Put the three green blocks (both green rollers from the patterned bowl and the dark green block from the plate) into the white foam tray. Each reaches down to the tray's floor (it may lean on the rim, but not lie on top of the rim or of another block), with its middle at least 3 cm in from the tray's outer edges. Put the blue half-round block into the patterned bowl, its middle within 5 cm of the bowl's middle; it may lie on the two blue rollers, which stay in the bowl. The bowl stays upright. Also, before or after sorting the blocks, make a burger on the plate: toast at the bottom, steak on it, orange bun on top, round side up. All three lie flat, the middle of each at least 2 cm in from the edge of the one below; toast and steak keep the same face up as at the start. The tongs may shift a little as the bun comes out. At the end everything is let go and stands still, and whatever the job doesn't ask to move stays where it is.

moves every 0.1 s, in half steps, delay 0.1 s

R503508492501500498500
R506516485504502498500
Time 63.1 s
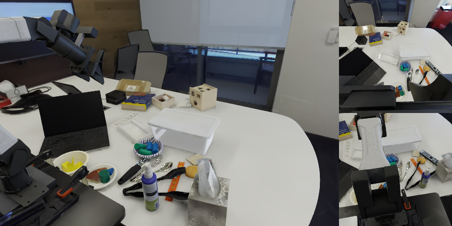C526 R431557436537566565586502449074

R503558473499502502500
R501606462491502506500
R494648455481498511492
R489664456477496513492
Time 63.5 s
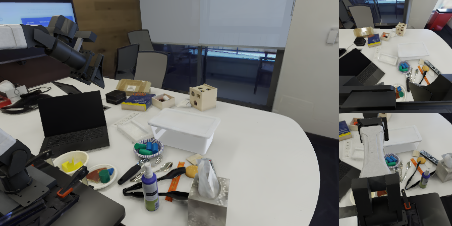C526 R431563432540565565585501447071

R488658453481494511495
R489648452484496509500
R489650444483496510493
R484654441481496514500
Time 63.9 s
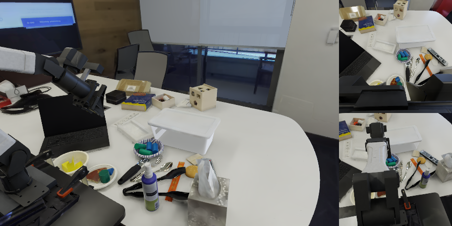C526 R430588423535575555584501446061

R479654435478496514493
R472658428477494516500
R468650423477494516495
R467642420481496514500
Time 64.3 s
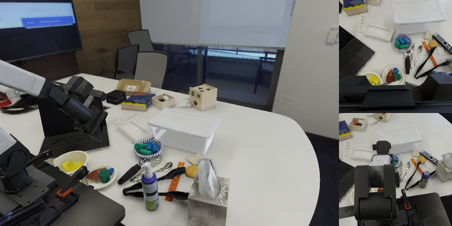C526 R427610412530583546583500445053

R479620442486496510500
R486606464490494508500
R499578497495494504500
R508558517500494500500
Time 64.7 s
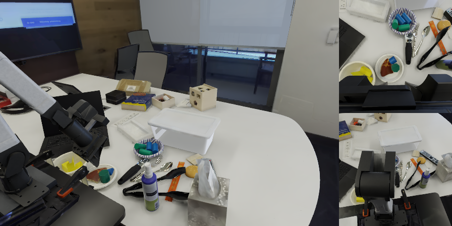C526 R424629403525590536583500444052

R507540519501494498500
R504530515
R500520510
R498518506
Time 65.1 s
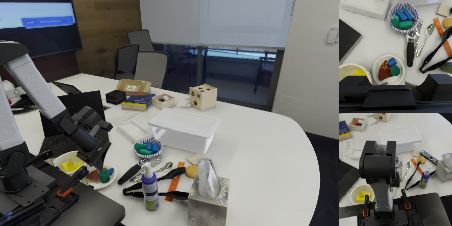C526 R426634405525590537583500445052

R497514501
R493514496
R492512494
R490512493
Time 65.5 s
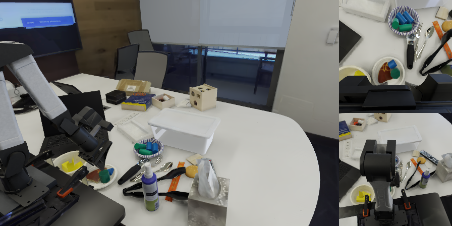C526 R427635406526588539584499445052

R490514491497498505500
R488514492
R488512492
R490508493
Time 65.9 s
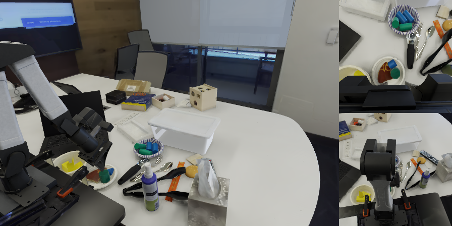C526 R426636406526589538584499445052

R493504496
R493504496
R493504496
R493504496
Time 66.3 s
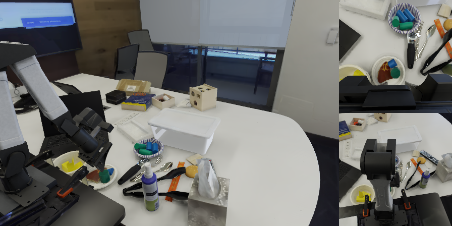C526 R426636406525589538584499445052

R495502497
R495502497
R496502495
R496502495
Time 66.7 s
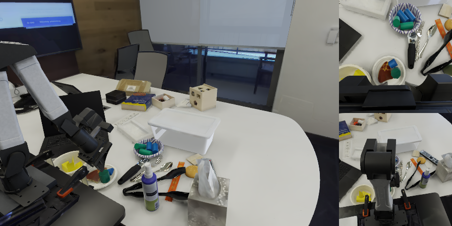C526 R426636406524589538584500446052

R496502495
R496502495
R496502495
hold
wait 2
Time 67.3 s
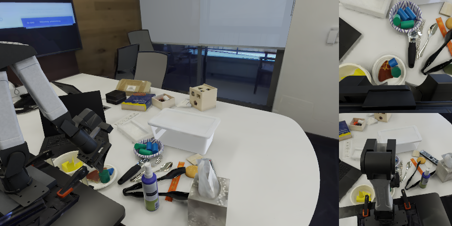C526 R425636405524590538584500446052

hold
R504514508
R507528512
R510538517
R519534525504504498500
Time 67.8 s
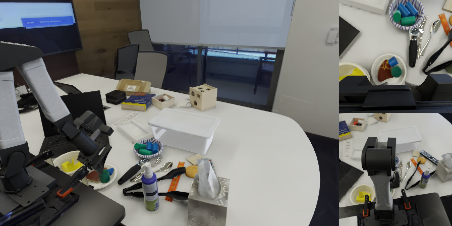C526 R424640404522591536584501446052

R527522535507504493500
R532512541511504491500
R536504543512504489500
R534500540511506491500
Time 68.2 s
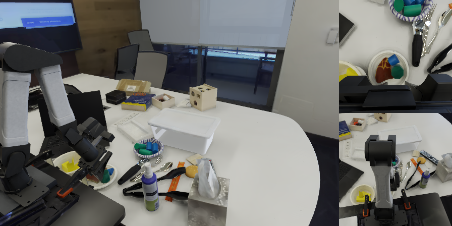C526 R424646404520592534585501447052

R528496533508506491500
R524494528507506493500
R522494525506506494500
R522494522506506494500
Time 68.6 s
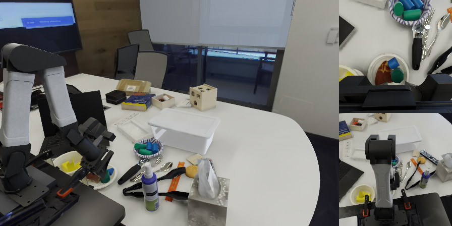C526 R425646406522591536585501447052

R520494521505506496500
R519496518503504495500
R512498511
R506500502
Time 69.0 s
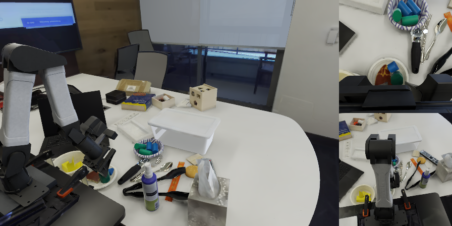C526 R427646409524589538584501445052

R499502497
R499502494
R499502494
R501500496
R499500494
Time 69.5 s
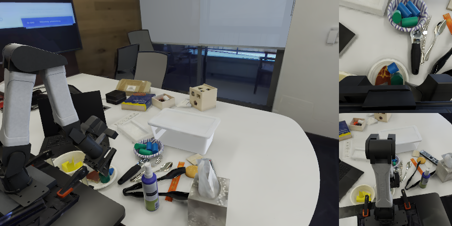C526 R427646410524589538584501445052

hold
R498500496
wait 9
R502508501
R506516506
R508522510
R512524515
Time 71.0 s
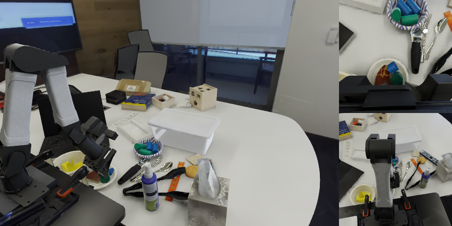C526 R427647408523590536583501445052

R519516522505500496500
R524508528509500494500
R524502528510500492500
R521500526509500494500
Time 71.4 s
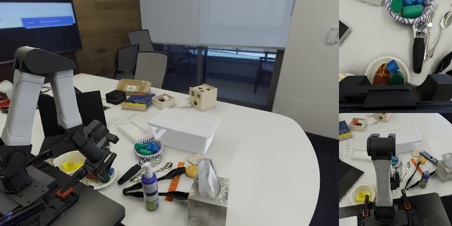C526 R426650408522591535583501445052

R519498522509500494500
R517500521506500494500
R515500520506500494500
R514500519506500494500
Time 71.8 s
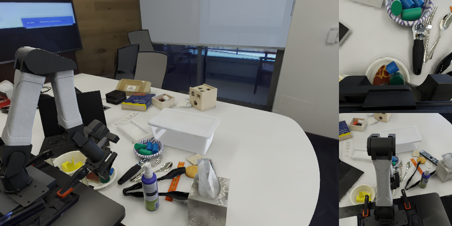C526 R427650409522591536583501445052

R513498516505500496500
R509498511
R506498506
hold
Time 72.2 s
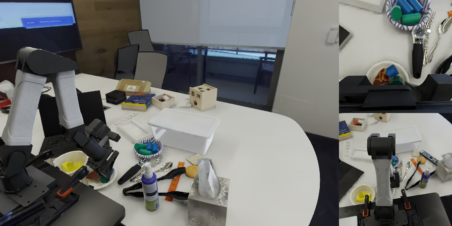C526 R429650411524589538584501445052

R498502496
R498502496
R497502498
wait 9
R498500499500500500464
R498500499500500500464
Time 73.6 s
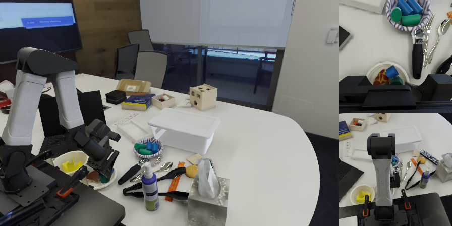C526 R429650411524589538584501445045

R498500499500500500478
R499500497500500500481
R499500497500500500481
R499500497500500500481
R508482498503502499490
R520464499505504496490
R521450497507502497490
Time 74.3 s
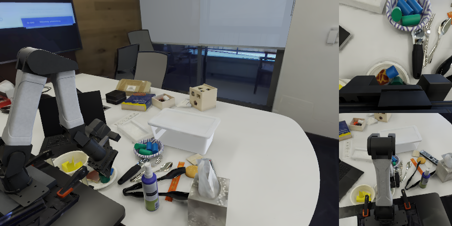C526 R429650411524589538584501445035

R524442497507500497490
R523422498504496498490
R518406502502490501490
R512424547497488505490
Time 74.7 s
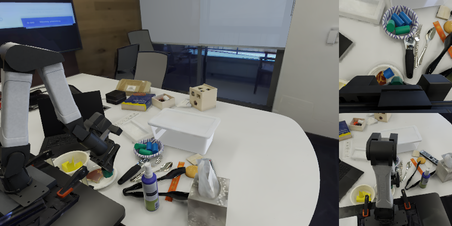C526 R434641411528588539582499443035

R510454589494486508490
R504486619493486510490
R497504623491490510490
R500510618492496509490
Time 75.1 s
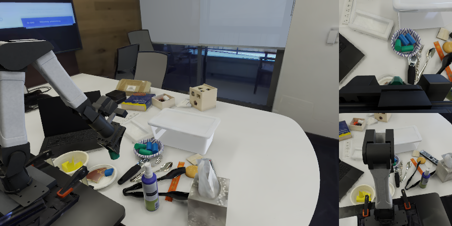C526 R438632429525586544587500450035

R510506620492500504490
R519500626
R519500629496502502490
R519500629496500502490
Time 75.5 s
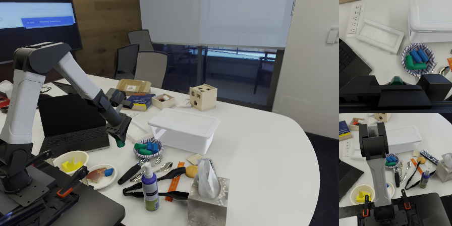C526 R440633452522587544589501454035

R517504625494500501490
R514508623493500503490
R513510620492498502490
R512510619492498502490
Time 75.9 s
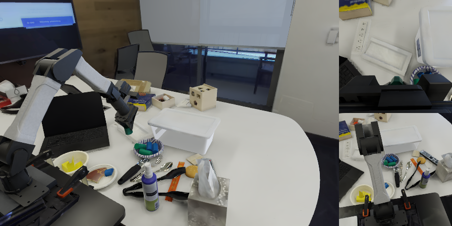C526 R445633478522585547590501456035

R512510614491498503490
R507532582489498502490
R502556550488496504490
R493576503484498506490
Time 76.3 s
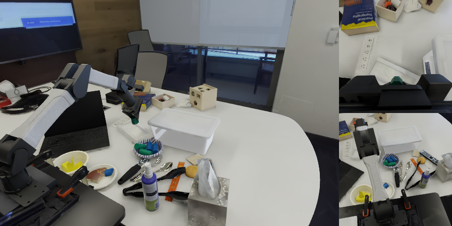C526 R448633502523582552591501459035

R494584484484498506490
R493568474487500505490
R499542487494500501490
R504516501
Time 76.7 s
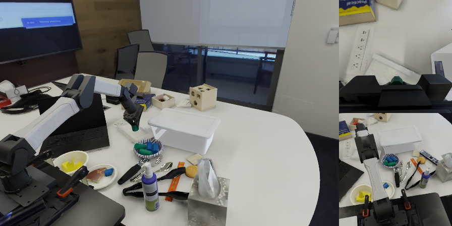C526 R447645501520586546591501459035

R507510504
R507510504
R507510504
R507508504
R507508504
R507506504
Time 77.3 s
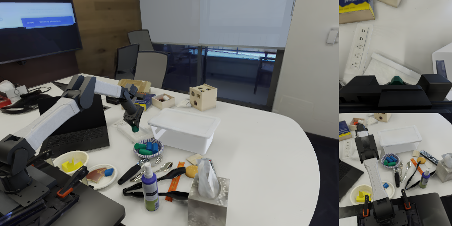C526 R447646501520587546591501459035

R504502505
R504498505
R506492506
R506492506
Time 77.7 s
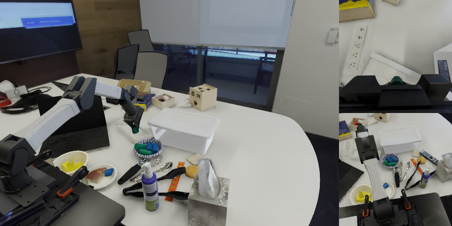C526 R447648501520587546591501459035

R502494504
hold
hold
hold
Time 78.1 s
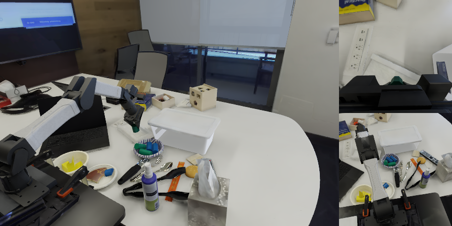C526 R448647502521586547591500459035

hold
R499500497500500500515
R499500497499500502515
R498500499497500501513
R497500498
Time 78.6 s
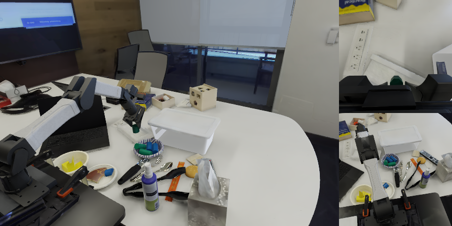C526 R448646502521586547591500459050

R498502496
R497508491
R496510488
R495508489
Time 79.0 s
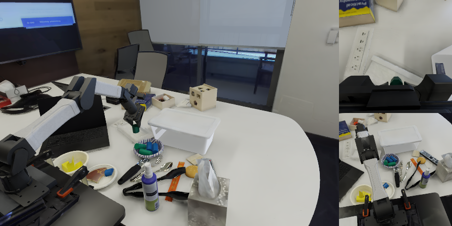C526 R448646503521585548591500459047

R500462500502502501500
R504416508508502498500
R511388481505508503500
R519364455502514508500
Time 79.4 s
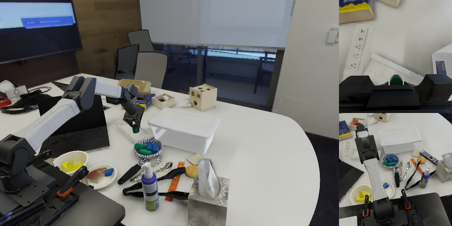C526 R447646501520587545591500459047

R512358421500518514500
R513368398500520514500
R507394372498520518500
R502414369498516518500
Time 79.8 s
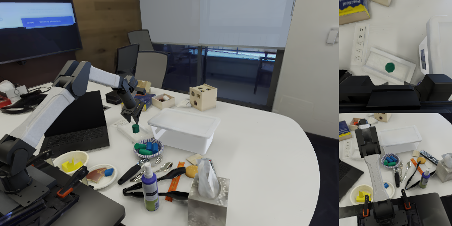C526 R449631487520590538588501452047

R502424371498516521500
R509424376498514521500
R528414386500516522500
R542406391498516521500
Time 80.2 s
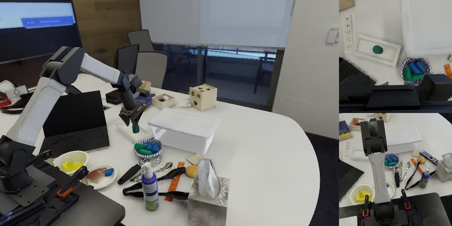C526 R452624464515595528582504443047

R537448406494512523500
R522492421489508527500
R500514464495504521500
R487530498498500518500
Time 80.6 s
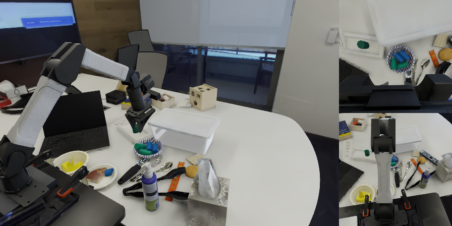C526 R461620448509597521574507434047

R471536511500496514500
R469532518502494511500
R474516521506494506500
R478510522507494504500
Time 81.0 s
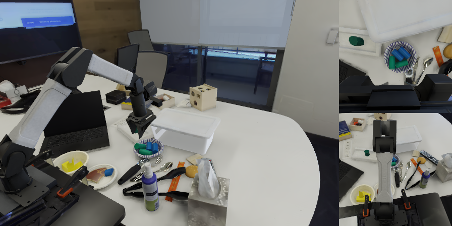C526 R459626446504599516574508434047

R483508518507496504500
R487508515507498504500
R491506513507498504500
R491502513509498504500
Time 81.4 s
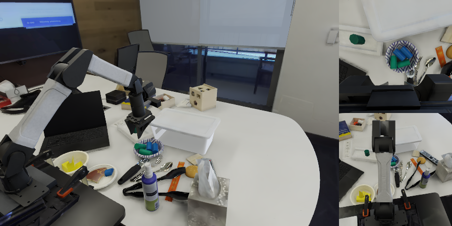C526 R458627447503599516575508435047

R493500514509498504500
R493500514509498504500
R494500513508498503500
R496500509506500502500
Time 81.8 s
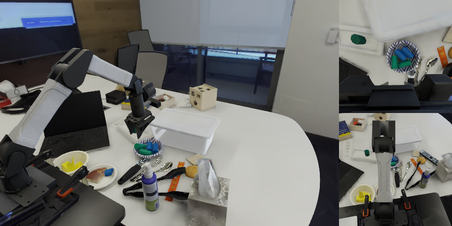C526 R457627448502598517575510435047

R497500505
R497500501
hold
hold
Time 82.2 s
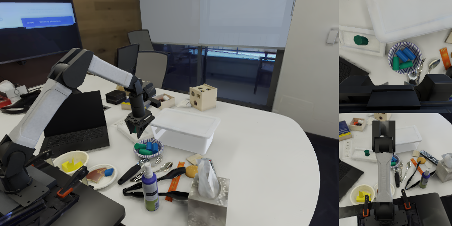C526 R457627449501598520575512435047

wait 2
R500496500
R500496500
R500496500
R502494501
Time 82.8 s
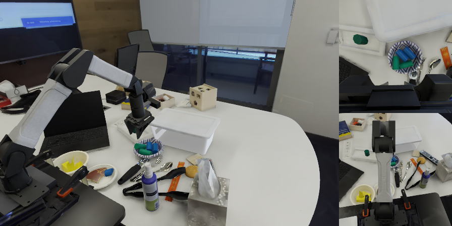C526 R456628448501598519575512435047

R502494501
R502494501
R502494501
R503494502
R503494502
R503494502
R503494502
R504508508498500499500
R507520514
R506536516494500501500
R507550514491502503500
R503562507487504505500
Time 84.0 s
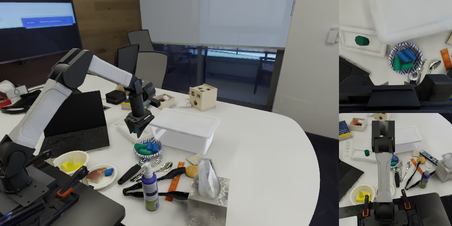C526 R457627451502598521576512436047

R493566493484504509500
R492558487484504509500
R494548491488502507500
R497536493491502506500
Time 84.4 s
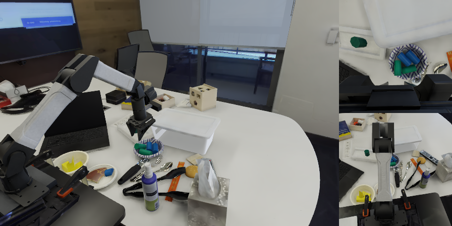C526 R457633453500598519575512435047

R498532492492502504500
R498530492492502504500
R498530489491502503500
R498530489491502503500
R498530489491502503500
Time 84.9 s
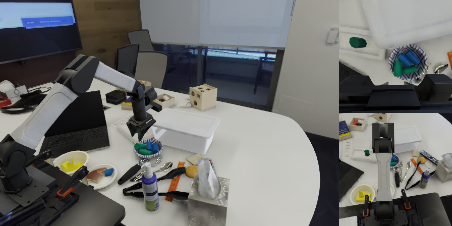C526 R457634453500598518575512435047

R496526488492502504500
R495518489493500503500
R498506492
R504498498
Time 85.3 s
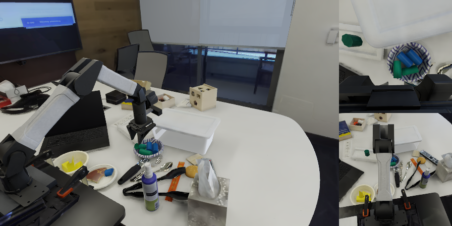C526 R456638452497599515574512434047

R504496501
R503496502
hold
hold
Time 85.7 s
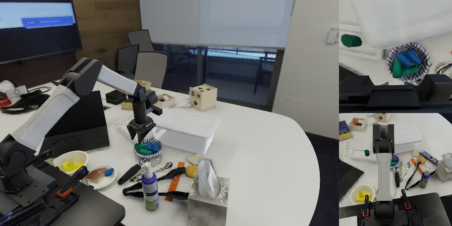C526 R457637452498599515574511434047

hold
R504512505
R507522507
R509532511501500498500
R507538512
R506534509
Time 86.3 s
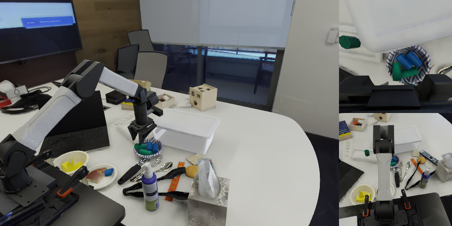C526 R457640452498599514574511434047

R507526512
R504518512
R505514513504500498500
R505512513
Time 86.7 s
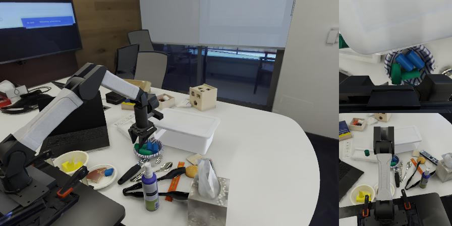C526 R457643452497599513574511434047

R505512511
R502508508
R502506508
R502506508
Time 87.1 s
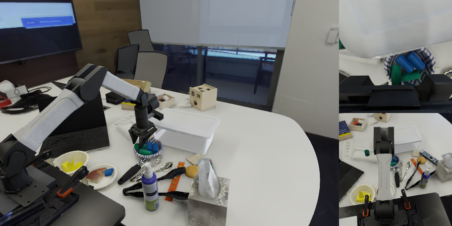C526 R457644453497599513574511434047

R502506508
R503506507
R503504507
R502502504
hold
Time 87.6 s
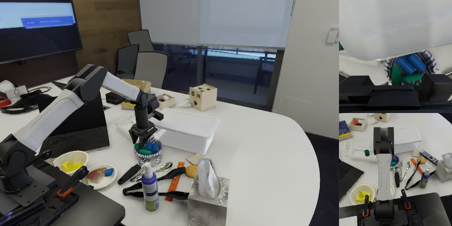C526 R458645453498599514575511434047

hold
hold
hold
hold
R501500498500500500463
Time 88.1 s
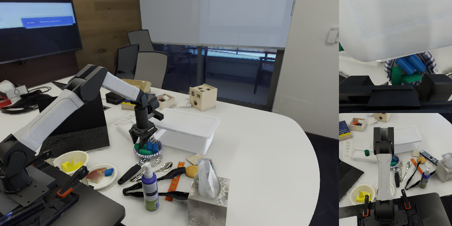C526 R458645454498599514574511434047

R500500500500500500463
R500498500500500500476
R501500498500500500485
R501500498500500500486
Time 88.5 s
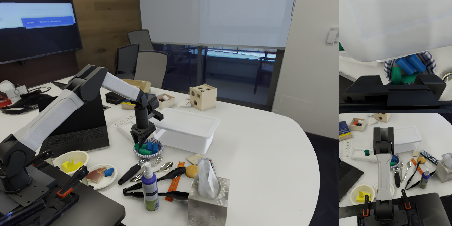C526 R458645454498599514574511434025

R499500497500500500486
R500476500501500498490
R501454503505500496490
R501440503504500493490
R499424502507500490490
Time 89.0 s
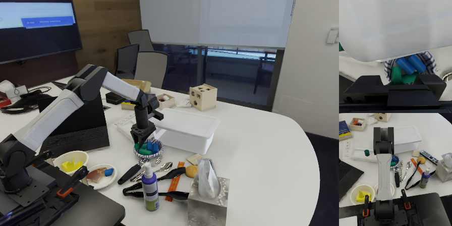C526 R458645453498599514574511434025

R493394500508500481490
R489368502509502472490
R475378544512502457490
R467400584514502444490
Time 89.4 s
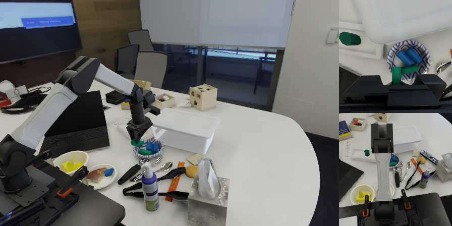C526 R455635452503599514575507434025

R471468618509502443490
R477526627504504452490
R504548623500508457490
R525554616499510458490
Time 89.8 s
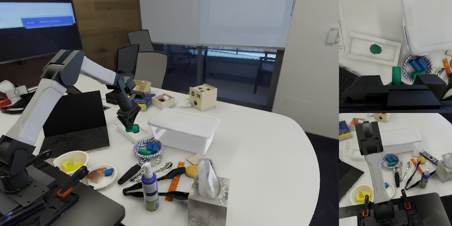C526 R446631472526594520578491439025

R537546581501512460490
R537536556501512462490
R524532521499510470490
R522538507498506477490
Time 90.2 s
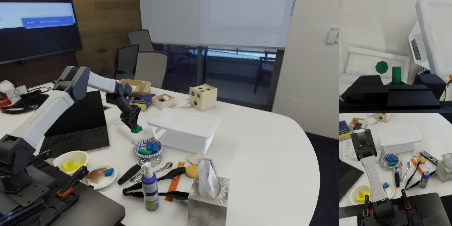C526 R449641486543588520574478436025

R514530500498504484490
R511524502501504488490
R506518502500502493490
R504516501
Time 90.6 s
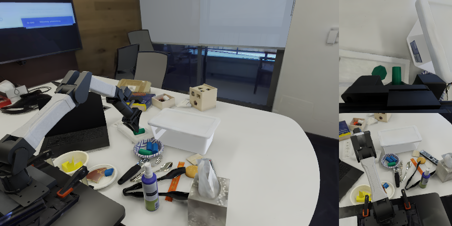C526 R451646487550585519571473435025

R502510501
R502504501
hold
hold
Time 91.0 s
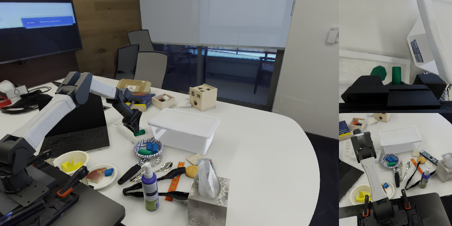C526 R451647487550584519571472435025

hold
hold
hold
hold
hold
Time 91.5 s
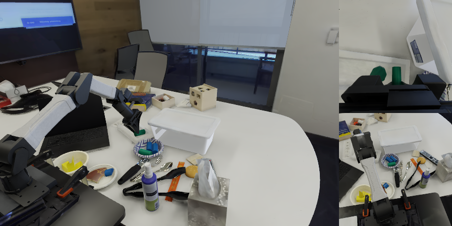C526 R451647487551584518570472435025

hold
R499500502503500499518
R499500502503500499518
R500500500502500501516
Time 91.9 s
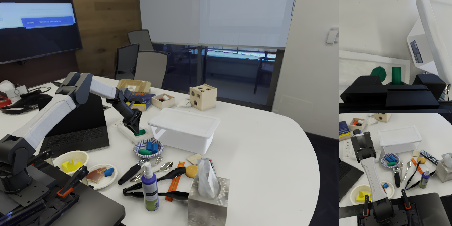C526 R452647488552584519570472434036

R497502493
R497502491
R497502491
R497502493
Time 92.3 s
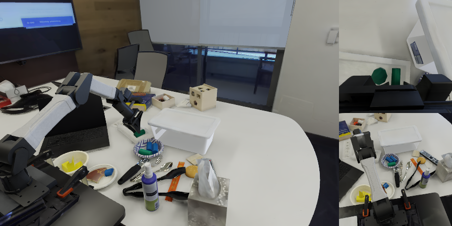C526 R452647488552583520570472434043

R495456504504498501500
R493408517512496501500
R507384486517488504506
R522358464523482508506
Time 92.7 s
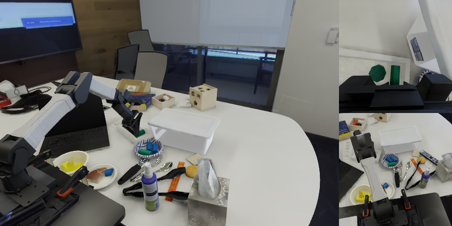C526 R450647485551584518570472435044

R537368431528474509509
R561392416533472508505
R570420400533468508509
R562436394532464507506
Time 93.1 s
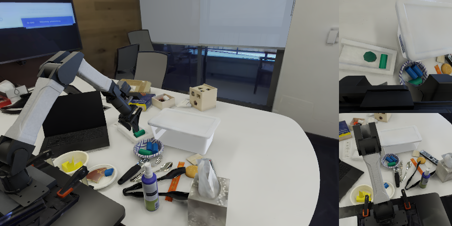C526 R453633467543586526576480438055

R552434402530458506509
R546422410531454504505
R546422435533454501508
R544432445532456500500
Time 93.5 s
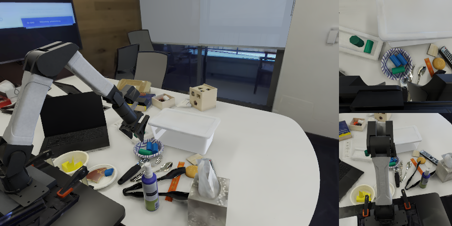C526 R461629443533587536583491445065

R529482486524460504500
R510530517516464508500
R497542537510472507500
R487544544506478506500
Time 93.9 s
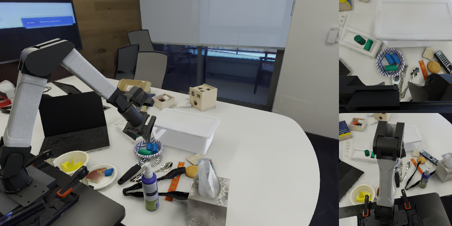C526 R467627436526584547589499454069

R495520540506484499500
R507498543507486493500
R518488538510490492500
R519490530509492494500
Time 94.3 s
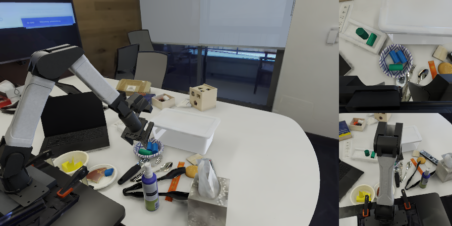C526 R463634438520586547591501459069

R518490524506492494500
R516492523505492496500
R514492522505492496500
R514492522505492496500
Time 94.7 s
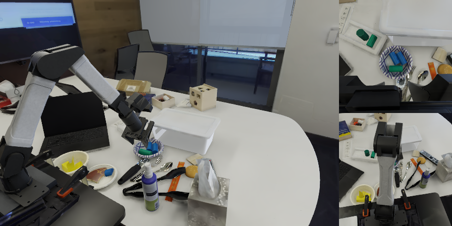C526 R464633439521585548591500459069

R509492516504494498500
R504496512503496499500
R499498504
hold
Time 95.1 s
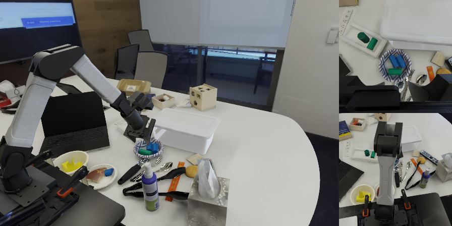C526 R466632441521584550592500462069

hold
hold
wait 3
R501516506
R505530511499506502500
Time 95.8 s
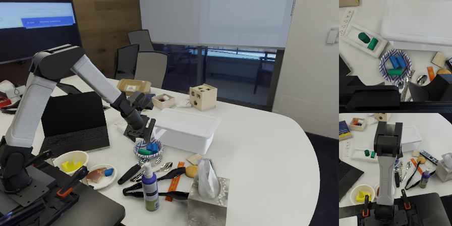C526 R466632441521584550593500462069

R506540516499508502500
R510538521500510500500
R514524522503510499500
R522514522504512498500
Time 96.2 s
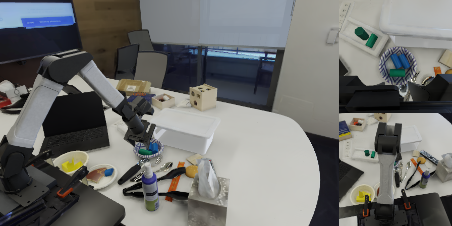C526 R464640443517586548593503462069

R522506517503512495500
R519504515503510495500
R515502510503508495500
R514500505501508496500
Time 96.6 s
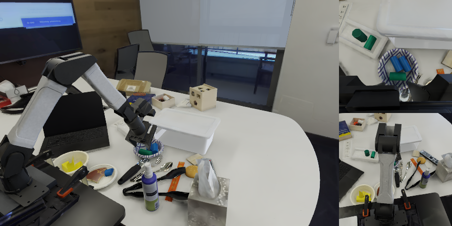C526 R465642445518585549592503461069

R515496503501508496500
R515496503501508496500
R515496503501508496500
R513496502501508496500
R513496502501508496500
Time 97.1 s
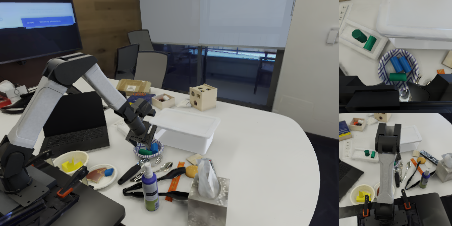C526 R465642446518585550592503460069

R509498501499506497500
R507498500
hold
hold
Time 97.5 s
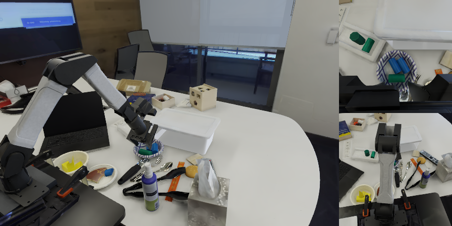C526 R466641446521584549591502458069

R497502498
R497502498
R497502498
R497504498
R497502498
R497502498
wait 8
R501514503
R503528507
R507538512
R511536519
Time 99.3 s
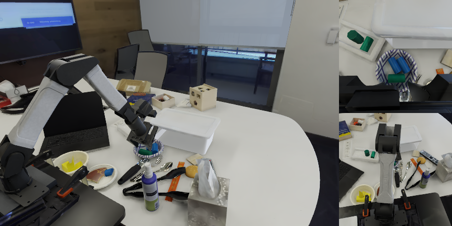C526 R466645445520585548591503458069

R518520524505500496500
R523508527507500493500
R518502524506500494500
R517502521506500494500
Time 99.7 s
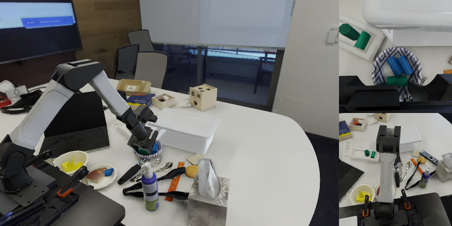C526 R466650446519586547591503458069

R517496518506500494500
R515494517505502496500
R514494515
R513494513
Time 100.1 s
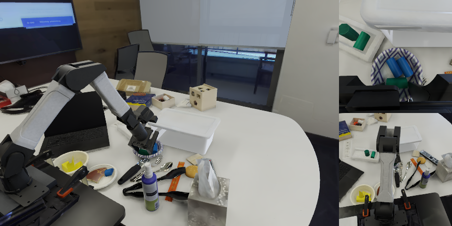C526 R466651447519586548591503458069

R513492513
R513492513
R509494511
R506496506
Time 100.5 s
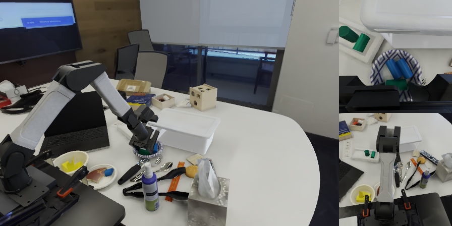C526 R467650448520585549591503458069

hold
hold
hold
R500500500500498500469
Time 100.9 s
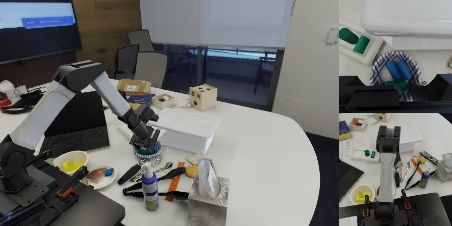C526 R468650449521585549590503458069

R500500500500498500469
R500500500500500500482
R503500499500500500483
R501500498498500499483
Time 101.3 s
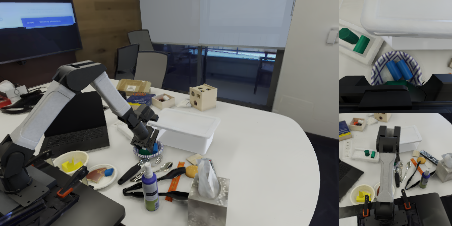C526 R468650449521585549591503458056

R501500498498500499483
R504474501502500497490
R508448506503500495490
R504434501
R501418496
R493382500506502494490
R484356502506504494490
R463356540506506494490
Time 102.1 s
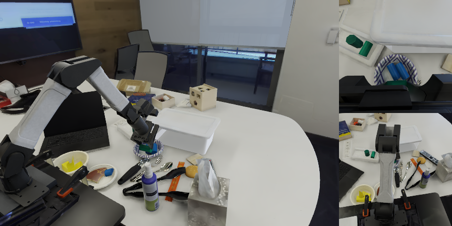C526 R469641450523583551590501457056

R444370576506508494490
R422428602502508501490
R413472610496510507490
R423482610495514504490
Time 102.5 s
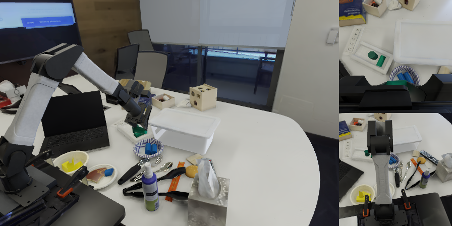C526 R461625465526579556591499458056

R436494606495518504490
R437502597492520504490
R440502600493520503490
R440506604494518501490
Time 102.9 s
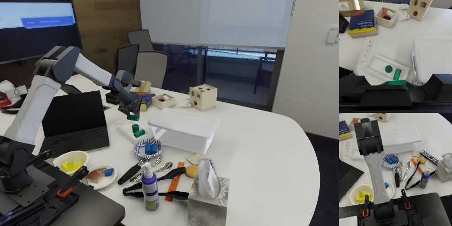C526 R449621489529577558590499456056

R440514604496518499490
R445554588494518498490
R453592570493518500490
R473622533491518499490
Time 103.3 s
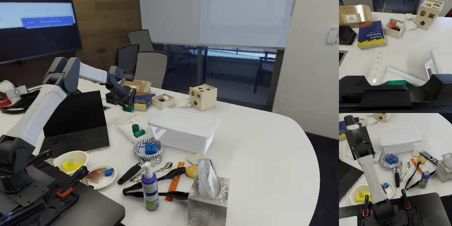C526 R439622513533572561588499453056

R491634506491516499490
R505610486491514499490
R519572493499514497490
R520526509508510496490
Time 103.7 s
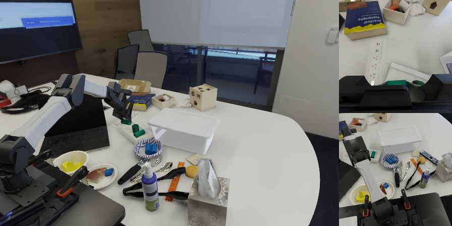C526 R433645514536576554586496449056

R520500521513508495490
R519492522514506497490
R516498516511504498490
R514504507506504499490
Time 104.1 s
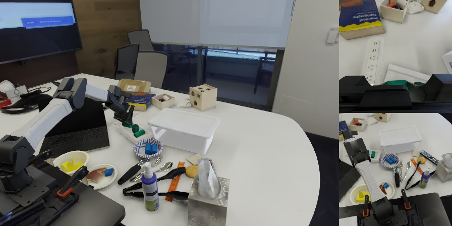C526 R434647516538574555585496447056

R512506501
R510504500
R510502500
R512500501
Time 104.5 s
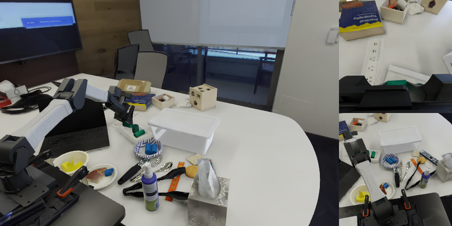C526 R434648516538574556585496447056

R512500501
R510500500
R509500497
R508500498
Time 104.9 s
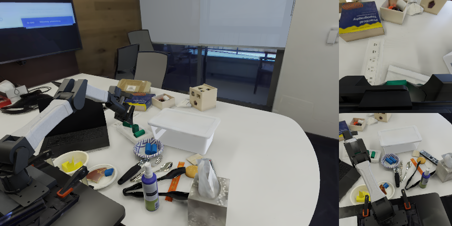C526 R435648517538573556584497447056

R507500497
hold
hold
hold
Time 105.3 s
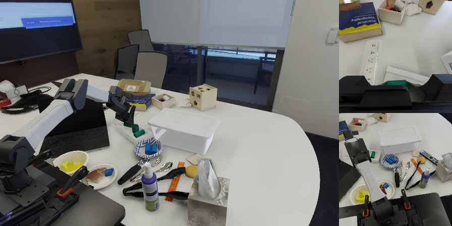C526 R436648516539573556584497446056

R496502499
R497502498
R496502499
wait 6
R498502499500500500519
R499502497500500500519
R499502497500500500517
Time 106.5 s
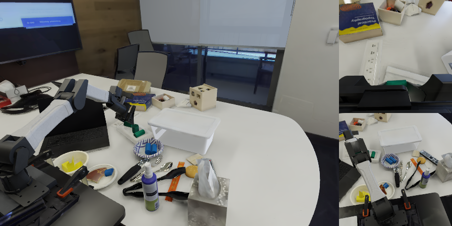C526 R436648516539573556584497445066

hold
hold
R498502496
hold
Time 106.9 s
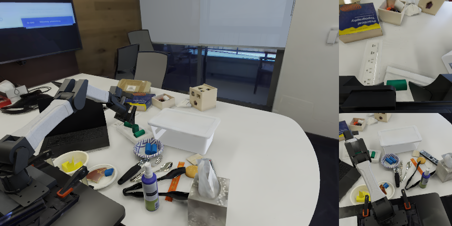C526 R436648516539573556584497445074

R500446507504500501500
R500396514509500501500
R494356498504502508500
R492314487500502514500
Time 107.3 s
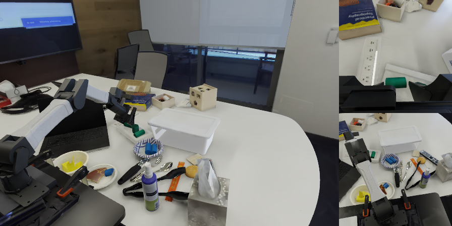C526 R435649514539575554584496445074

R491302453495506521500
R491320414489508527500
R481382367482508531500
R472438338475506534500
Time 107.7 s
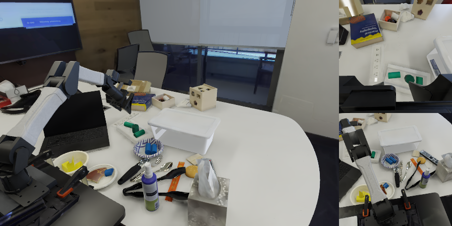C526 R435623508537577552581500442074

R462480327472504534500
R456492333475502534500
R459482342482502531500
R467466352488502528500
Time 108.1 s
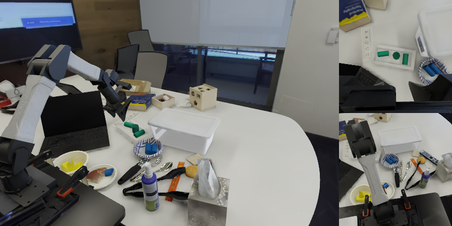C526 R431623479527590535578501438074

R474458360492502526500
R476462363494502527500
R477474362491502528500
R475486355487500530500
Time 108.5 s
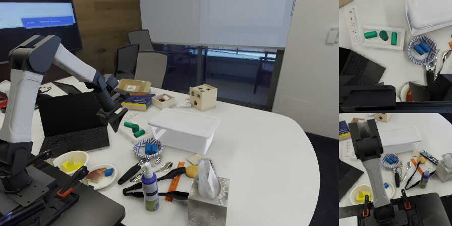C526 R428622454518595526574504433074

R475494351485500529500
R476496349485498529500
R479504370488496525500
R481510393489496524500
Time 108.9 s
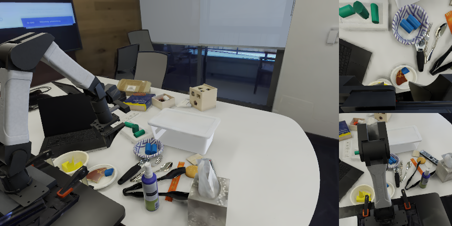C526 R426624428507599515569506428074

R478532437492494523500
R474548468492494523500
R477546494495492518500
R479542503497492512500
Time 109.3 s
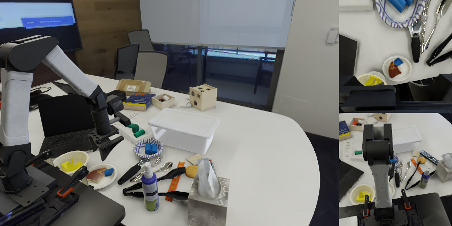C526 R424630416498600506567506426074

R491522513504492505500
R498512518507492500500
R494508515506492502500
R493506510503492502500
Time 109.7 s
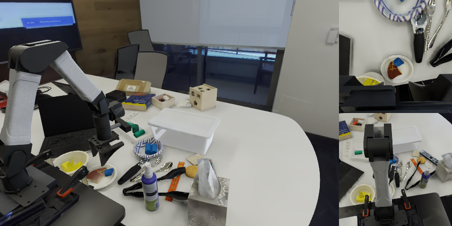C526 R423635416496600504568506426074

R493504507502494504500
R494502506502494504500
R494502506502494504500
R494502506502494504500
R494500506502496504500
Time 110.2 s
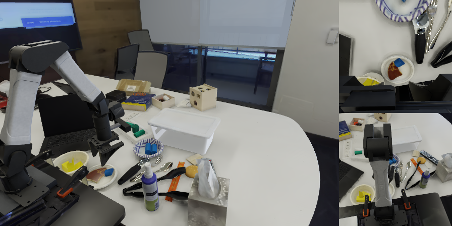C526 R423635416496600504568506427074

R496500507
R497498505
R499498504
R499498504
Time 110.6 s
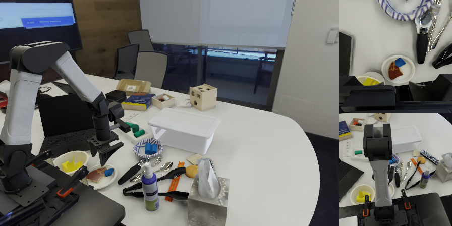C526 R422635416495600505569507428074

R501498503
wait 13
R499514504
R495530504
R494544506
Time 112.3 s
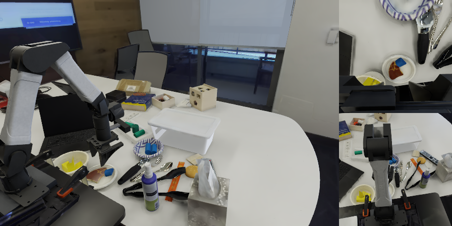C526 R422636416494600505570508429074

R491552506
R493544503502504501500
R494536501
R497528498502506501500
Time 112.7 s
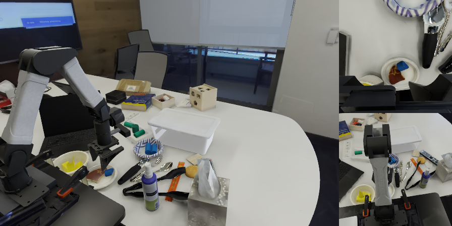C526 R421642417494600505570508429074

R495524497502506501500
R493518493499506502500
R491512492
R492510490499506502500
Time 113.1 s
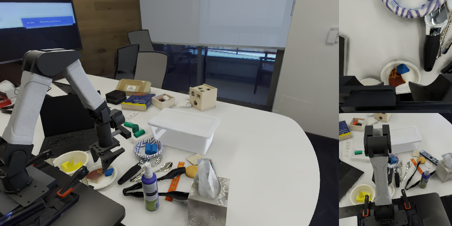C526 R422645418495600506570508429074

R492508490
R491508489
R489508488
R491506489
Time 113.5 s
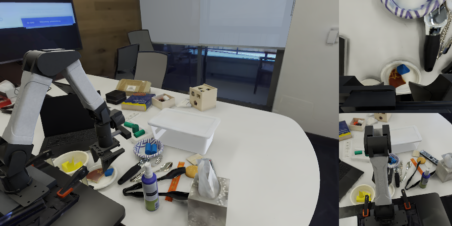C526 R422645418495600506569508428074

R496504492
hold
hold
hold
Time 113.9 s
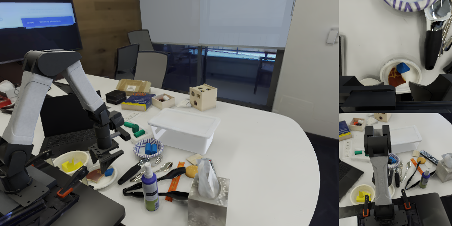C526 R421646417494600505568508427074

hold
R500512500
R501524498
R498532496
R497534498
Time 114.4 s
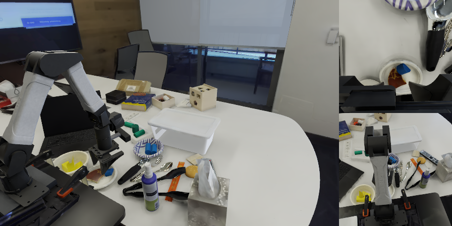C526 R420648417494600505568508427074

R497526501
R501522506
R503516507
R503514507
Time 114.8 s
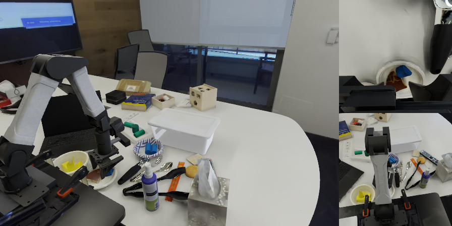C526 R420652416493600505568508427074

R502508504
R501504503
hold
hold
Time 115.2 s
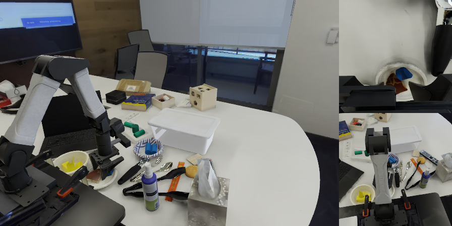C526 R420654416494600506568508427074

hold
R500500500500500500464
R500500500500498500464
R500500500499498502478
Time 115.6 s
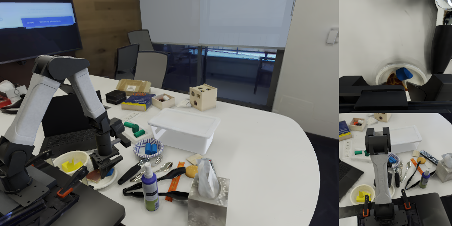C526 R420654417494600506568508427056

R500500500499498502487
R500500500500498500487
R500500500500500500487
R507480504501500498490
R514458507505500496490
R514444500503498495490
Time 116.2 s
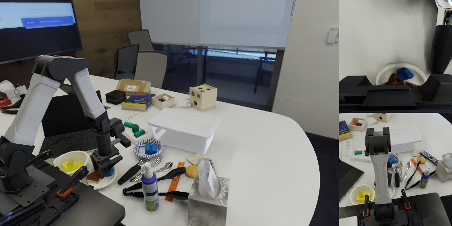C526 R420654416494600506568508427052

R515430496503498495490
R518396502502490489490
R519370503499484487490
R525378531492480490490
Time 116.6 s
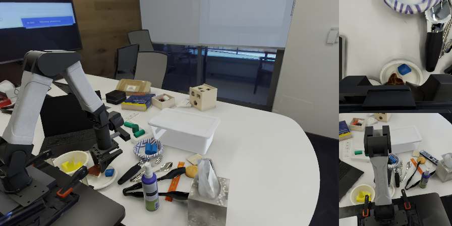C526 R421644418496600508569509428052

R532396560486478493490
R541432600487478491490
R540460612484480492490
R533514594478480493490
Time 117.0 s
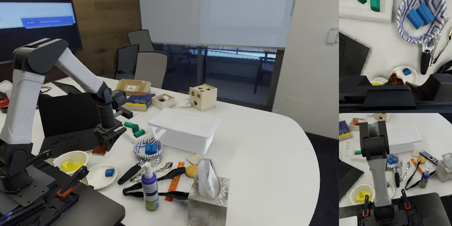C526 R427630434499599511576508436052

R529550582477480492490
R525578548480482491490
R523590527486484488490
R521574505489486488490
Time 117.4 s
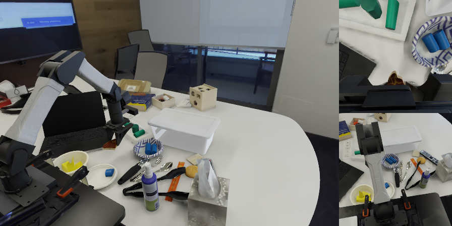C526 R430640450499600505582503443052

R524558507496488488490
R526538515502492487490
R526526522506494487490
R523516520507496490490
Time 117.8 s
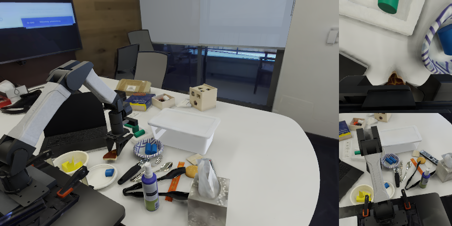C526 R429651447498600498584501446052

R518514517506498492490
R515508513503498492490
R517504511503498492490
R515500510503498492490
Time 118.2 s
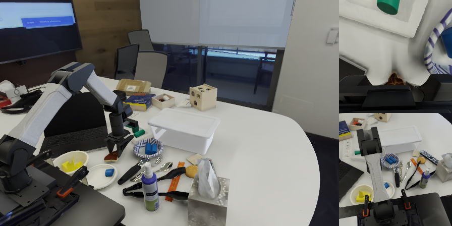C526 R429654448499600499585501447052

R517498511503498492490
R515498510503498492490
R515498510502498494490
R513498509502498494490
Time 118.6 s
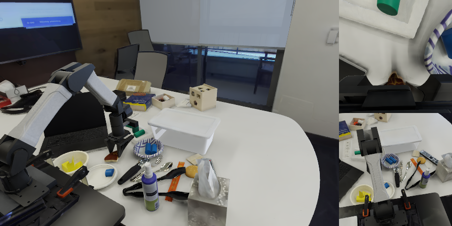C526 R429654449499600500585501447052

R513496506502498494490
R509498504
R507498504
R503498502
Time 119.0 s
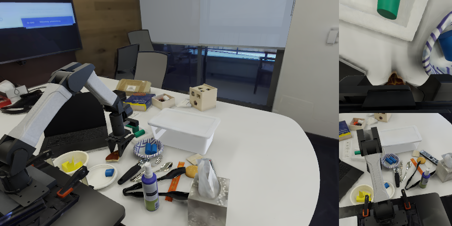C526 R431654449501600501585499447052

R501498503
R501498503
hold
R499498502500500500523
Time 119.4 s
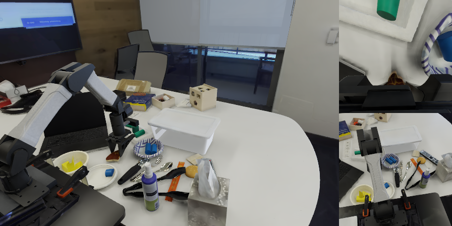C526 R431654449502600501585499447052

R500498500500500500523
R498498499500500500518
hold
hold
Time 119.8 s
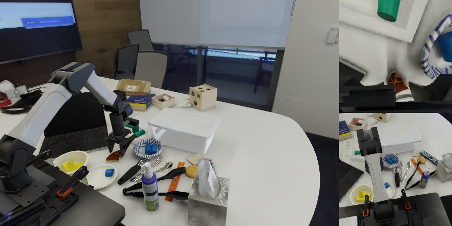C526 R431654450502600501585499447074

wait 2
R500462510504496498500
R505422521509494494500
R497394493510480485493
R490372464512470479493
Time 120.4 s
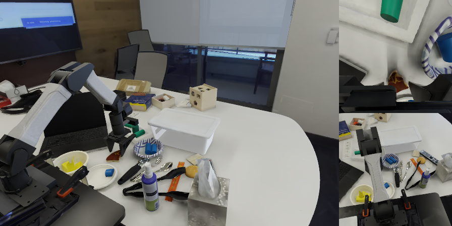C526 R431651450503600502586498449071

R477382417510462475491
R473410390508458474500
R477432373507454471489
R484440371507450468500
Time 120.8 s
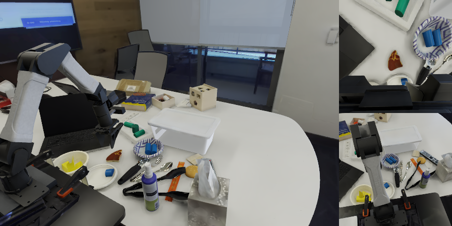C526 R425634435512599507594491466056

R508450399511454469491
R529458425514458468500
R536504461510466475500
R532544478501474484500
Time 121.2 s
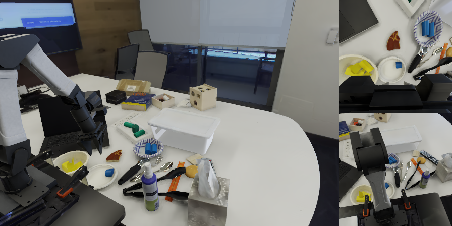C526 R422627417522597513597480488046

R523552494498482489500
R517548500499490494500
R512530501501494496500
R508522503
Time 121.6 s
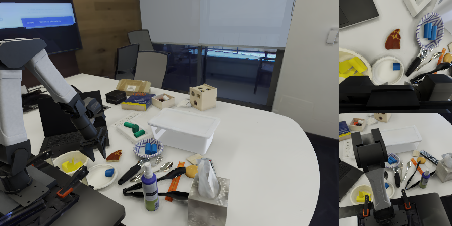C526 R425634416525596514597475497048

R503516495
R500512490
R499508487
R498508484
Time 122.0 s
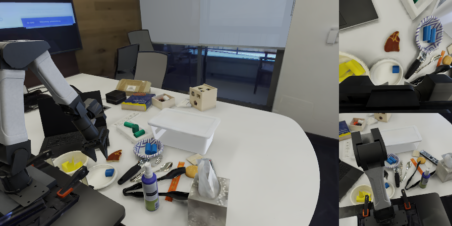C526 R426635418526595516596474498048

R498508484
R497508483
R497508483
R497508486
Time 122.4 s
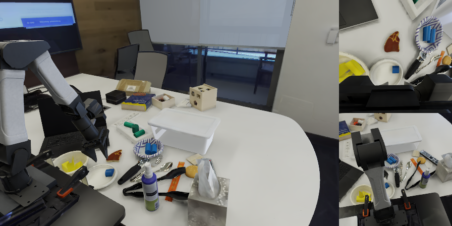C526 R426635417527595516596473498048

R498504492
hold
hold
hold
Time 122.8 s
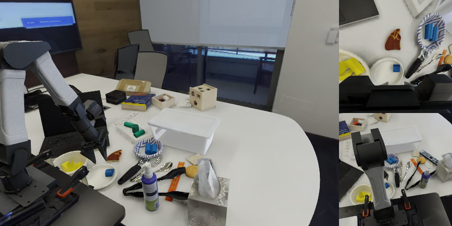C526 R426636416526595515596474498048

R507516500
R511532502503500502500
R514544507
R517546514506500502500
R514536522509500501500
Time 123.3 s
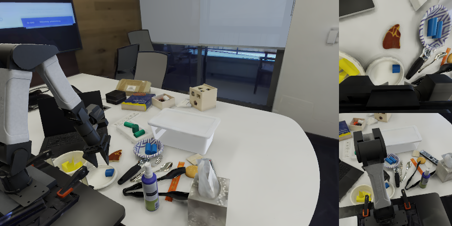C526 R428641414526596513597474497048

R515526527510498500500
R513516528511498498500
R509512526510498500500
R506506523510498500500
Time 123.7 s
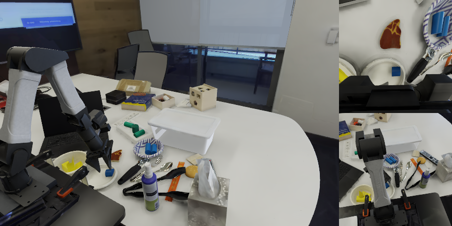C526 R429646414527596513596474497048

R504502519507498500500
R502500518506498502500
R500500514
R499500512
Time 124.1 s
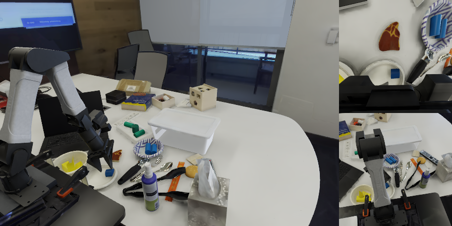C526 R430647415527595515596473497048

R499500512
R499500512
R499500512
R499498512
R499498512
R502498511
R502498508
R501498503
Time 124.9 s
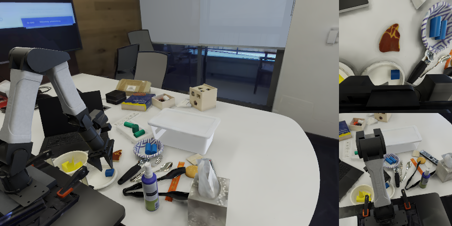C526 R430647416527595516596473497048

R498500499
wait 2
R502512501
R506524506
R507532507
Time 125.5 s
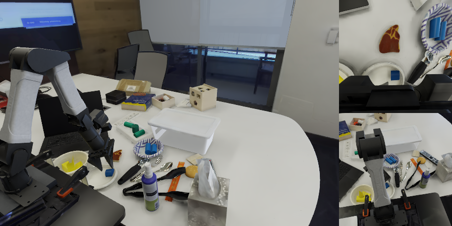C526 R430647417527595516596474497048

R509528511
R513518513
R513512513
R511506512
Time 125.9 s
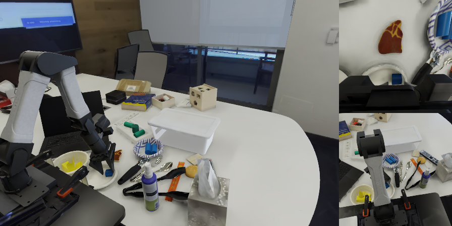C526 R431652417526595515597474497048

R506504509
R504502505
R504500505
R502500504
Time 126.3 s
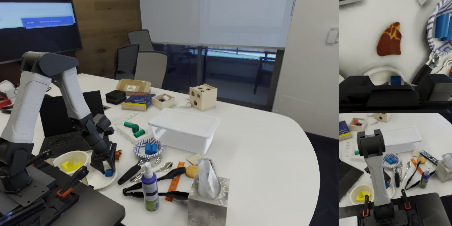C526 R431653418526595516596474497048

hold
hold
hold
hold
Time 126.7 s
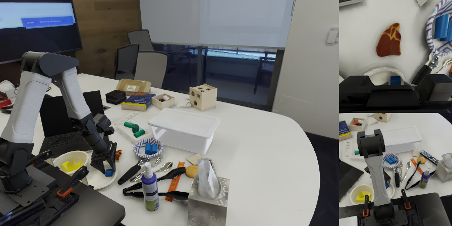C526 R432653418527595516596474497048

hold
R500500500500500500462
R500500500500500500462
R500500500500500500475
R501500498500500500485
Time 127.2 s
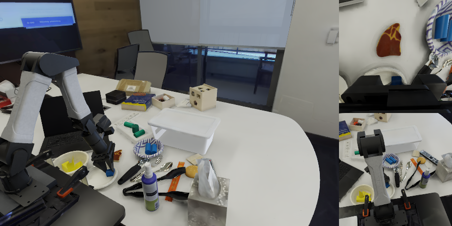C526 R432653418527595516596474497025

R501500498500500500485
R501500498500500500485
R504480505502500497490
R507460512505500496490
R506448509507504497490
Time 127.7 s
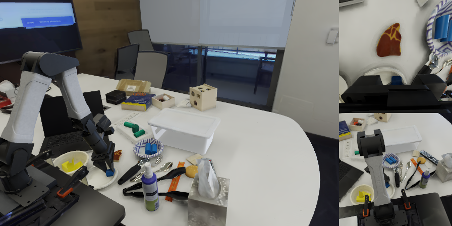C526 R432652418527595516596474497025

R504438508506506499490
R514426515507512504490
R519420518505518511490
R543436536503524517490
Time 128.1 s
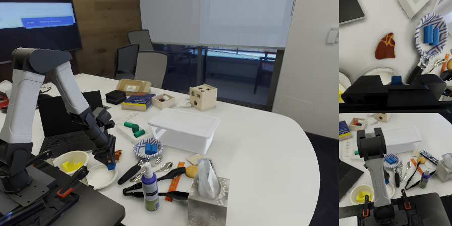C526 R434645422528594520596473494025

R557454551502528523490
R568464563502530526490
R565476558500530529490
R555486551495530533490
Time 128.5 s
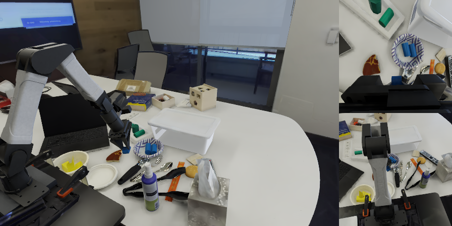C526 R450635437528593525595477479025

R550488551496528534490
R551490556496530534490
R552492555499530533490
R530522535498530532490
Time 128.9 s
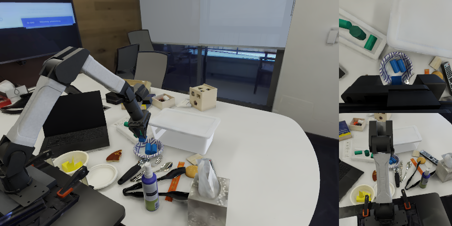C526 R467631452523593528593487466025

R504550512498528532490
R474570485493522532490
R463574480492516526490
R466556482494512520490
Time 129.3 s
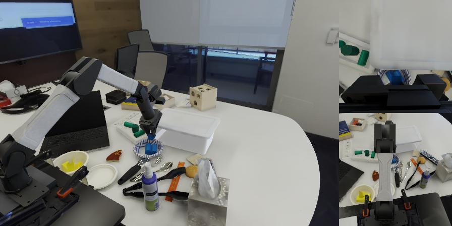C526 R474637458518594529590496456025

R477534492497508512490
R485522494497506508490
R488520497498504506490
R489516498499504504490
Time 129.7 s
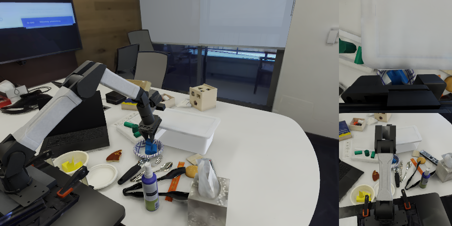C526 R472641457514595527589499454025

R491514499499504504490
R491510499
R491510499
R492510497
R492510497499504504490
R492510497
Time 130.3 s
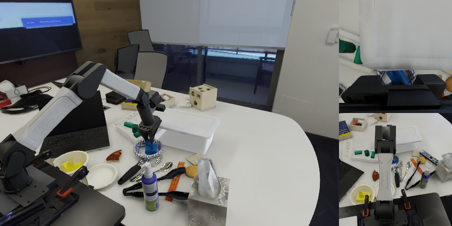C526 R471642457514595527589500454025

R494508498
R495504497
hold
hold
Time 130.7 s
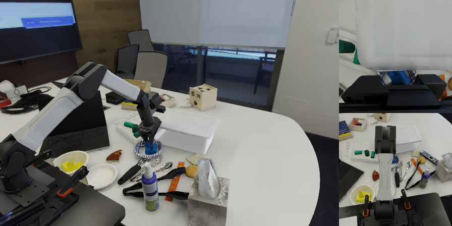C526 R471643456513596526588501453025

hold
R498498499500500500514
R498498499500500500514
R498500499500500500512
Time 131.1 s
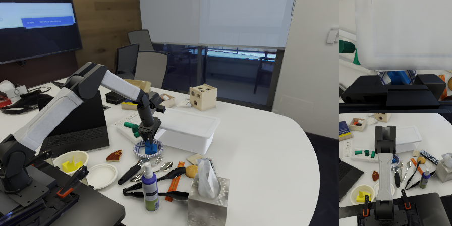C526 R471643456513596526588501452034

hold
hold
hold
hold
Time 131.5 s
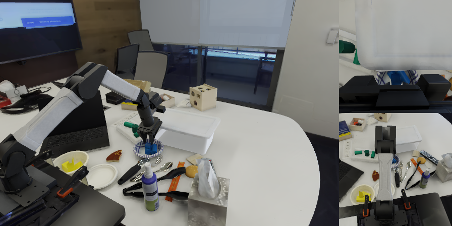C526 R471644456513596526588501452037

R505456503503502495500
R512412511509502490500
R534388492517506482510
R558364479527510475510
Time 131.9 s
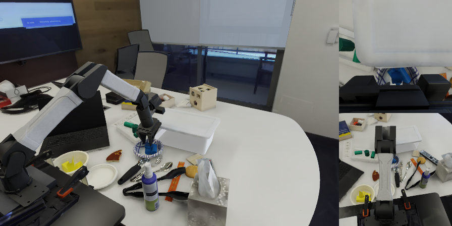C526 R469643455512596526588502452040

R602378453534516467512
R634406434536518464506
R649438422535518463524
R645456417532514464519
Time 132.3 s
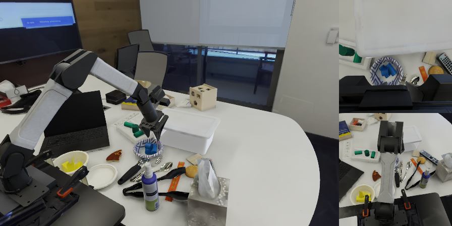C526 R481630444525590535582500442060

R635474422530508467510
R629478430530506467500
R624486456530504467500
R612506474526504469500
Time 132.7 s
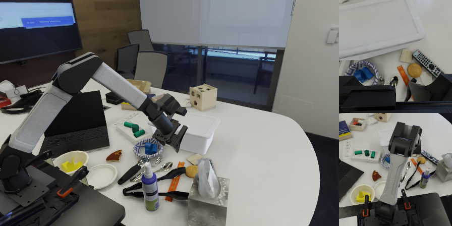C526 R501631427540581542574499432074

R577526511520500475500
R550536536514498483500
R532524548509494487500
R532506548508494488500
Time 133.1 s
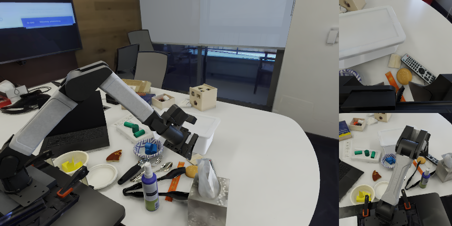C526 R511638423548574547570499429074

R535492538507496490500
R531492526506498492500
R524494518504498493500
R514498515
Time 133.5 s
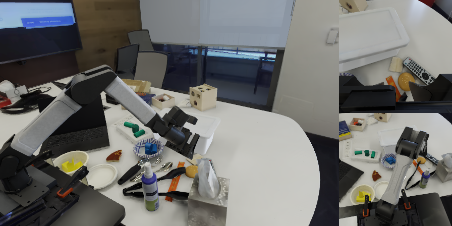C526 R513639426549572549571499430074

R513498513
R514496515
R514496515
R513496513
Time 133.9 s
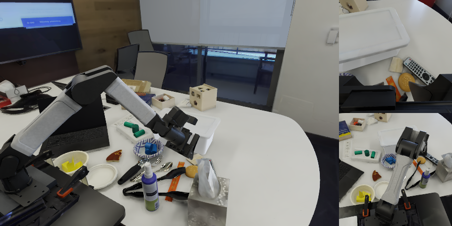C526 R513639427549572549572499430074

R512494511
R509494508
R504494508
R501498506
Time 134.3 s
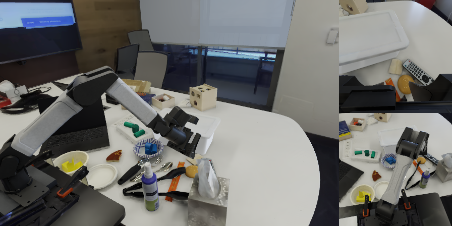C526 R515639427550571550572498430074

R498502503
R496502502
hold
hold
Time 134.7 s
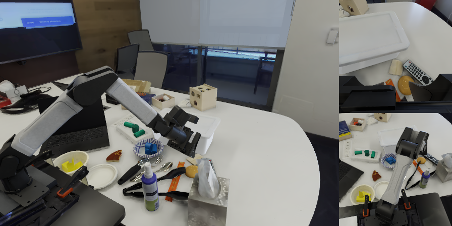C526 R515639428550570550572498431074

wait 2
R506512506499498502500
R510524514498496503500
R514532519498494503500
R507538519497492508500
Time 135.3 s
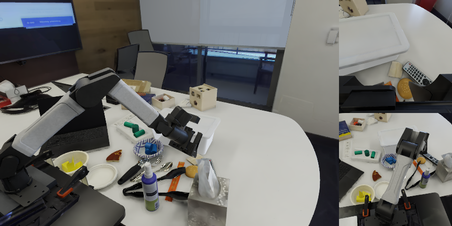C526 R518640430551569551572498431074

R498536513496494509500
R496532507493496510500
R493526500494498508500
R495520497494498508500
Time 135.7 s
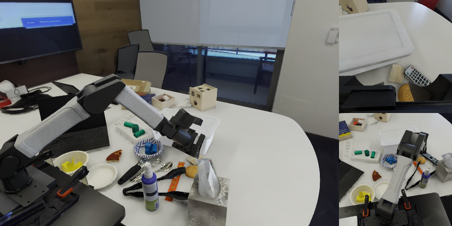C526 R521644433549570552573499432074

R492516494493498507500
R490514493494498506500
R487512491494498506500
R487512491494498506500
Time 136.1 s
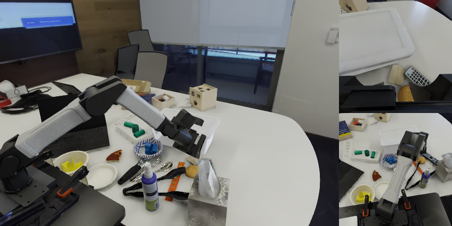C526 R521645434549570552574499432074

R487512491494498506500
R487512491494498506500
R488510492494498506500
R493508493
R496506495
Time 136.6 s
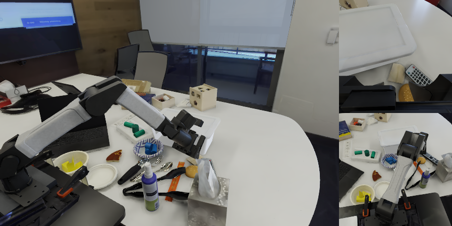C526 R520646433547572551574500433074

hold
hold
R504498501
R504496501
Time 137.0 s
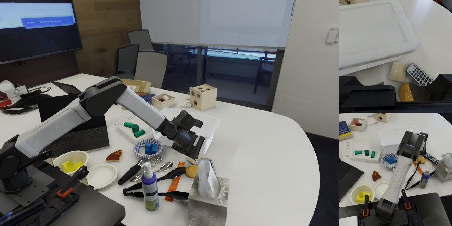C526 R519647433546573551574500433074

R504498501
hold
hold
hold
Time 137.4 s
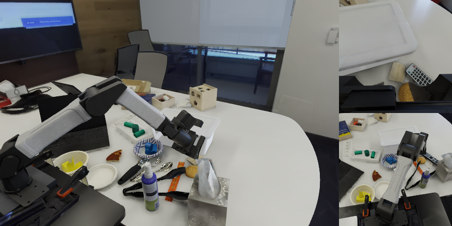C526 R520646433546573551574500433074

R505512503
R510524507
R512534511
R509540511
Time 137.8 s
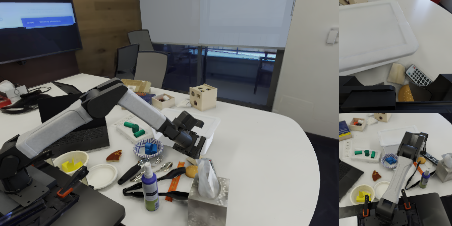C526 R521648434546572551575499433074

R506532509
R504524508
R505514503
R508508503
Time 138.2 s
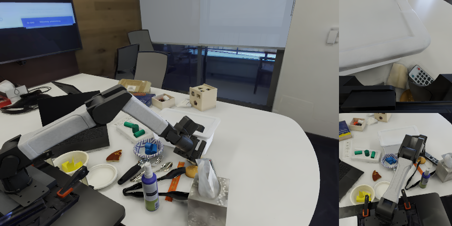C526 R521654435545573551575500434074

R506502502
hold
hold
hold
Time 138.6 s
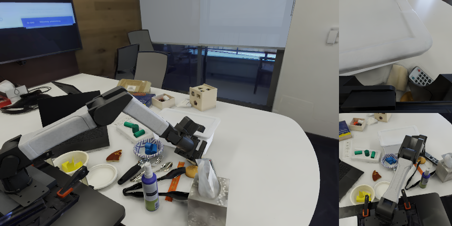C526 R522655436546572552575499434074

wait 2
R499502497500502500470
R499500497502502501470
R499500497502502501484
R501500498502502501486
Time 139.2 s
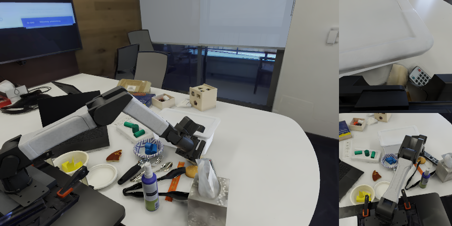C526 R522655436546573551575500434060

R501500498500502500486
R501500498500502500486
R506468499502502497490
R511436502504502493490
R508422498504496493490
R506408492504490493490
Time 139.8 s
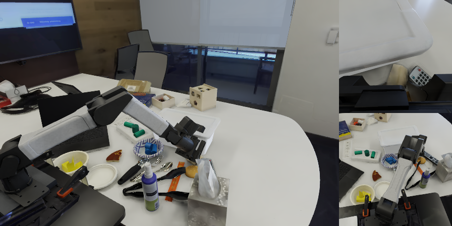C526 R522655436546573551575500433059

R493376481504478491490
R479352471504464491490
R441356465505452486490
R415374465505442482490
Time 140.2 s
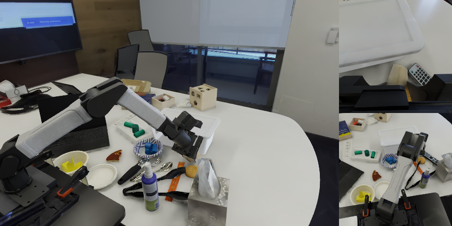C526 R517645432541574553579500439059

R379410469503436485490
R366438477506434485490
R360450483507434486490
R360450483508436484490
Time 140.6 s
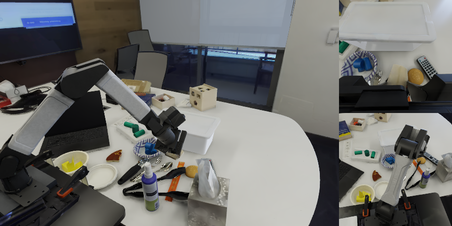C526 R496637424524576560592501461059

R360444490508436484490
R355442494510434485490
R353448493510432485490
R343458493509430490490
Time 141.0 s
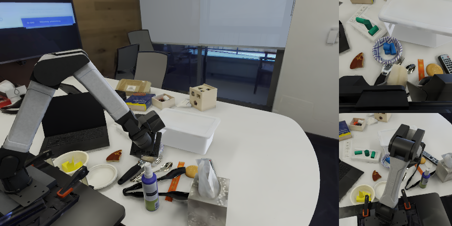C526 R472635417508577564599502486059

R340468486508430491490
R341472482507432493490
R342478480509434494490
R343486483509434494490
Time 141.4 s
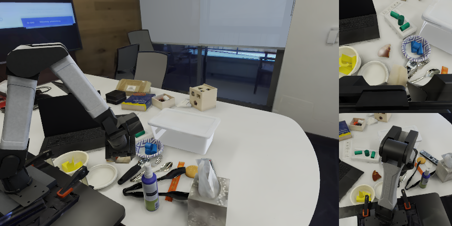C526 R446633413488577562598502517059

R375520493510434492490
R410552502511436491490
R459564511512446489490
R485568514513456487490
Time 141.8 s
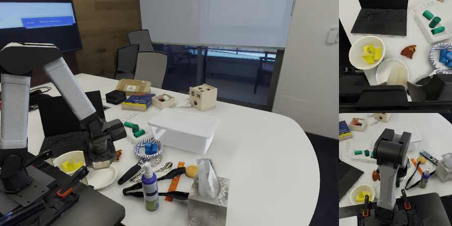C526 R427638410469578554589504546059

R504550519516468487490
R521534529518476483490
R533520534520482482490
R531512533518488483490
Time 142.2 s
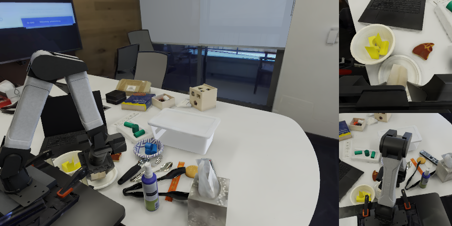C526 R423649408460578549582506557059

R521508526515492488490
R514506519511494491490
R499506509507494497490
R490504500503494502490
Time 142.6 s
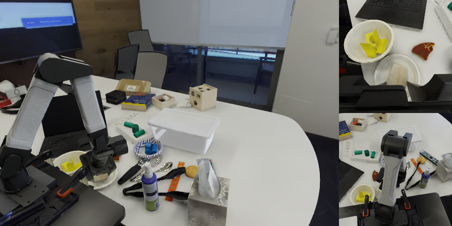C526 R424651409461578549581503559059

R492502502504494501490
R497498505506496499490
R500494507507496497490
R500494507507496497490
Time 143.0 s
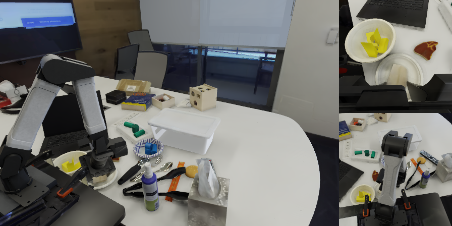C526 R423652408460578548580505559059

R500494507507496497490
R500494507507496497490
R500494507507496497490
R498494506506496499490
R498494506
R498494506
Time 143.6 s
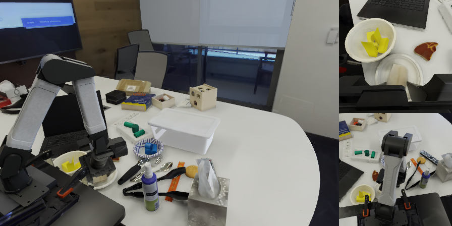C526 R423652409460578548580504561059

R499496504
R499496502
hold
hold
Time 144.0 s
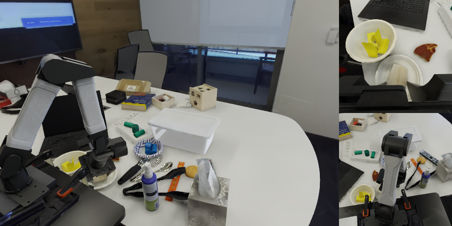C526 R423652409459577549579503561059

hold
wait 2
R502498501498502499516
R502498501498502499516
R502498501498502499513
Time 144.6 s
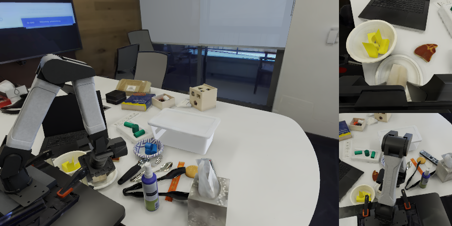C526 R423652409459577549579503561068

hold
hold
hold
hold
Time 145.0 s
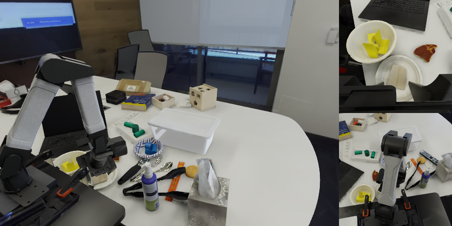C526 R423652409459577549579503561074

hold
R516474501502504494500
R529448503502508489500
R529428510493524488500
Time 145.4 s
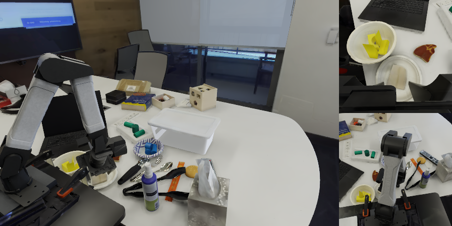C526 R423650410460577550580501560074

R517426511482538495500
R502448533471552504500
R494470556463562509500
R496490570457570510500
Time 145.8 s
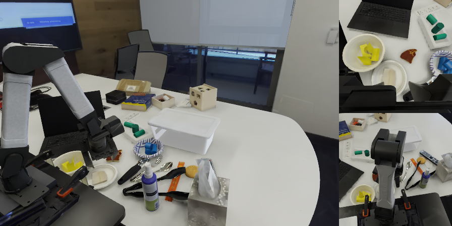C526 R426637416473581553588498548074

R519490583457578503500
R534484588459582496500
R530488578455584499500
R517490560450584502500
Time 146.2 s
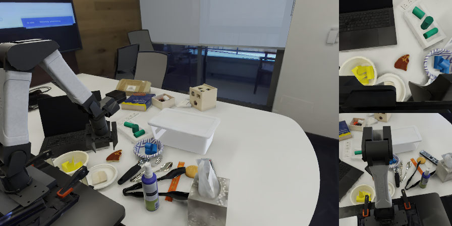C526 R427632434487588546598503521074

R509486547447584503500
R506506523449576504500
R505528503452568504500
R502554472454554503500
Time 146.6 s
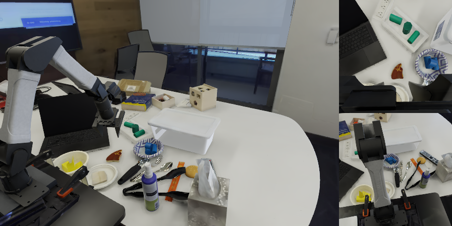C526 R429627450501593536599504486074

R499568458459544504500
R501562460467528502500
R505552475478516500500
R508538488487508498500
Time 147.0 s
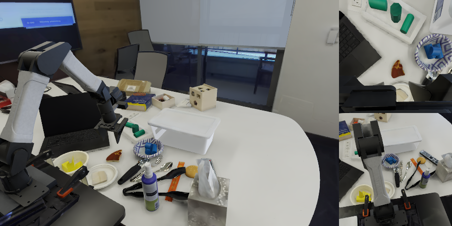C526 R428634447505598521594502467074

R508532496489502498500
R508526498492502497500
R508524498492500497500
R510522500492500497500
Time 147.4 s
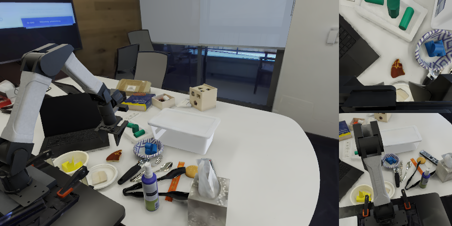C526 R428635446505598519594502465074

R510522500494500498500
R510522500494500498500
R508520498494500498500
R508518496494500498500
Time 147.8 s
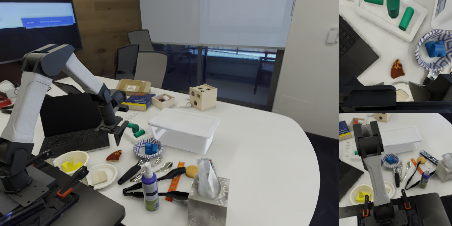C526 R428636447505598518594501465074

R505510496
R504502498
hold
hold
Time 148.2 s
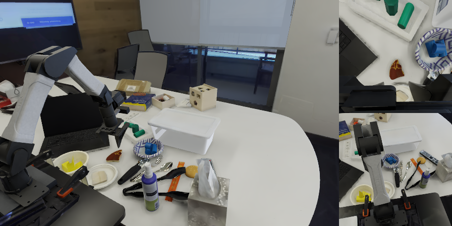C526 R429638446506598517593500464074

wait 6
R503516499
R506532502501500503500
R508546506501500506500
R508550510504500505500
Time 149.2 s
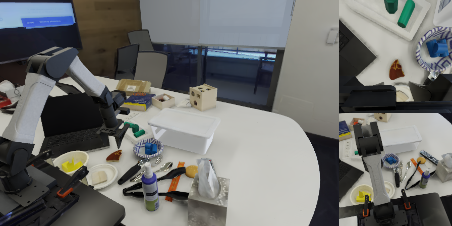C526 R429641446505599515593500464074

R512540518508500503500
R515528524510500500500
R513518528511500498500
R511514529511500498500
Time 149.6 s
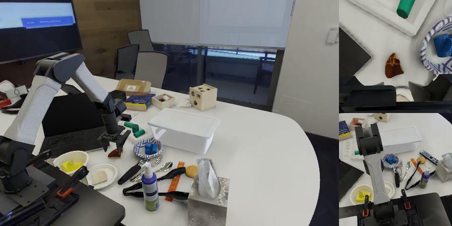C526 R429647445504599511593500464074

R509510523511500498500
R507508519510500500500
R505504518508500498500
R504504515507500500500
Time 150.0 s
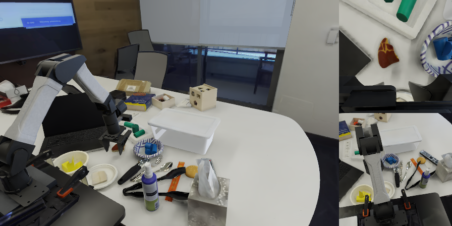C526 R430648446505599513593500464074

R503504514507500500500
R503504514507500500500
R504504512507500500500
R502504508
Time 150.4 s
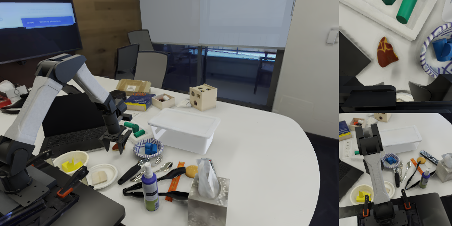C526 R430648447506599515593500464074

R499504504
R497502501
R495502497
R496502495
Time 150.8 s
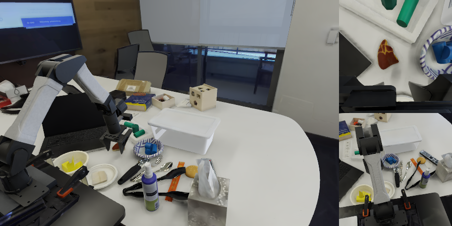C526 R431649448506598517593501464074

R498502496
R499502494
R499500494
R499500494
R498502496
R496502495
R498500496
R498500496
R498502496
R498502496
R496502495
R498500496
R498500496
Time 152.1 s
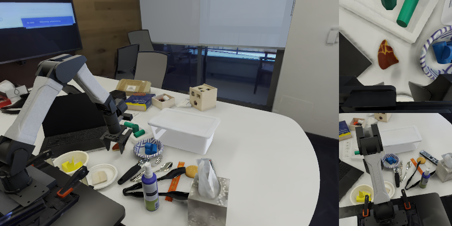C526 R431649448505598517593501464074

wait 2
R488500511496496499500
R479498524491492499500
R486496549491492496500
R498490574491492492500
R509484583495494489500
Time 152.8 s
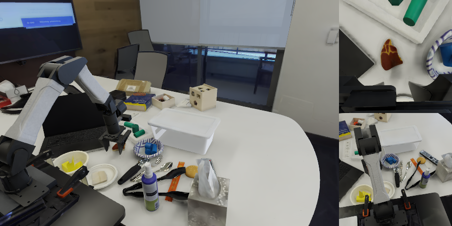C526 R428650451503599514594502467074

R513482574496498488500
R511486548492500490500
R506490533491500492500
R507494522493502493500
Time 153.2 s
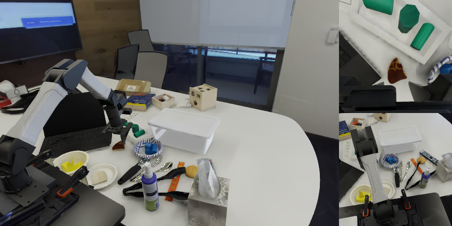C526 R429649464506599516596499472074

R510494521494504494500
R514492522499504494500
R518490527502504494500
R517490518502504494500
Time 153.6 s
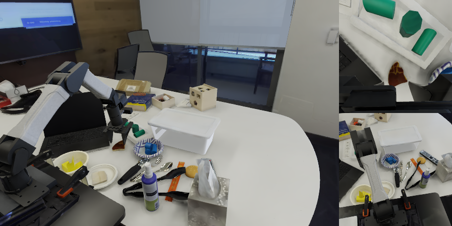C526 R430649467506599514596499472074

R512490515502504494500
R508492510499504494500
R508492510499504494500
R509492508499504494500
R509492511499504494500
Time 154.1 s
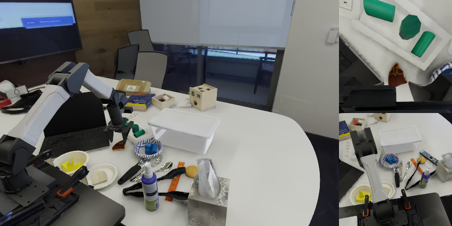C526 R430649468506599515596498472074

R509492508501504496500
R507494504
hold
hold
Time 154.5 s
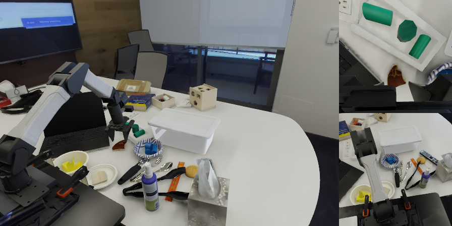C526 R431648469508599515596497471074

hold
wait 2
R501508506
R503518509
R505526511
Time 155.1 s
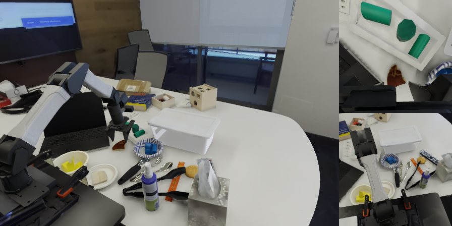C526 R432649469508599515595496470074

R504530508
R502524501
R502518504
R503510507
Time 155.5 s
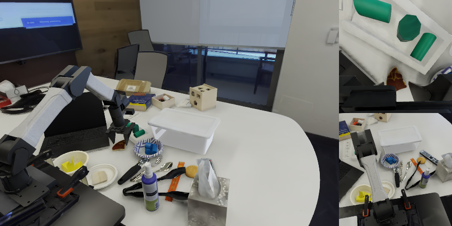C526 R432653469508599513595496470074

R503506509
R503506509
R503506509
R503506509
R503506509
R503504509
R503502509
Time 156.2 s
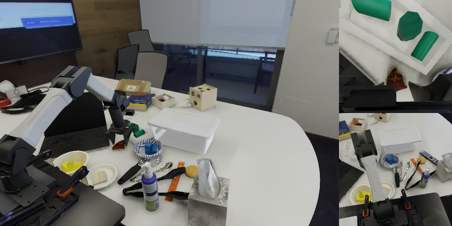C526 R431653469508599513595497470074

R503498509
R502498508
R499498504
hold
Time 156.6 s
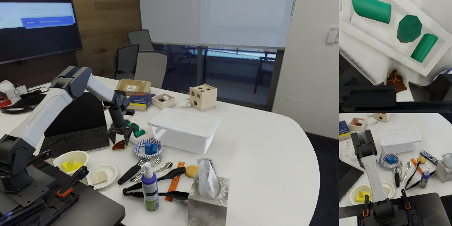C526 R432654470508599514595496470074

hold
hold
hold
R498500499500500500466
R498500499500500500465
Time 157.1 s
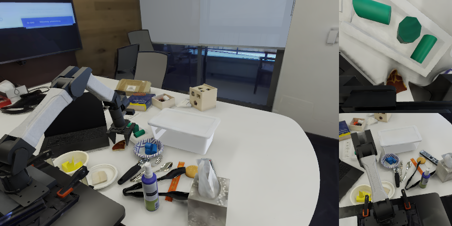C526 R432654471508599515595496470067

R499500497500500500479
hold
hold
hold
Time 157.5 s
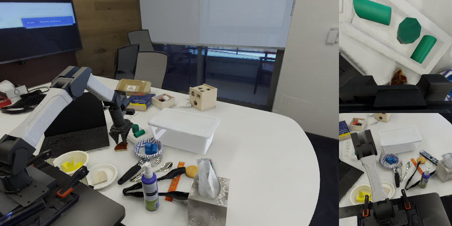C526 R432653471509598515595496470040

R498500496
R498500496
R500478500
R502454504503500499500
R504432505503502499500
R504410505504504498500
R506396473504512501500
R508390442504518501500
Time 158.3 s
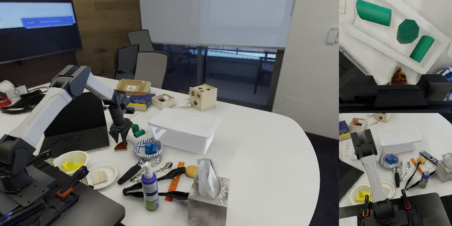C526 R432650471509598515595496470039

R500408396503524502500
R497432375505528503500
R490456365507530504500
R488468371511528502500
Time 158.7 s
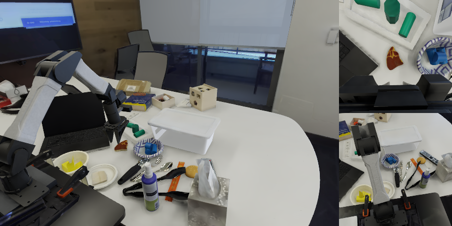C526 R430640451508599511592497461039

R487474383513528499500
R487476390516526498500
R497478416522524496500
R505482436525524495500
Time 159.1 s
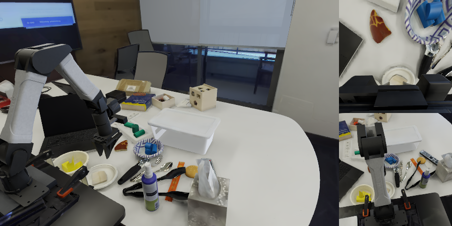C526 R425638424506600506586498449039

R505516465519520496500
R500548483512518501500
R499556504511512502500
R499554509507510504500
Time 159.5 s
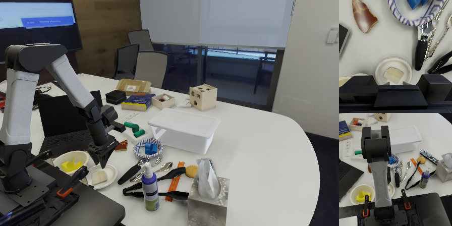C526 R424642414508599509581499441039

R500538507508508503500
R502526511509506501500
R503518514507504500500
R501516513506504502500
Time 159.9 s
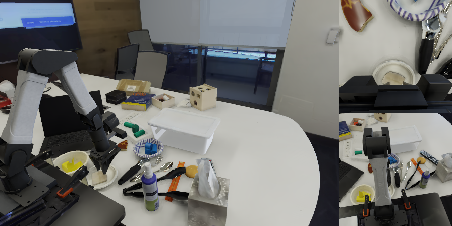C526 R425648414509599510580499440039

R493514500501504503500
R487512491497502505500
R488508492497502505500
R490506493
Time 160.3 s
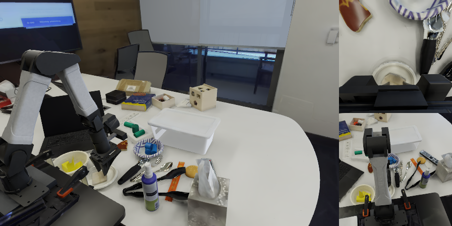C526 R425650414509599510580499439039

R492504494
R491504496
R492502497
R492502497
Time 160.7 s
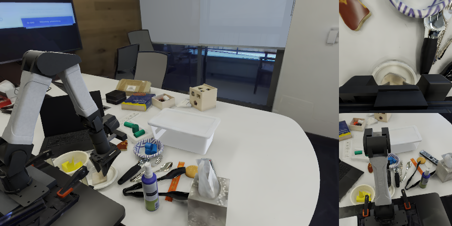C526 R424651414508599510579499439039

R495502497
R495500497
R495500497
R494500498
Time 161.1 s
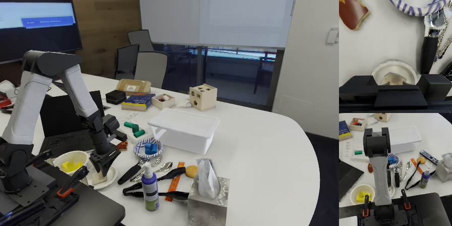C526 R424651414508599509579499439039

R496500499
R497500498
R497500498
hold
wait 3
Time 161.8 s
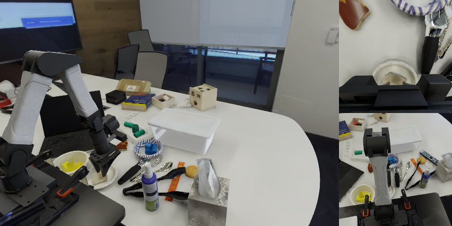C526 R424651414507599509579500438039

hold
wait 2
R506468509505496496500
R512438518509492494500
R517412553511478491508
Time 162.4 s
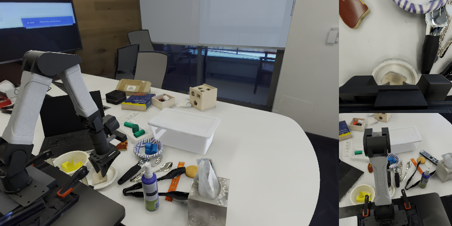C526 R423650413507599508579500438039

R526396590515462488508
R530428624510452492512
R531460639503448495506
R529474643499448497524
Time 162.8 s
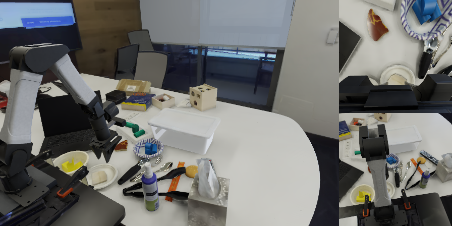C526 R426639427508599515587500451052

R521480630496448499519
R514466623493446500510
R513450627497444498500
R512456614497446498500
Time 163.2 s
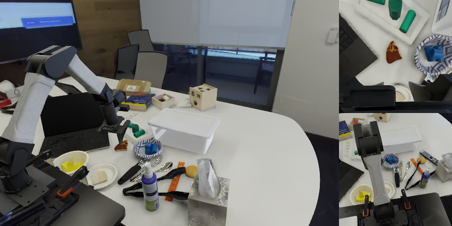C526 R431636451506598518596499473074

R505470593497448498500
R499508545493458500500
R495536511490468500500
R498546489489480502500
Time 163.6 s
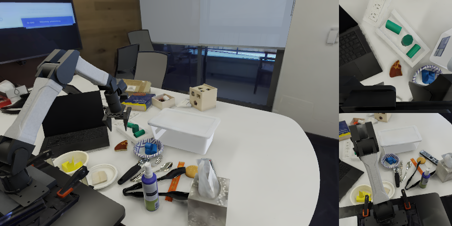C526 R433632468504598521600497495074

R506540492493488500500
R512524501498494499500
R515514506
R515506510504496498500
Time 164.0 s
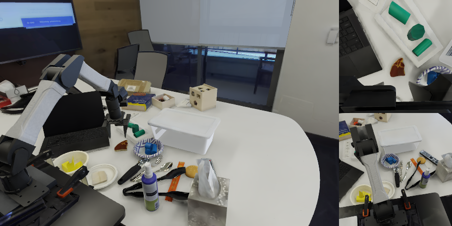C526 R431639465501599515600500499074

R514502512504496498500
R514502512504496498500
R514500512505496496500
R514498515505496496500
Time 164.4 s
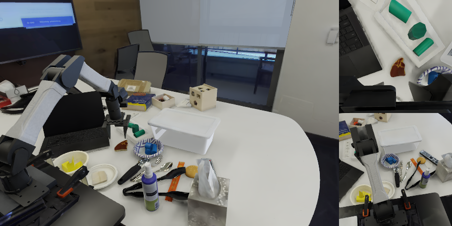C526 R431640464500599514600500499074

R514498515505496496500
R513498513507498497500
R513498513507498497500
R509496511
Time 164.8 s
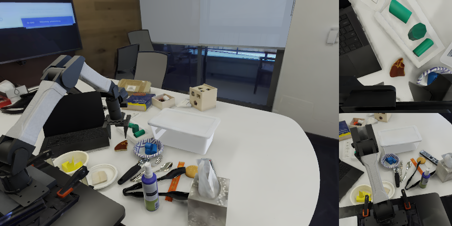C526 R432640465500599515600500501074

R507496512
R502496508
R501498506
R499498504
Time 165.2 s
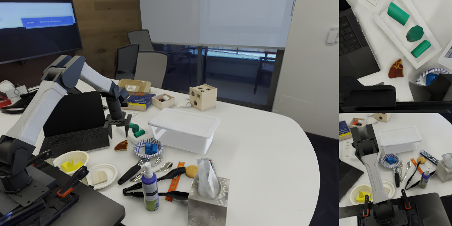C526 R433640466501599517600499501074

hold
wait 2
R501514503
R504528505501500503500
R504542508
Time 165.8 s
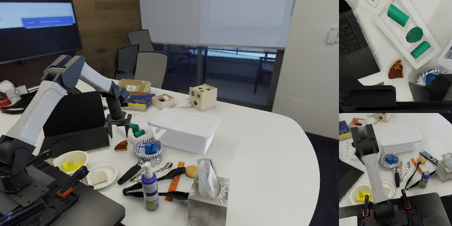C526 R433640466501598518600499501074

R504552505499498504500
R503548499
R503538499
R502526504
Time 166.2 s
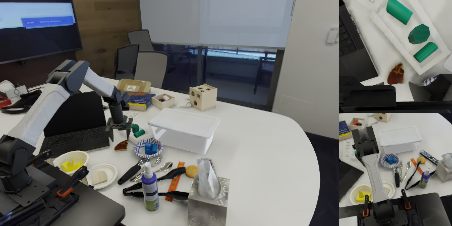C526 R433647467499599517600500502074

R501518506
R501512506
R501510503
R500508500
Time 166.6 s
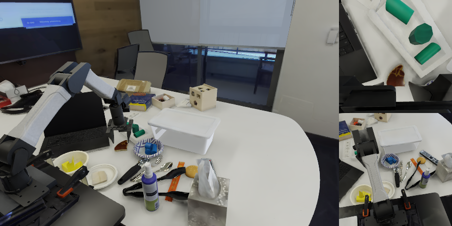C526 R434649468499598518600500502074

R499510497
R498510496
R498510496
R498508496
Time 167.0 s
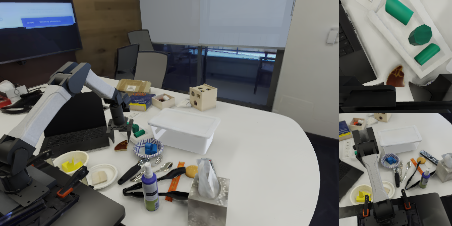C526 R434649468499598518600500502074

R498504496
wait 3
R497510501499500502500
R497520501
R496526502
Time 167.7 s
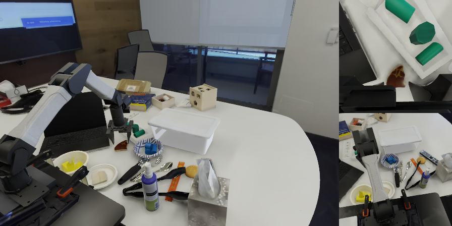C526 R434650468499598518600501502074

R496526499
R497520501
R497514505
R500508507
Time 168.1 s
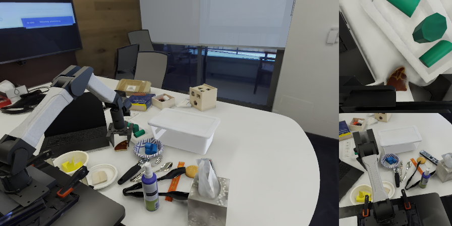C526 R433654467498599516600502502074

R500504507
R498502506
R498500506
R497500505
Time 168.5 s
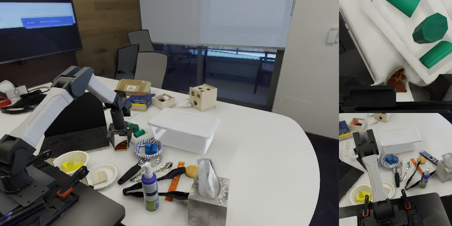C526 R433655467498599517600501502074

R498500503
hold
hold
hold
R497502501500500500468
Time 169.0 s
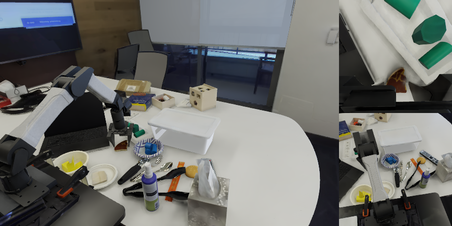C526 R433655468499599517600501502074

R498502499500500500468
R500502500500500500482
R501502498500500500486
R500502500500500500487
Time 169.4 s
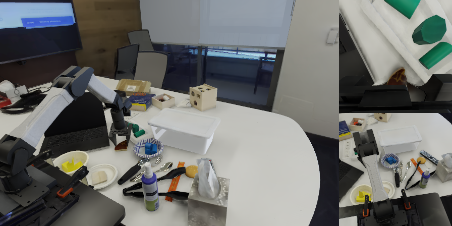C526 R433655468498598517600501502056

R500500500500500500487
R501478503503500499490
R504456508504500498490
R504434508504502498490
R504414508506504499490
R506396477505512496490
R505382446505520496490
R495392400503526495490
R495414376503530495490
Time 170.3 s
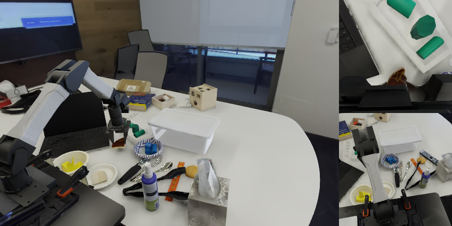C526 R431646462498599517600502499056

R490440361503530492490
R489458360503530492490
R487466366507530490490
R488470371508528488490
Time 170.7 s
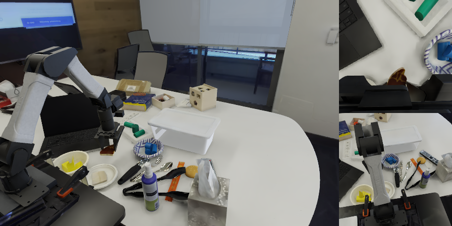C526 R426640437498599513599504486056

R499472393513528485490
R508476416517528482490
R513512446511524483490
R510544461503522488490
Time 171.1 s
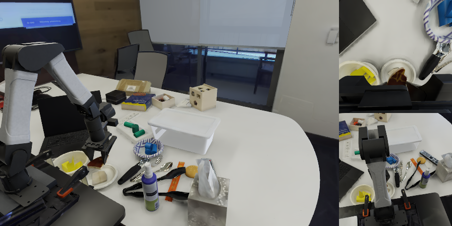C526 R421639417500599515596504473056

R512552482500516490490
R512550486498514492490
R513534487498510492490
R514522490500508490490
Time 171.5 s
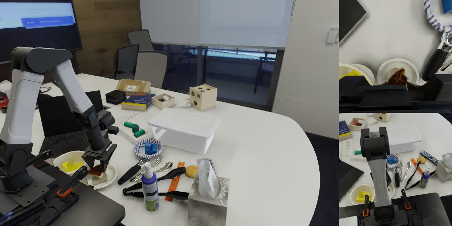C526 R421647415502599516595504468056

R511516491500506493490
R508512491499506494490
R498510482494504498490
R489510473492502502490
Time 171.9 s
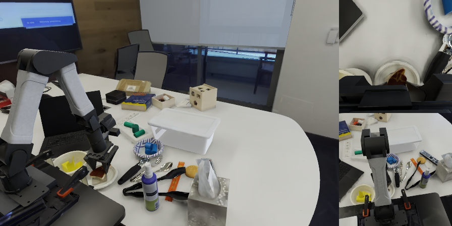C526 R422650416503598518595503468056

R491504474492502502490
R494502477493504500490
R497498479494504498490
R497498479494504498490
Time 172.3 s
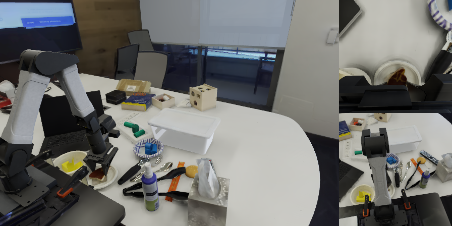C526 R421651415502599516595503468056

R497498479494504498490
R497498479494504498490
R496498481494502498490
R497498486
R503496492
R504494498
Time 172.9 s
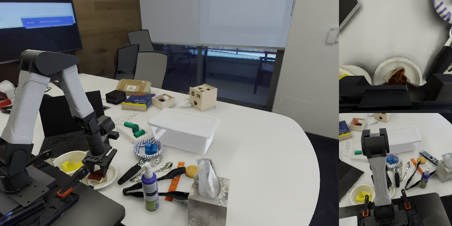C526 R420652413502599514594503467056

R503494499
R503494499
R500494500
R500496500
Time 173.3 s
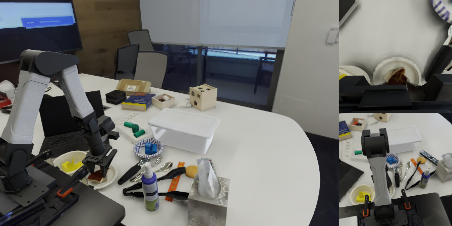C526 R421652413503599514594502467056

R500496500
R501496503
R501496503
hold
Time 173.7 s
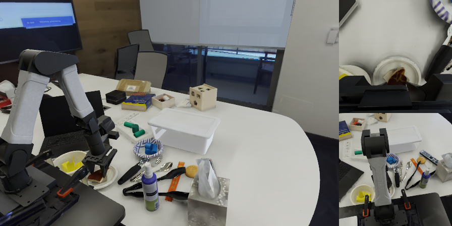C526 R421651413503599514594502467056

hold
hold
hold
R499500502502500501519
R499500502502500501519
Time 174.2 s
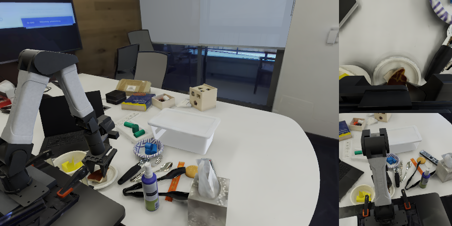C526 R421651413503599514594502467057

R500500500502500501516
hold
hold
hold
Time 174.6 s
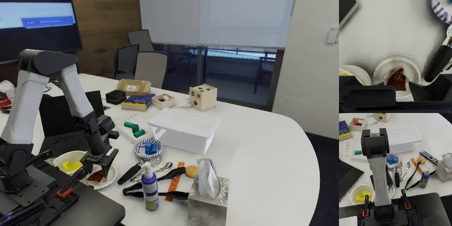C526 R421651413503599514594502466074

hold
R506470509505502496500
R514440519510504492500
R545416523513518487500
R569410520515532486500
R598444498506544492500
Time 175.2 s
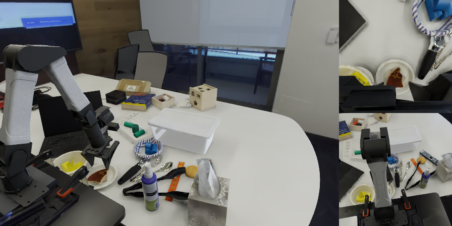C526 R425641416508597521593500463074

R622474488499548494500
R641486491500548493500
R643492492500548493500
R639496495502546494500
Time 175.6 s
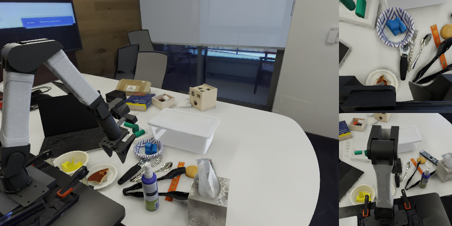C526 R446633416520595524580498440074

R638494499502546494500
R641496501503548492500
R641498501504548493500
R641502499504550493500
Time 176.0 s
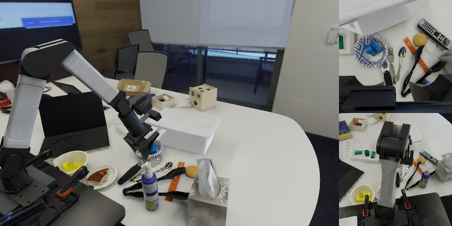C526 R471629417532592522563497422074

R639508497506550494500
R639512497505550496500
R636514498505552496500
R614536500505548496500
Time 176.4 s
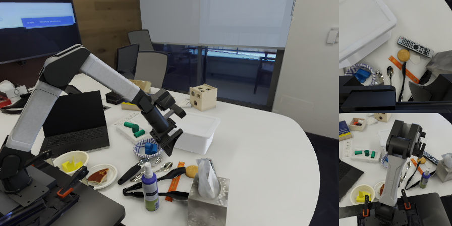C526 R496626418544588519542498409074

R589558497506546499500
R549580495502536504500
R527588496500528507500
R512580496497518508500
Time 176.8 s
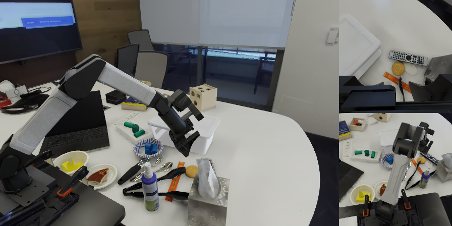C526 R512629418551585513523501403074

R513564499497512505500
R513550499496508502500
R509544497496506502500
R507540497
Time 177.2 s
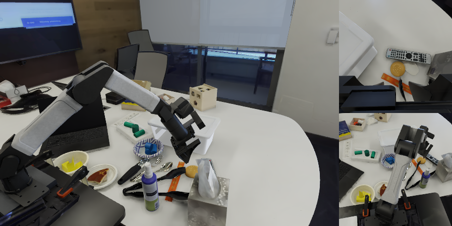C526 R512635418550586510518501402074

R507538497
R507536497
R507534497
R507532497
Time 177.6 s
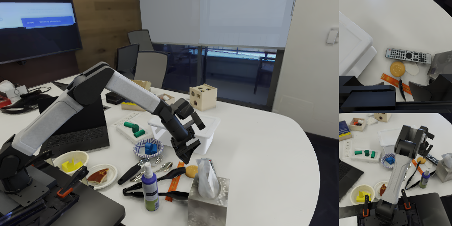C526 R513636418550586510518501402074

R502530497
R499520497
R503506499
R506496502
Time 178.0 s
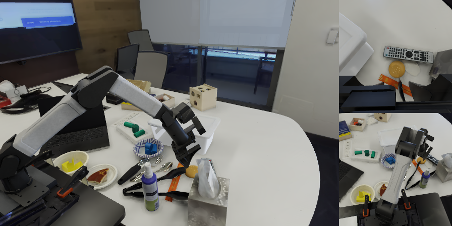C526 R512641417548587508517500401074

R507492504
R503494502
hold
hold
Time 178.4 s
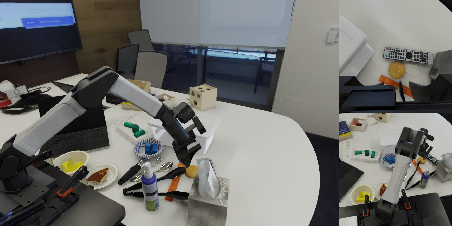C526 R513641418549587508516500401074

hold
R508512498
R518528495
R523540494501498503500
R522550493
R513544495
R507536497501496506500
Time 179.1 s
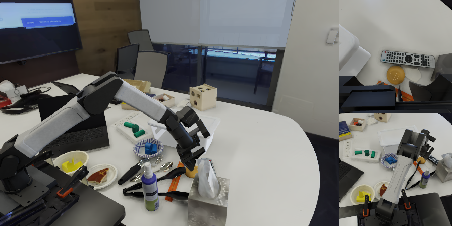C526 R518645417550586507514500401074

R505524503
R507516504501496503500
R499512504
R492512502499494504500
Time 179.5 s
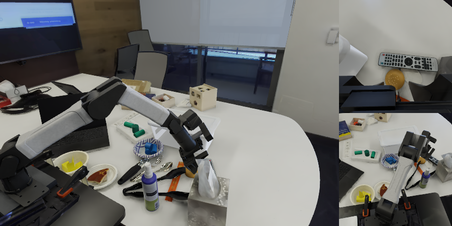C526 R521648417551586507513500401074

R486514500498494506500
R484516499498494506500
R484516499498494506500
R484516499498494506500
R484516499498494506500
R485516497498496506500
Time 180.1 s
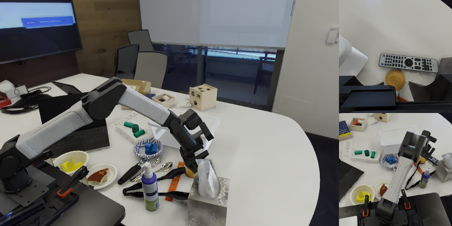C526 R521648417551585507514500401074

R485514497498498506500
R487514498500498507500
R488510499
R491506499
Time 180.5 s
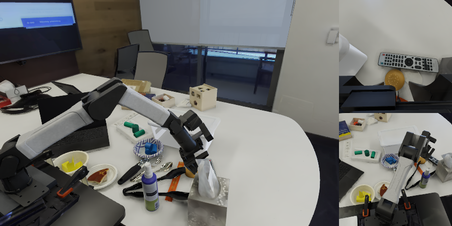C526 R520649416550586507515500401074

hold
hold
R503496499
R504496501
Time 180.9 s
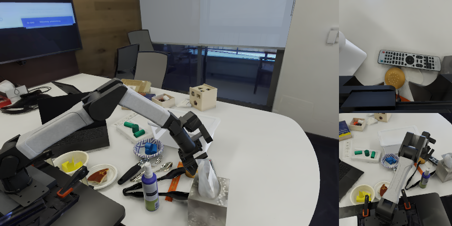C526 R519650416548587508516500401074

R504496501
R504496501
R504496501
R503496502
R503496502
R503496502
R503496502
R503496502
R503496502
R507506507
R510516514
R514522512
R512526508
R507522504
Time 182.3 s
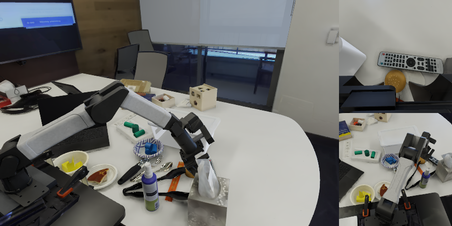C526 R521652417549587508516500401074

R507516504
R505506503
R503504502
hold
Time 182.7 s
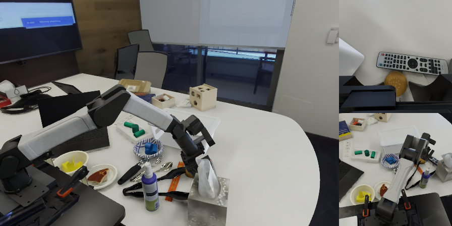C526 R522654417548587508516500401074

hold
hold
hold
hold
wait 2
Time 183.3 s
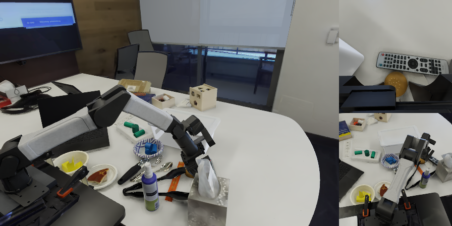C526 R522655418548587508516500401074

hold
R502502501
R502504501
hold
hold
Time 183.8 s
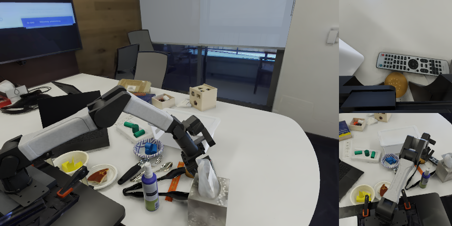C526 R522655418548587508516500401074

hold
hold
hold
R500500500498500499476
R499500502498500499476
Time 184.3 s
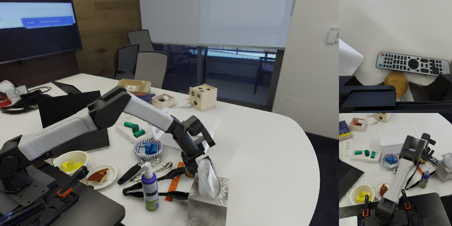C526 R522655418548587508516500401072

R499500502501500498482
R500500500501500498482
R501500498500500500482
R498488506
R498476513
R502460523501496498490
R505440528501494498490
R511388548502486494490
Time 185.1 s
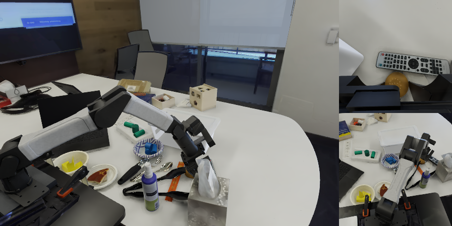C526 R521655418547588508516500401069

R521338565504478491490
R495316562504470491490
R467302553504462493490
R420330533504460493490
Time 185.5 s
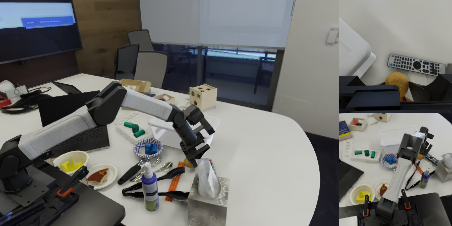C526 R520643424546588511524499403069

R390372520504460493490
R366430509503460495490
R369464508506462492490
R373478509509464490490
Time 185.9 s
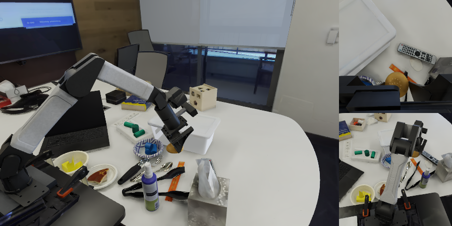C526 R500628424540590517541499409069

R381472509512466486490
R395462513515468481490
R401458518519468479490
R400464517518468481490
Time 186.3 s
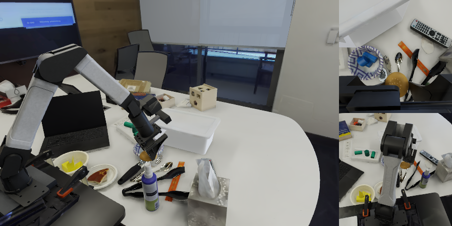C526 R473632419533592520555499416069

R393474512517468482490
R388484509516470487490
R383490505516472487490
R386494505515472488490
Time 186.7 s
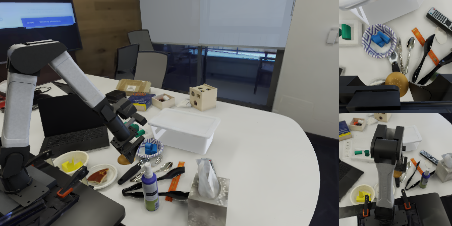C526 R450634416529592526566500425069

R386494505516474487490
R408488515520478485490
R427480526524482482490
R459504525519488486490
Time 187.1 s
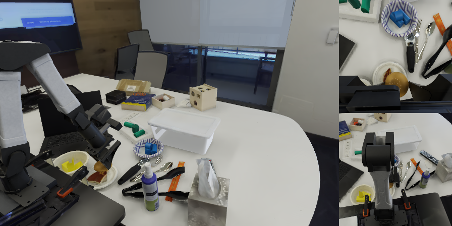C526 R428637412524592531578500437069

R475530519513490492490
R494540515511494495490
R499540509509496497490
R508522513511498495490
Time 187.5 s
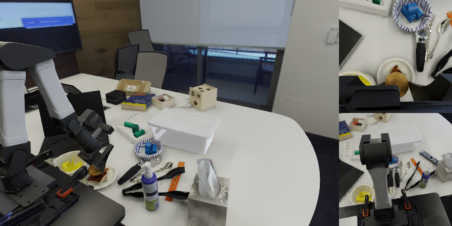C526 R421643412522591534582501443069

R513510521513498492490
R514504522513498492490
R514502519512500493490
R507504504506500499490
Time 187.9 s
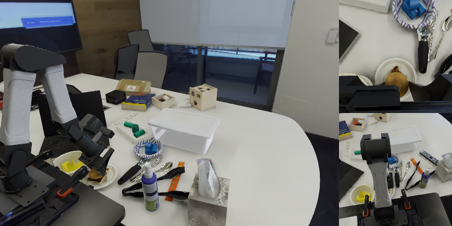C526 R422647413523591535582501443068

R499506494502500501490
R499502494
hold
R502496501
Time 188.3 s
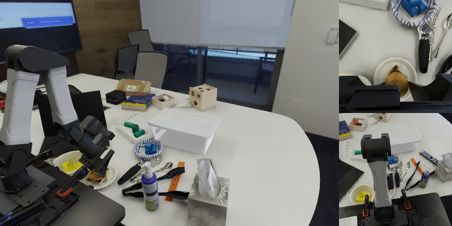C526 R421648412523591534582501442068

R502496501
R502496501
R502496501
R501496503
R502496504
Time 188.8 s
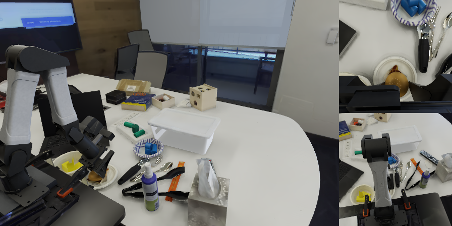C526 R421648412523591535582502442068

R504496505
R502496504
R502496504
hold
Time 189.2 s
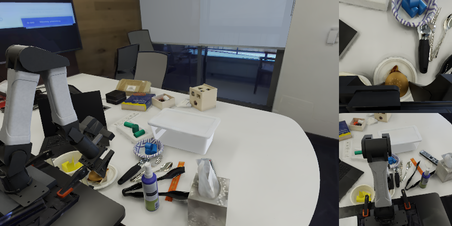C526 R422648412523591536582502443068

R501496503
R502498501
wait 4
R502498501500500500514
R500498500500500500506
R500500500500500500506
hold
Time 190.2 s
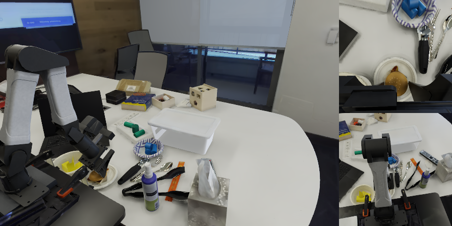C526 R422648413523590536582502443073

hold
hold
R504476508504502498500
R510452517508500496500
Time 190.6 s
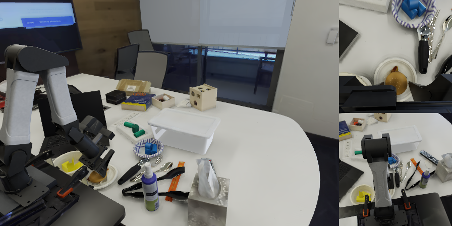C526 R422648413523590537582502443073

R515428524503500495500
R512422522
R503426509485500504500
R500426500478502507500
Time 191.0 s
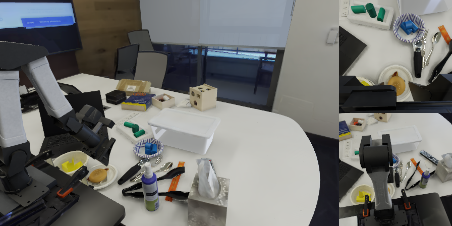C526 R426635418528586543582502443073

R493440488474502509500
R487456479474502509500
R480482465472504513500
R477498458472504513500
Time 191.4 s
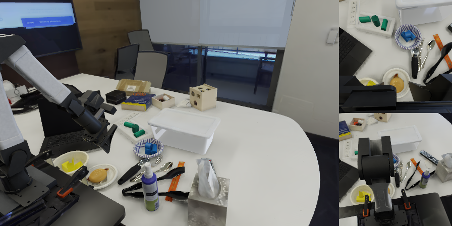C526 R427625421526588541583502444073

R480506462475502512500
R484508470478502512500
R492502483484502506500
R497500493489502502500
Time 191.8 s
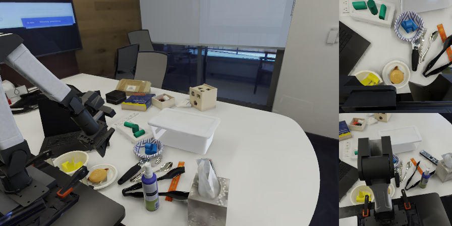C526 R424625416520593532583502444073

R501502496492502502500
R502502497492502502500
R501502498493502500500
R503502499493502500500
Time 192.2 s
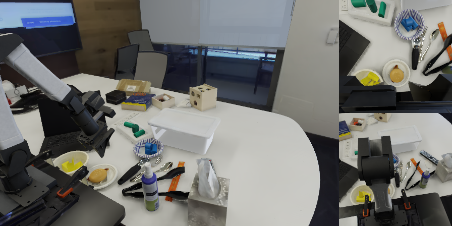C526 R423625416519593531582502444073

R503502499493502500500
R502504497493502500500
R499504494
R499504494
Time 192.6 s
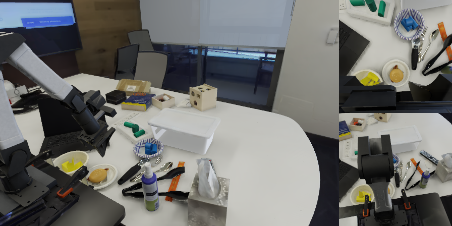C526 R424625416519594529583501444073

hold
hold
hold
hold
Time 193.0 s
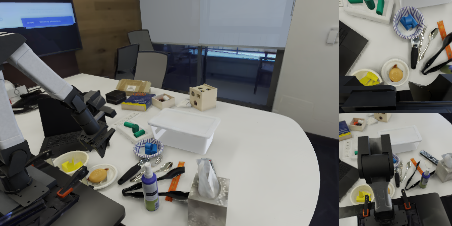C526 R424625415519594527582500443073

hold
hold
hold
hold
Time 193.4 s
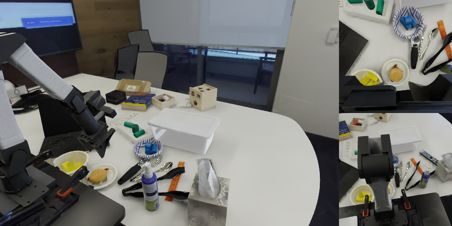C526 R424625415519594527582500443073

hold
hold
hold
hold
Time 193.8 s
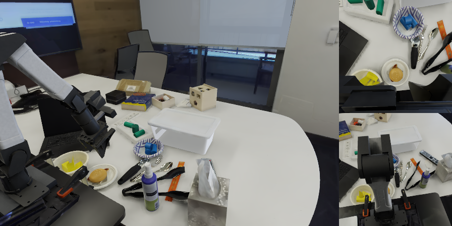C526 R424625415519594527582500443073

hold
hold
hold
hold
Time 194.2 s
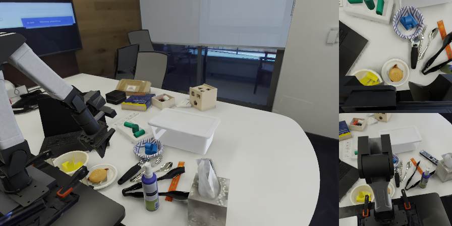C526 R424625415519594527582500443073

done
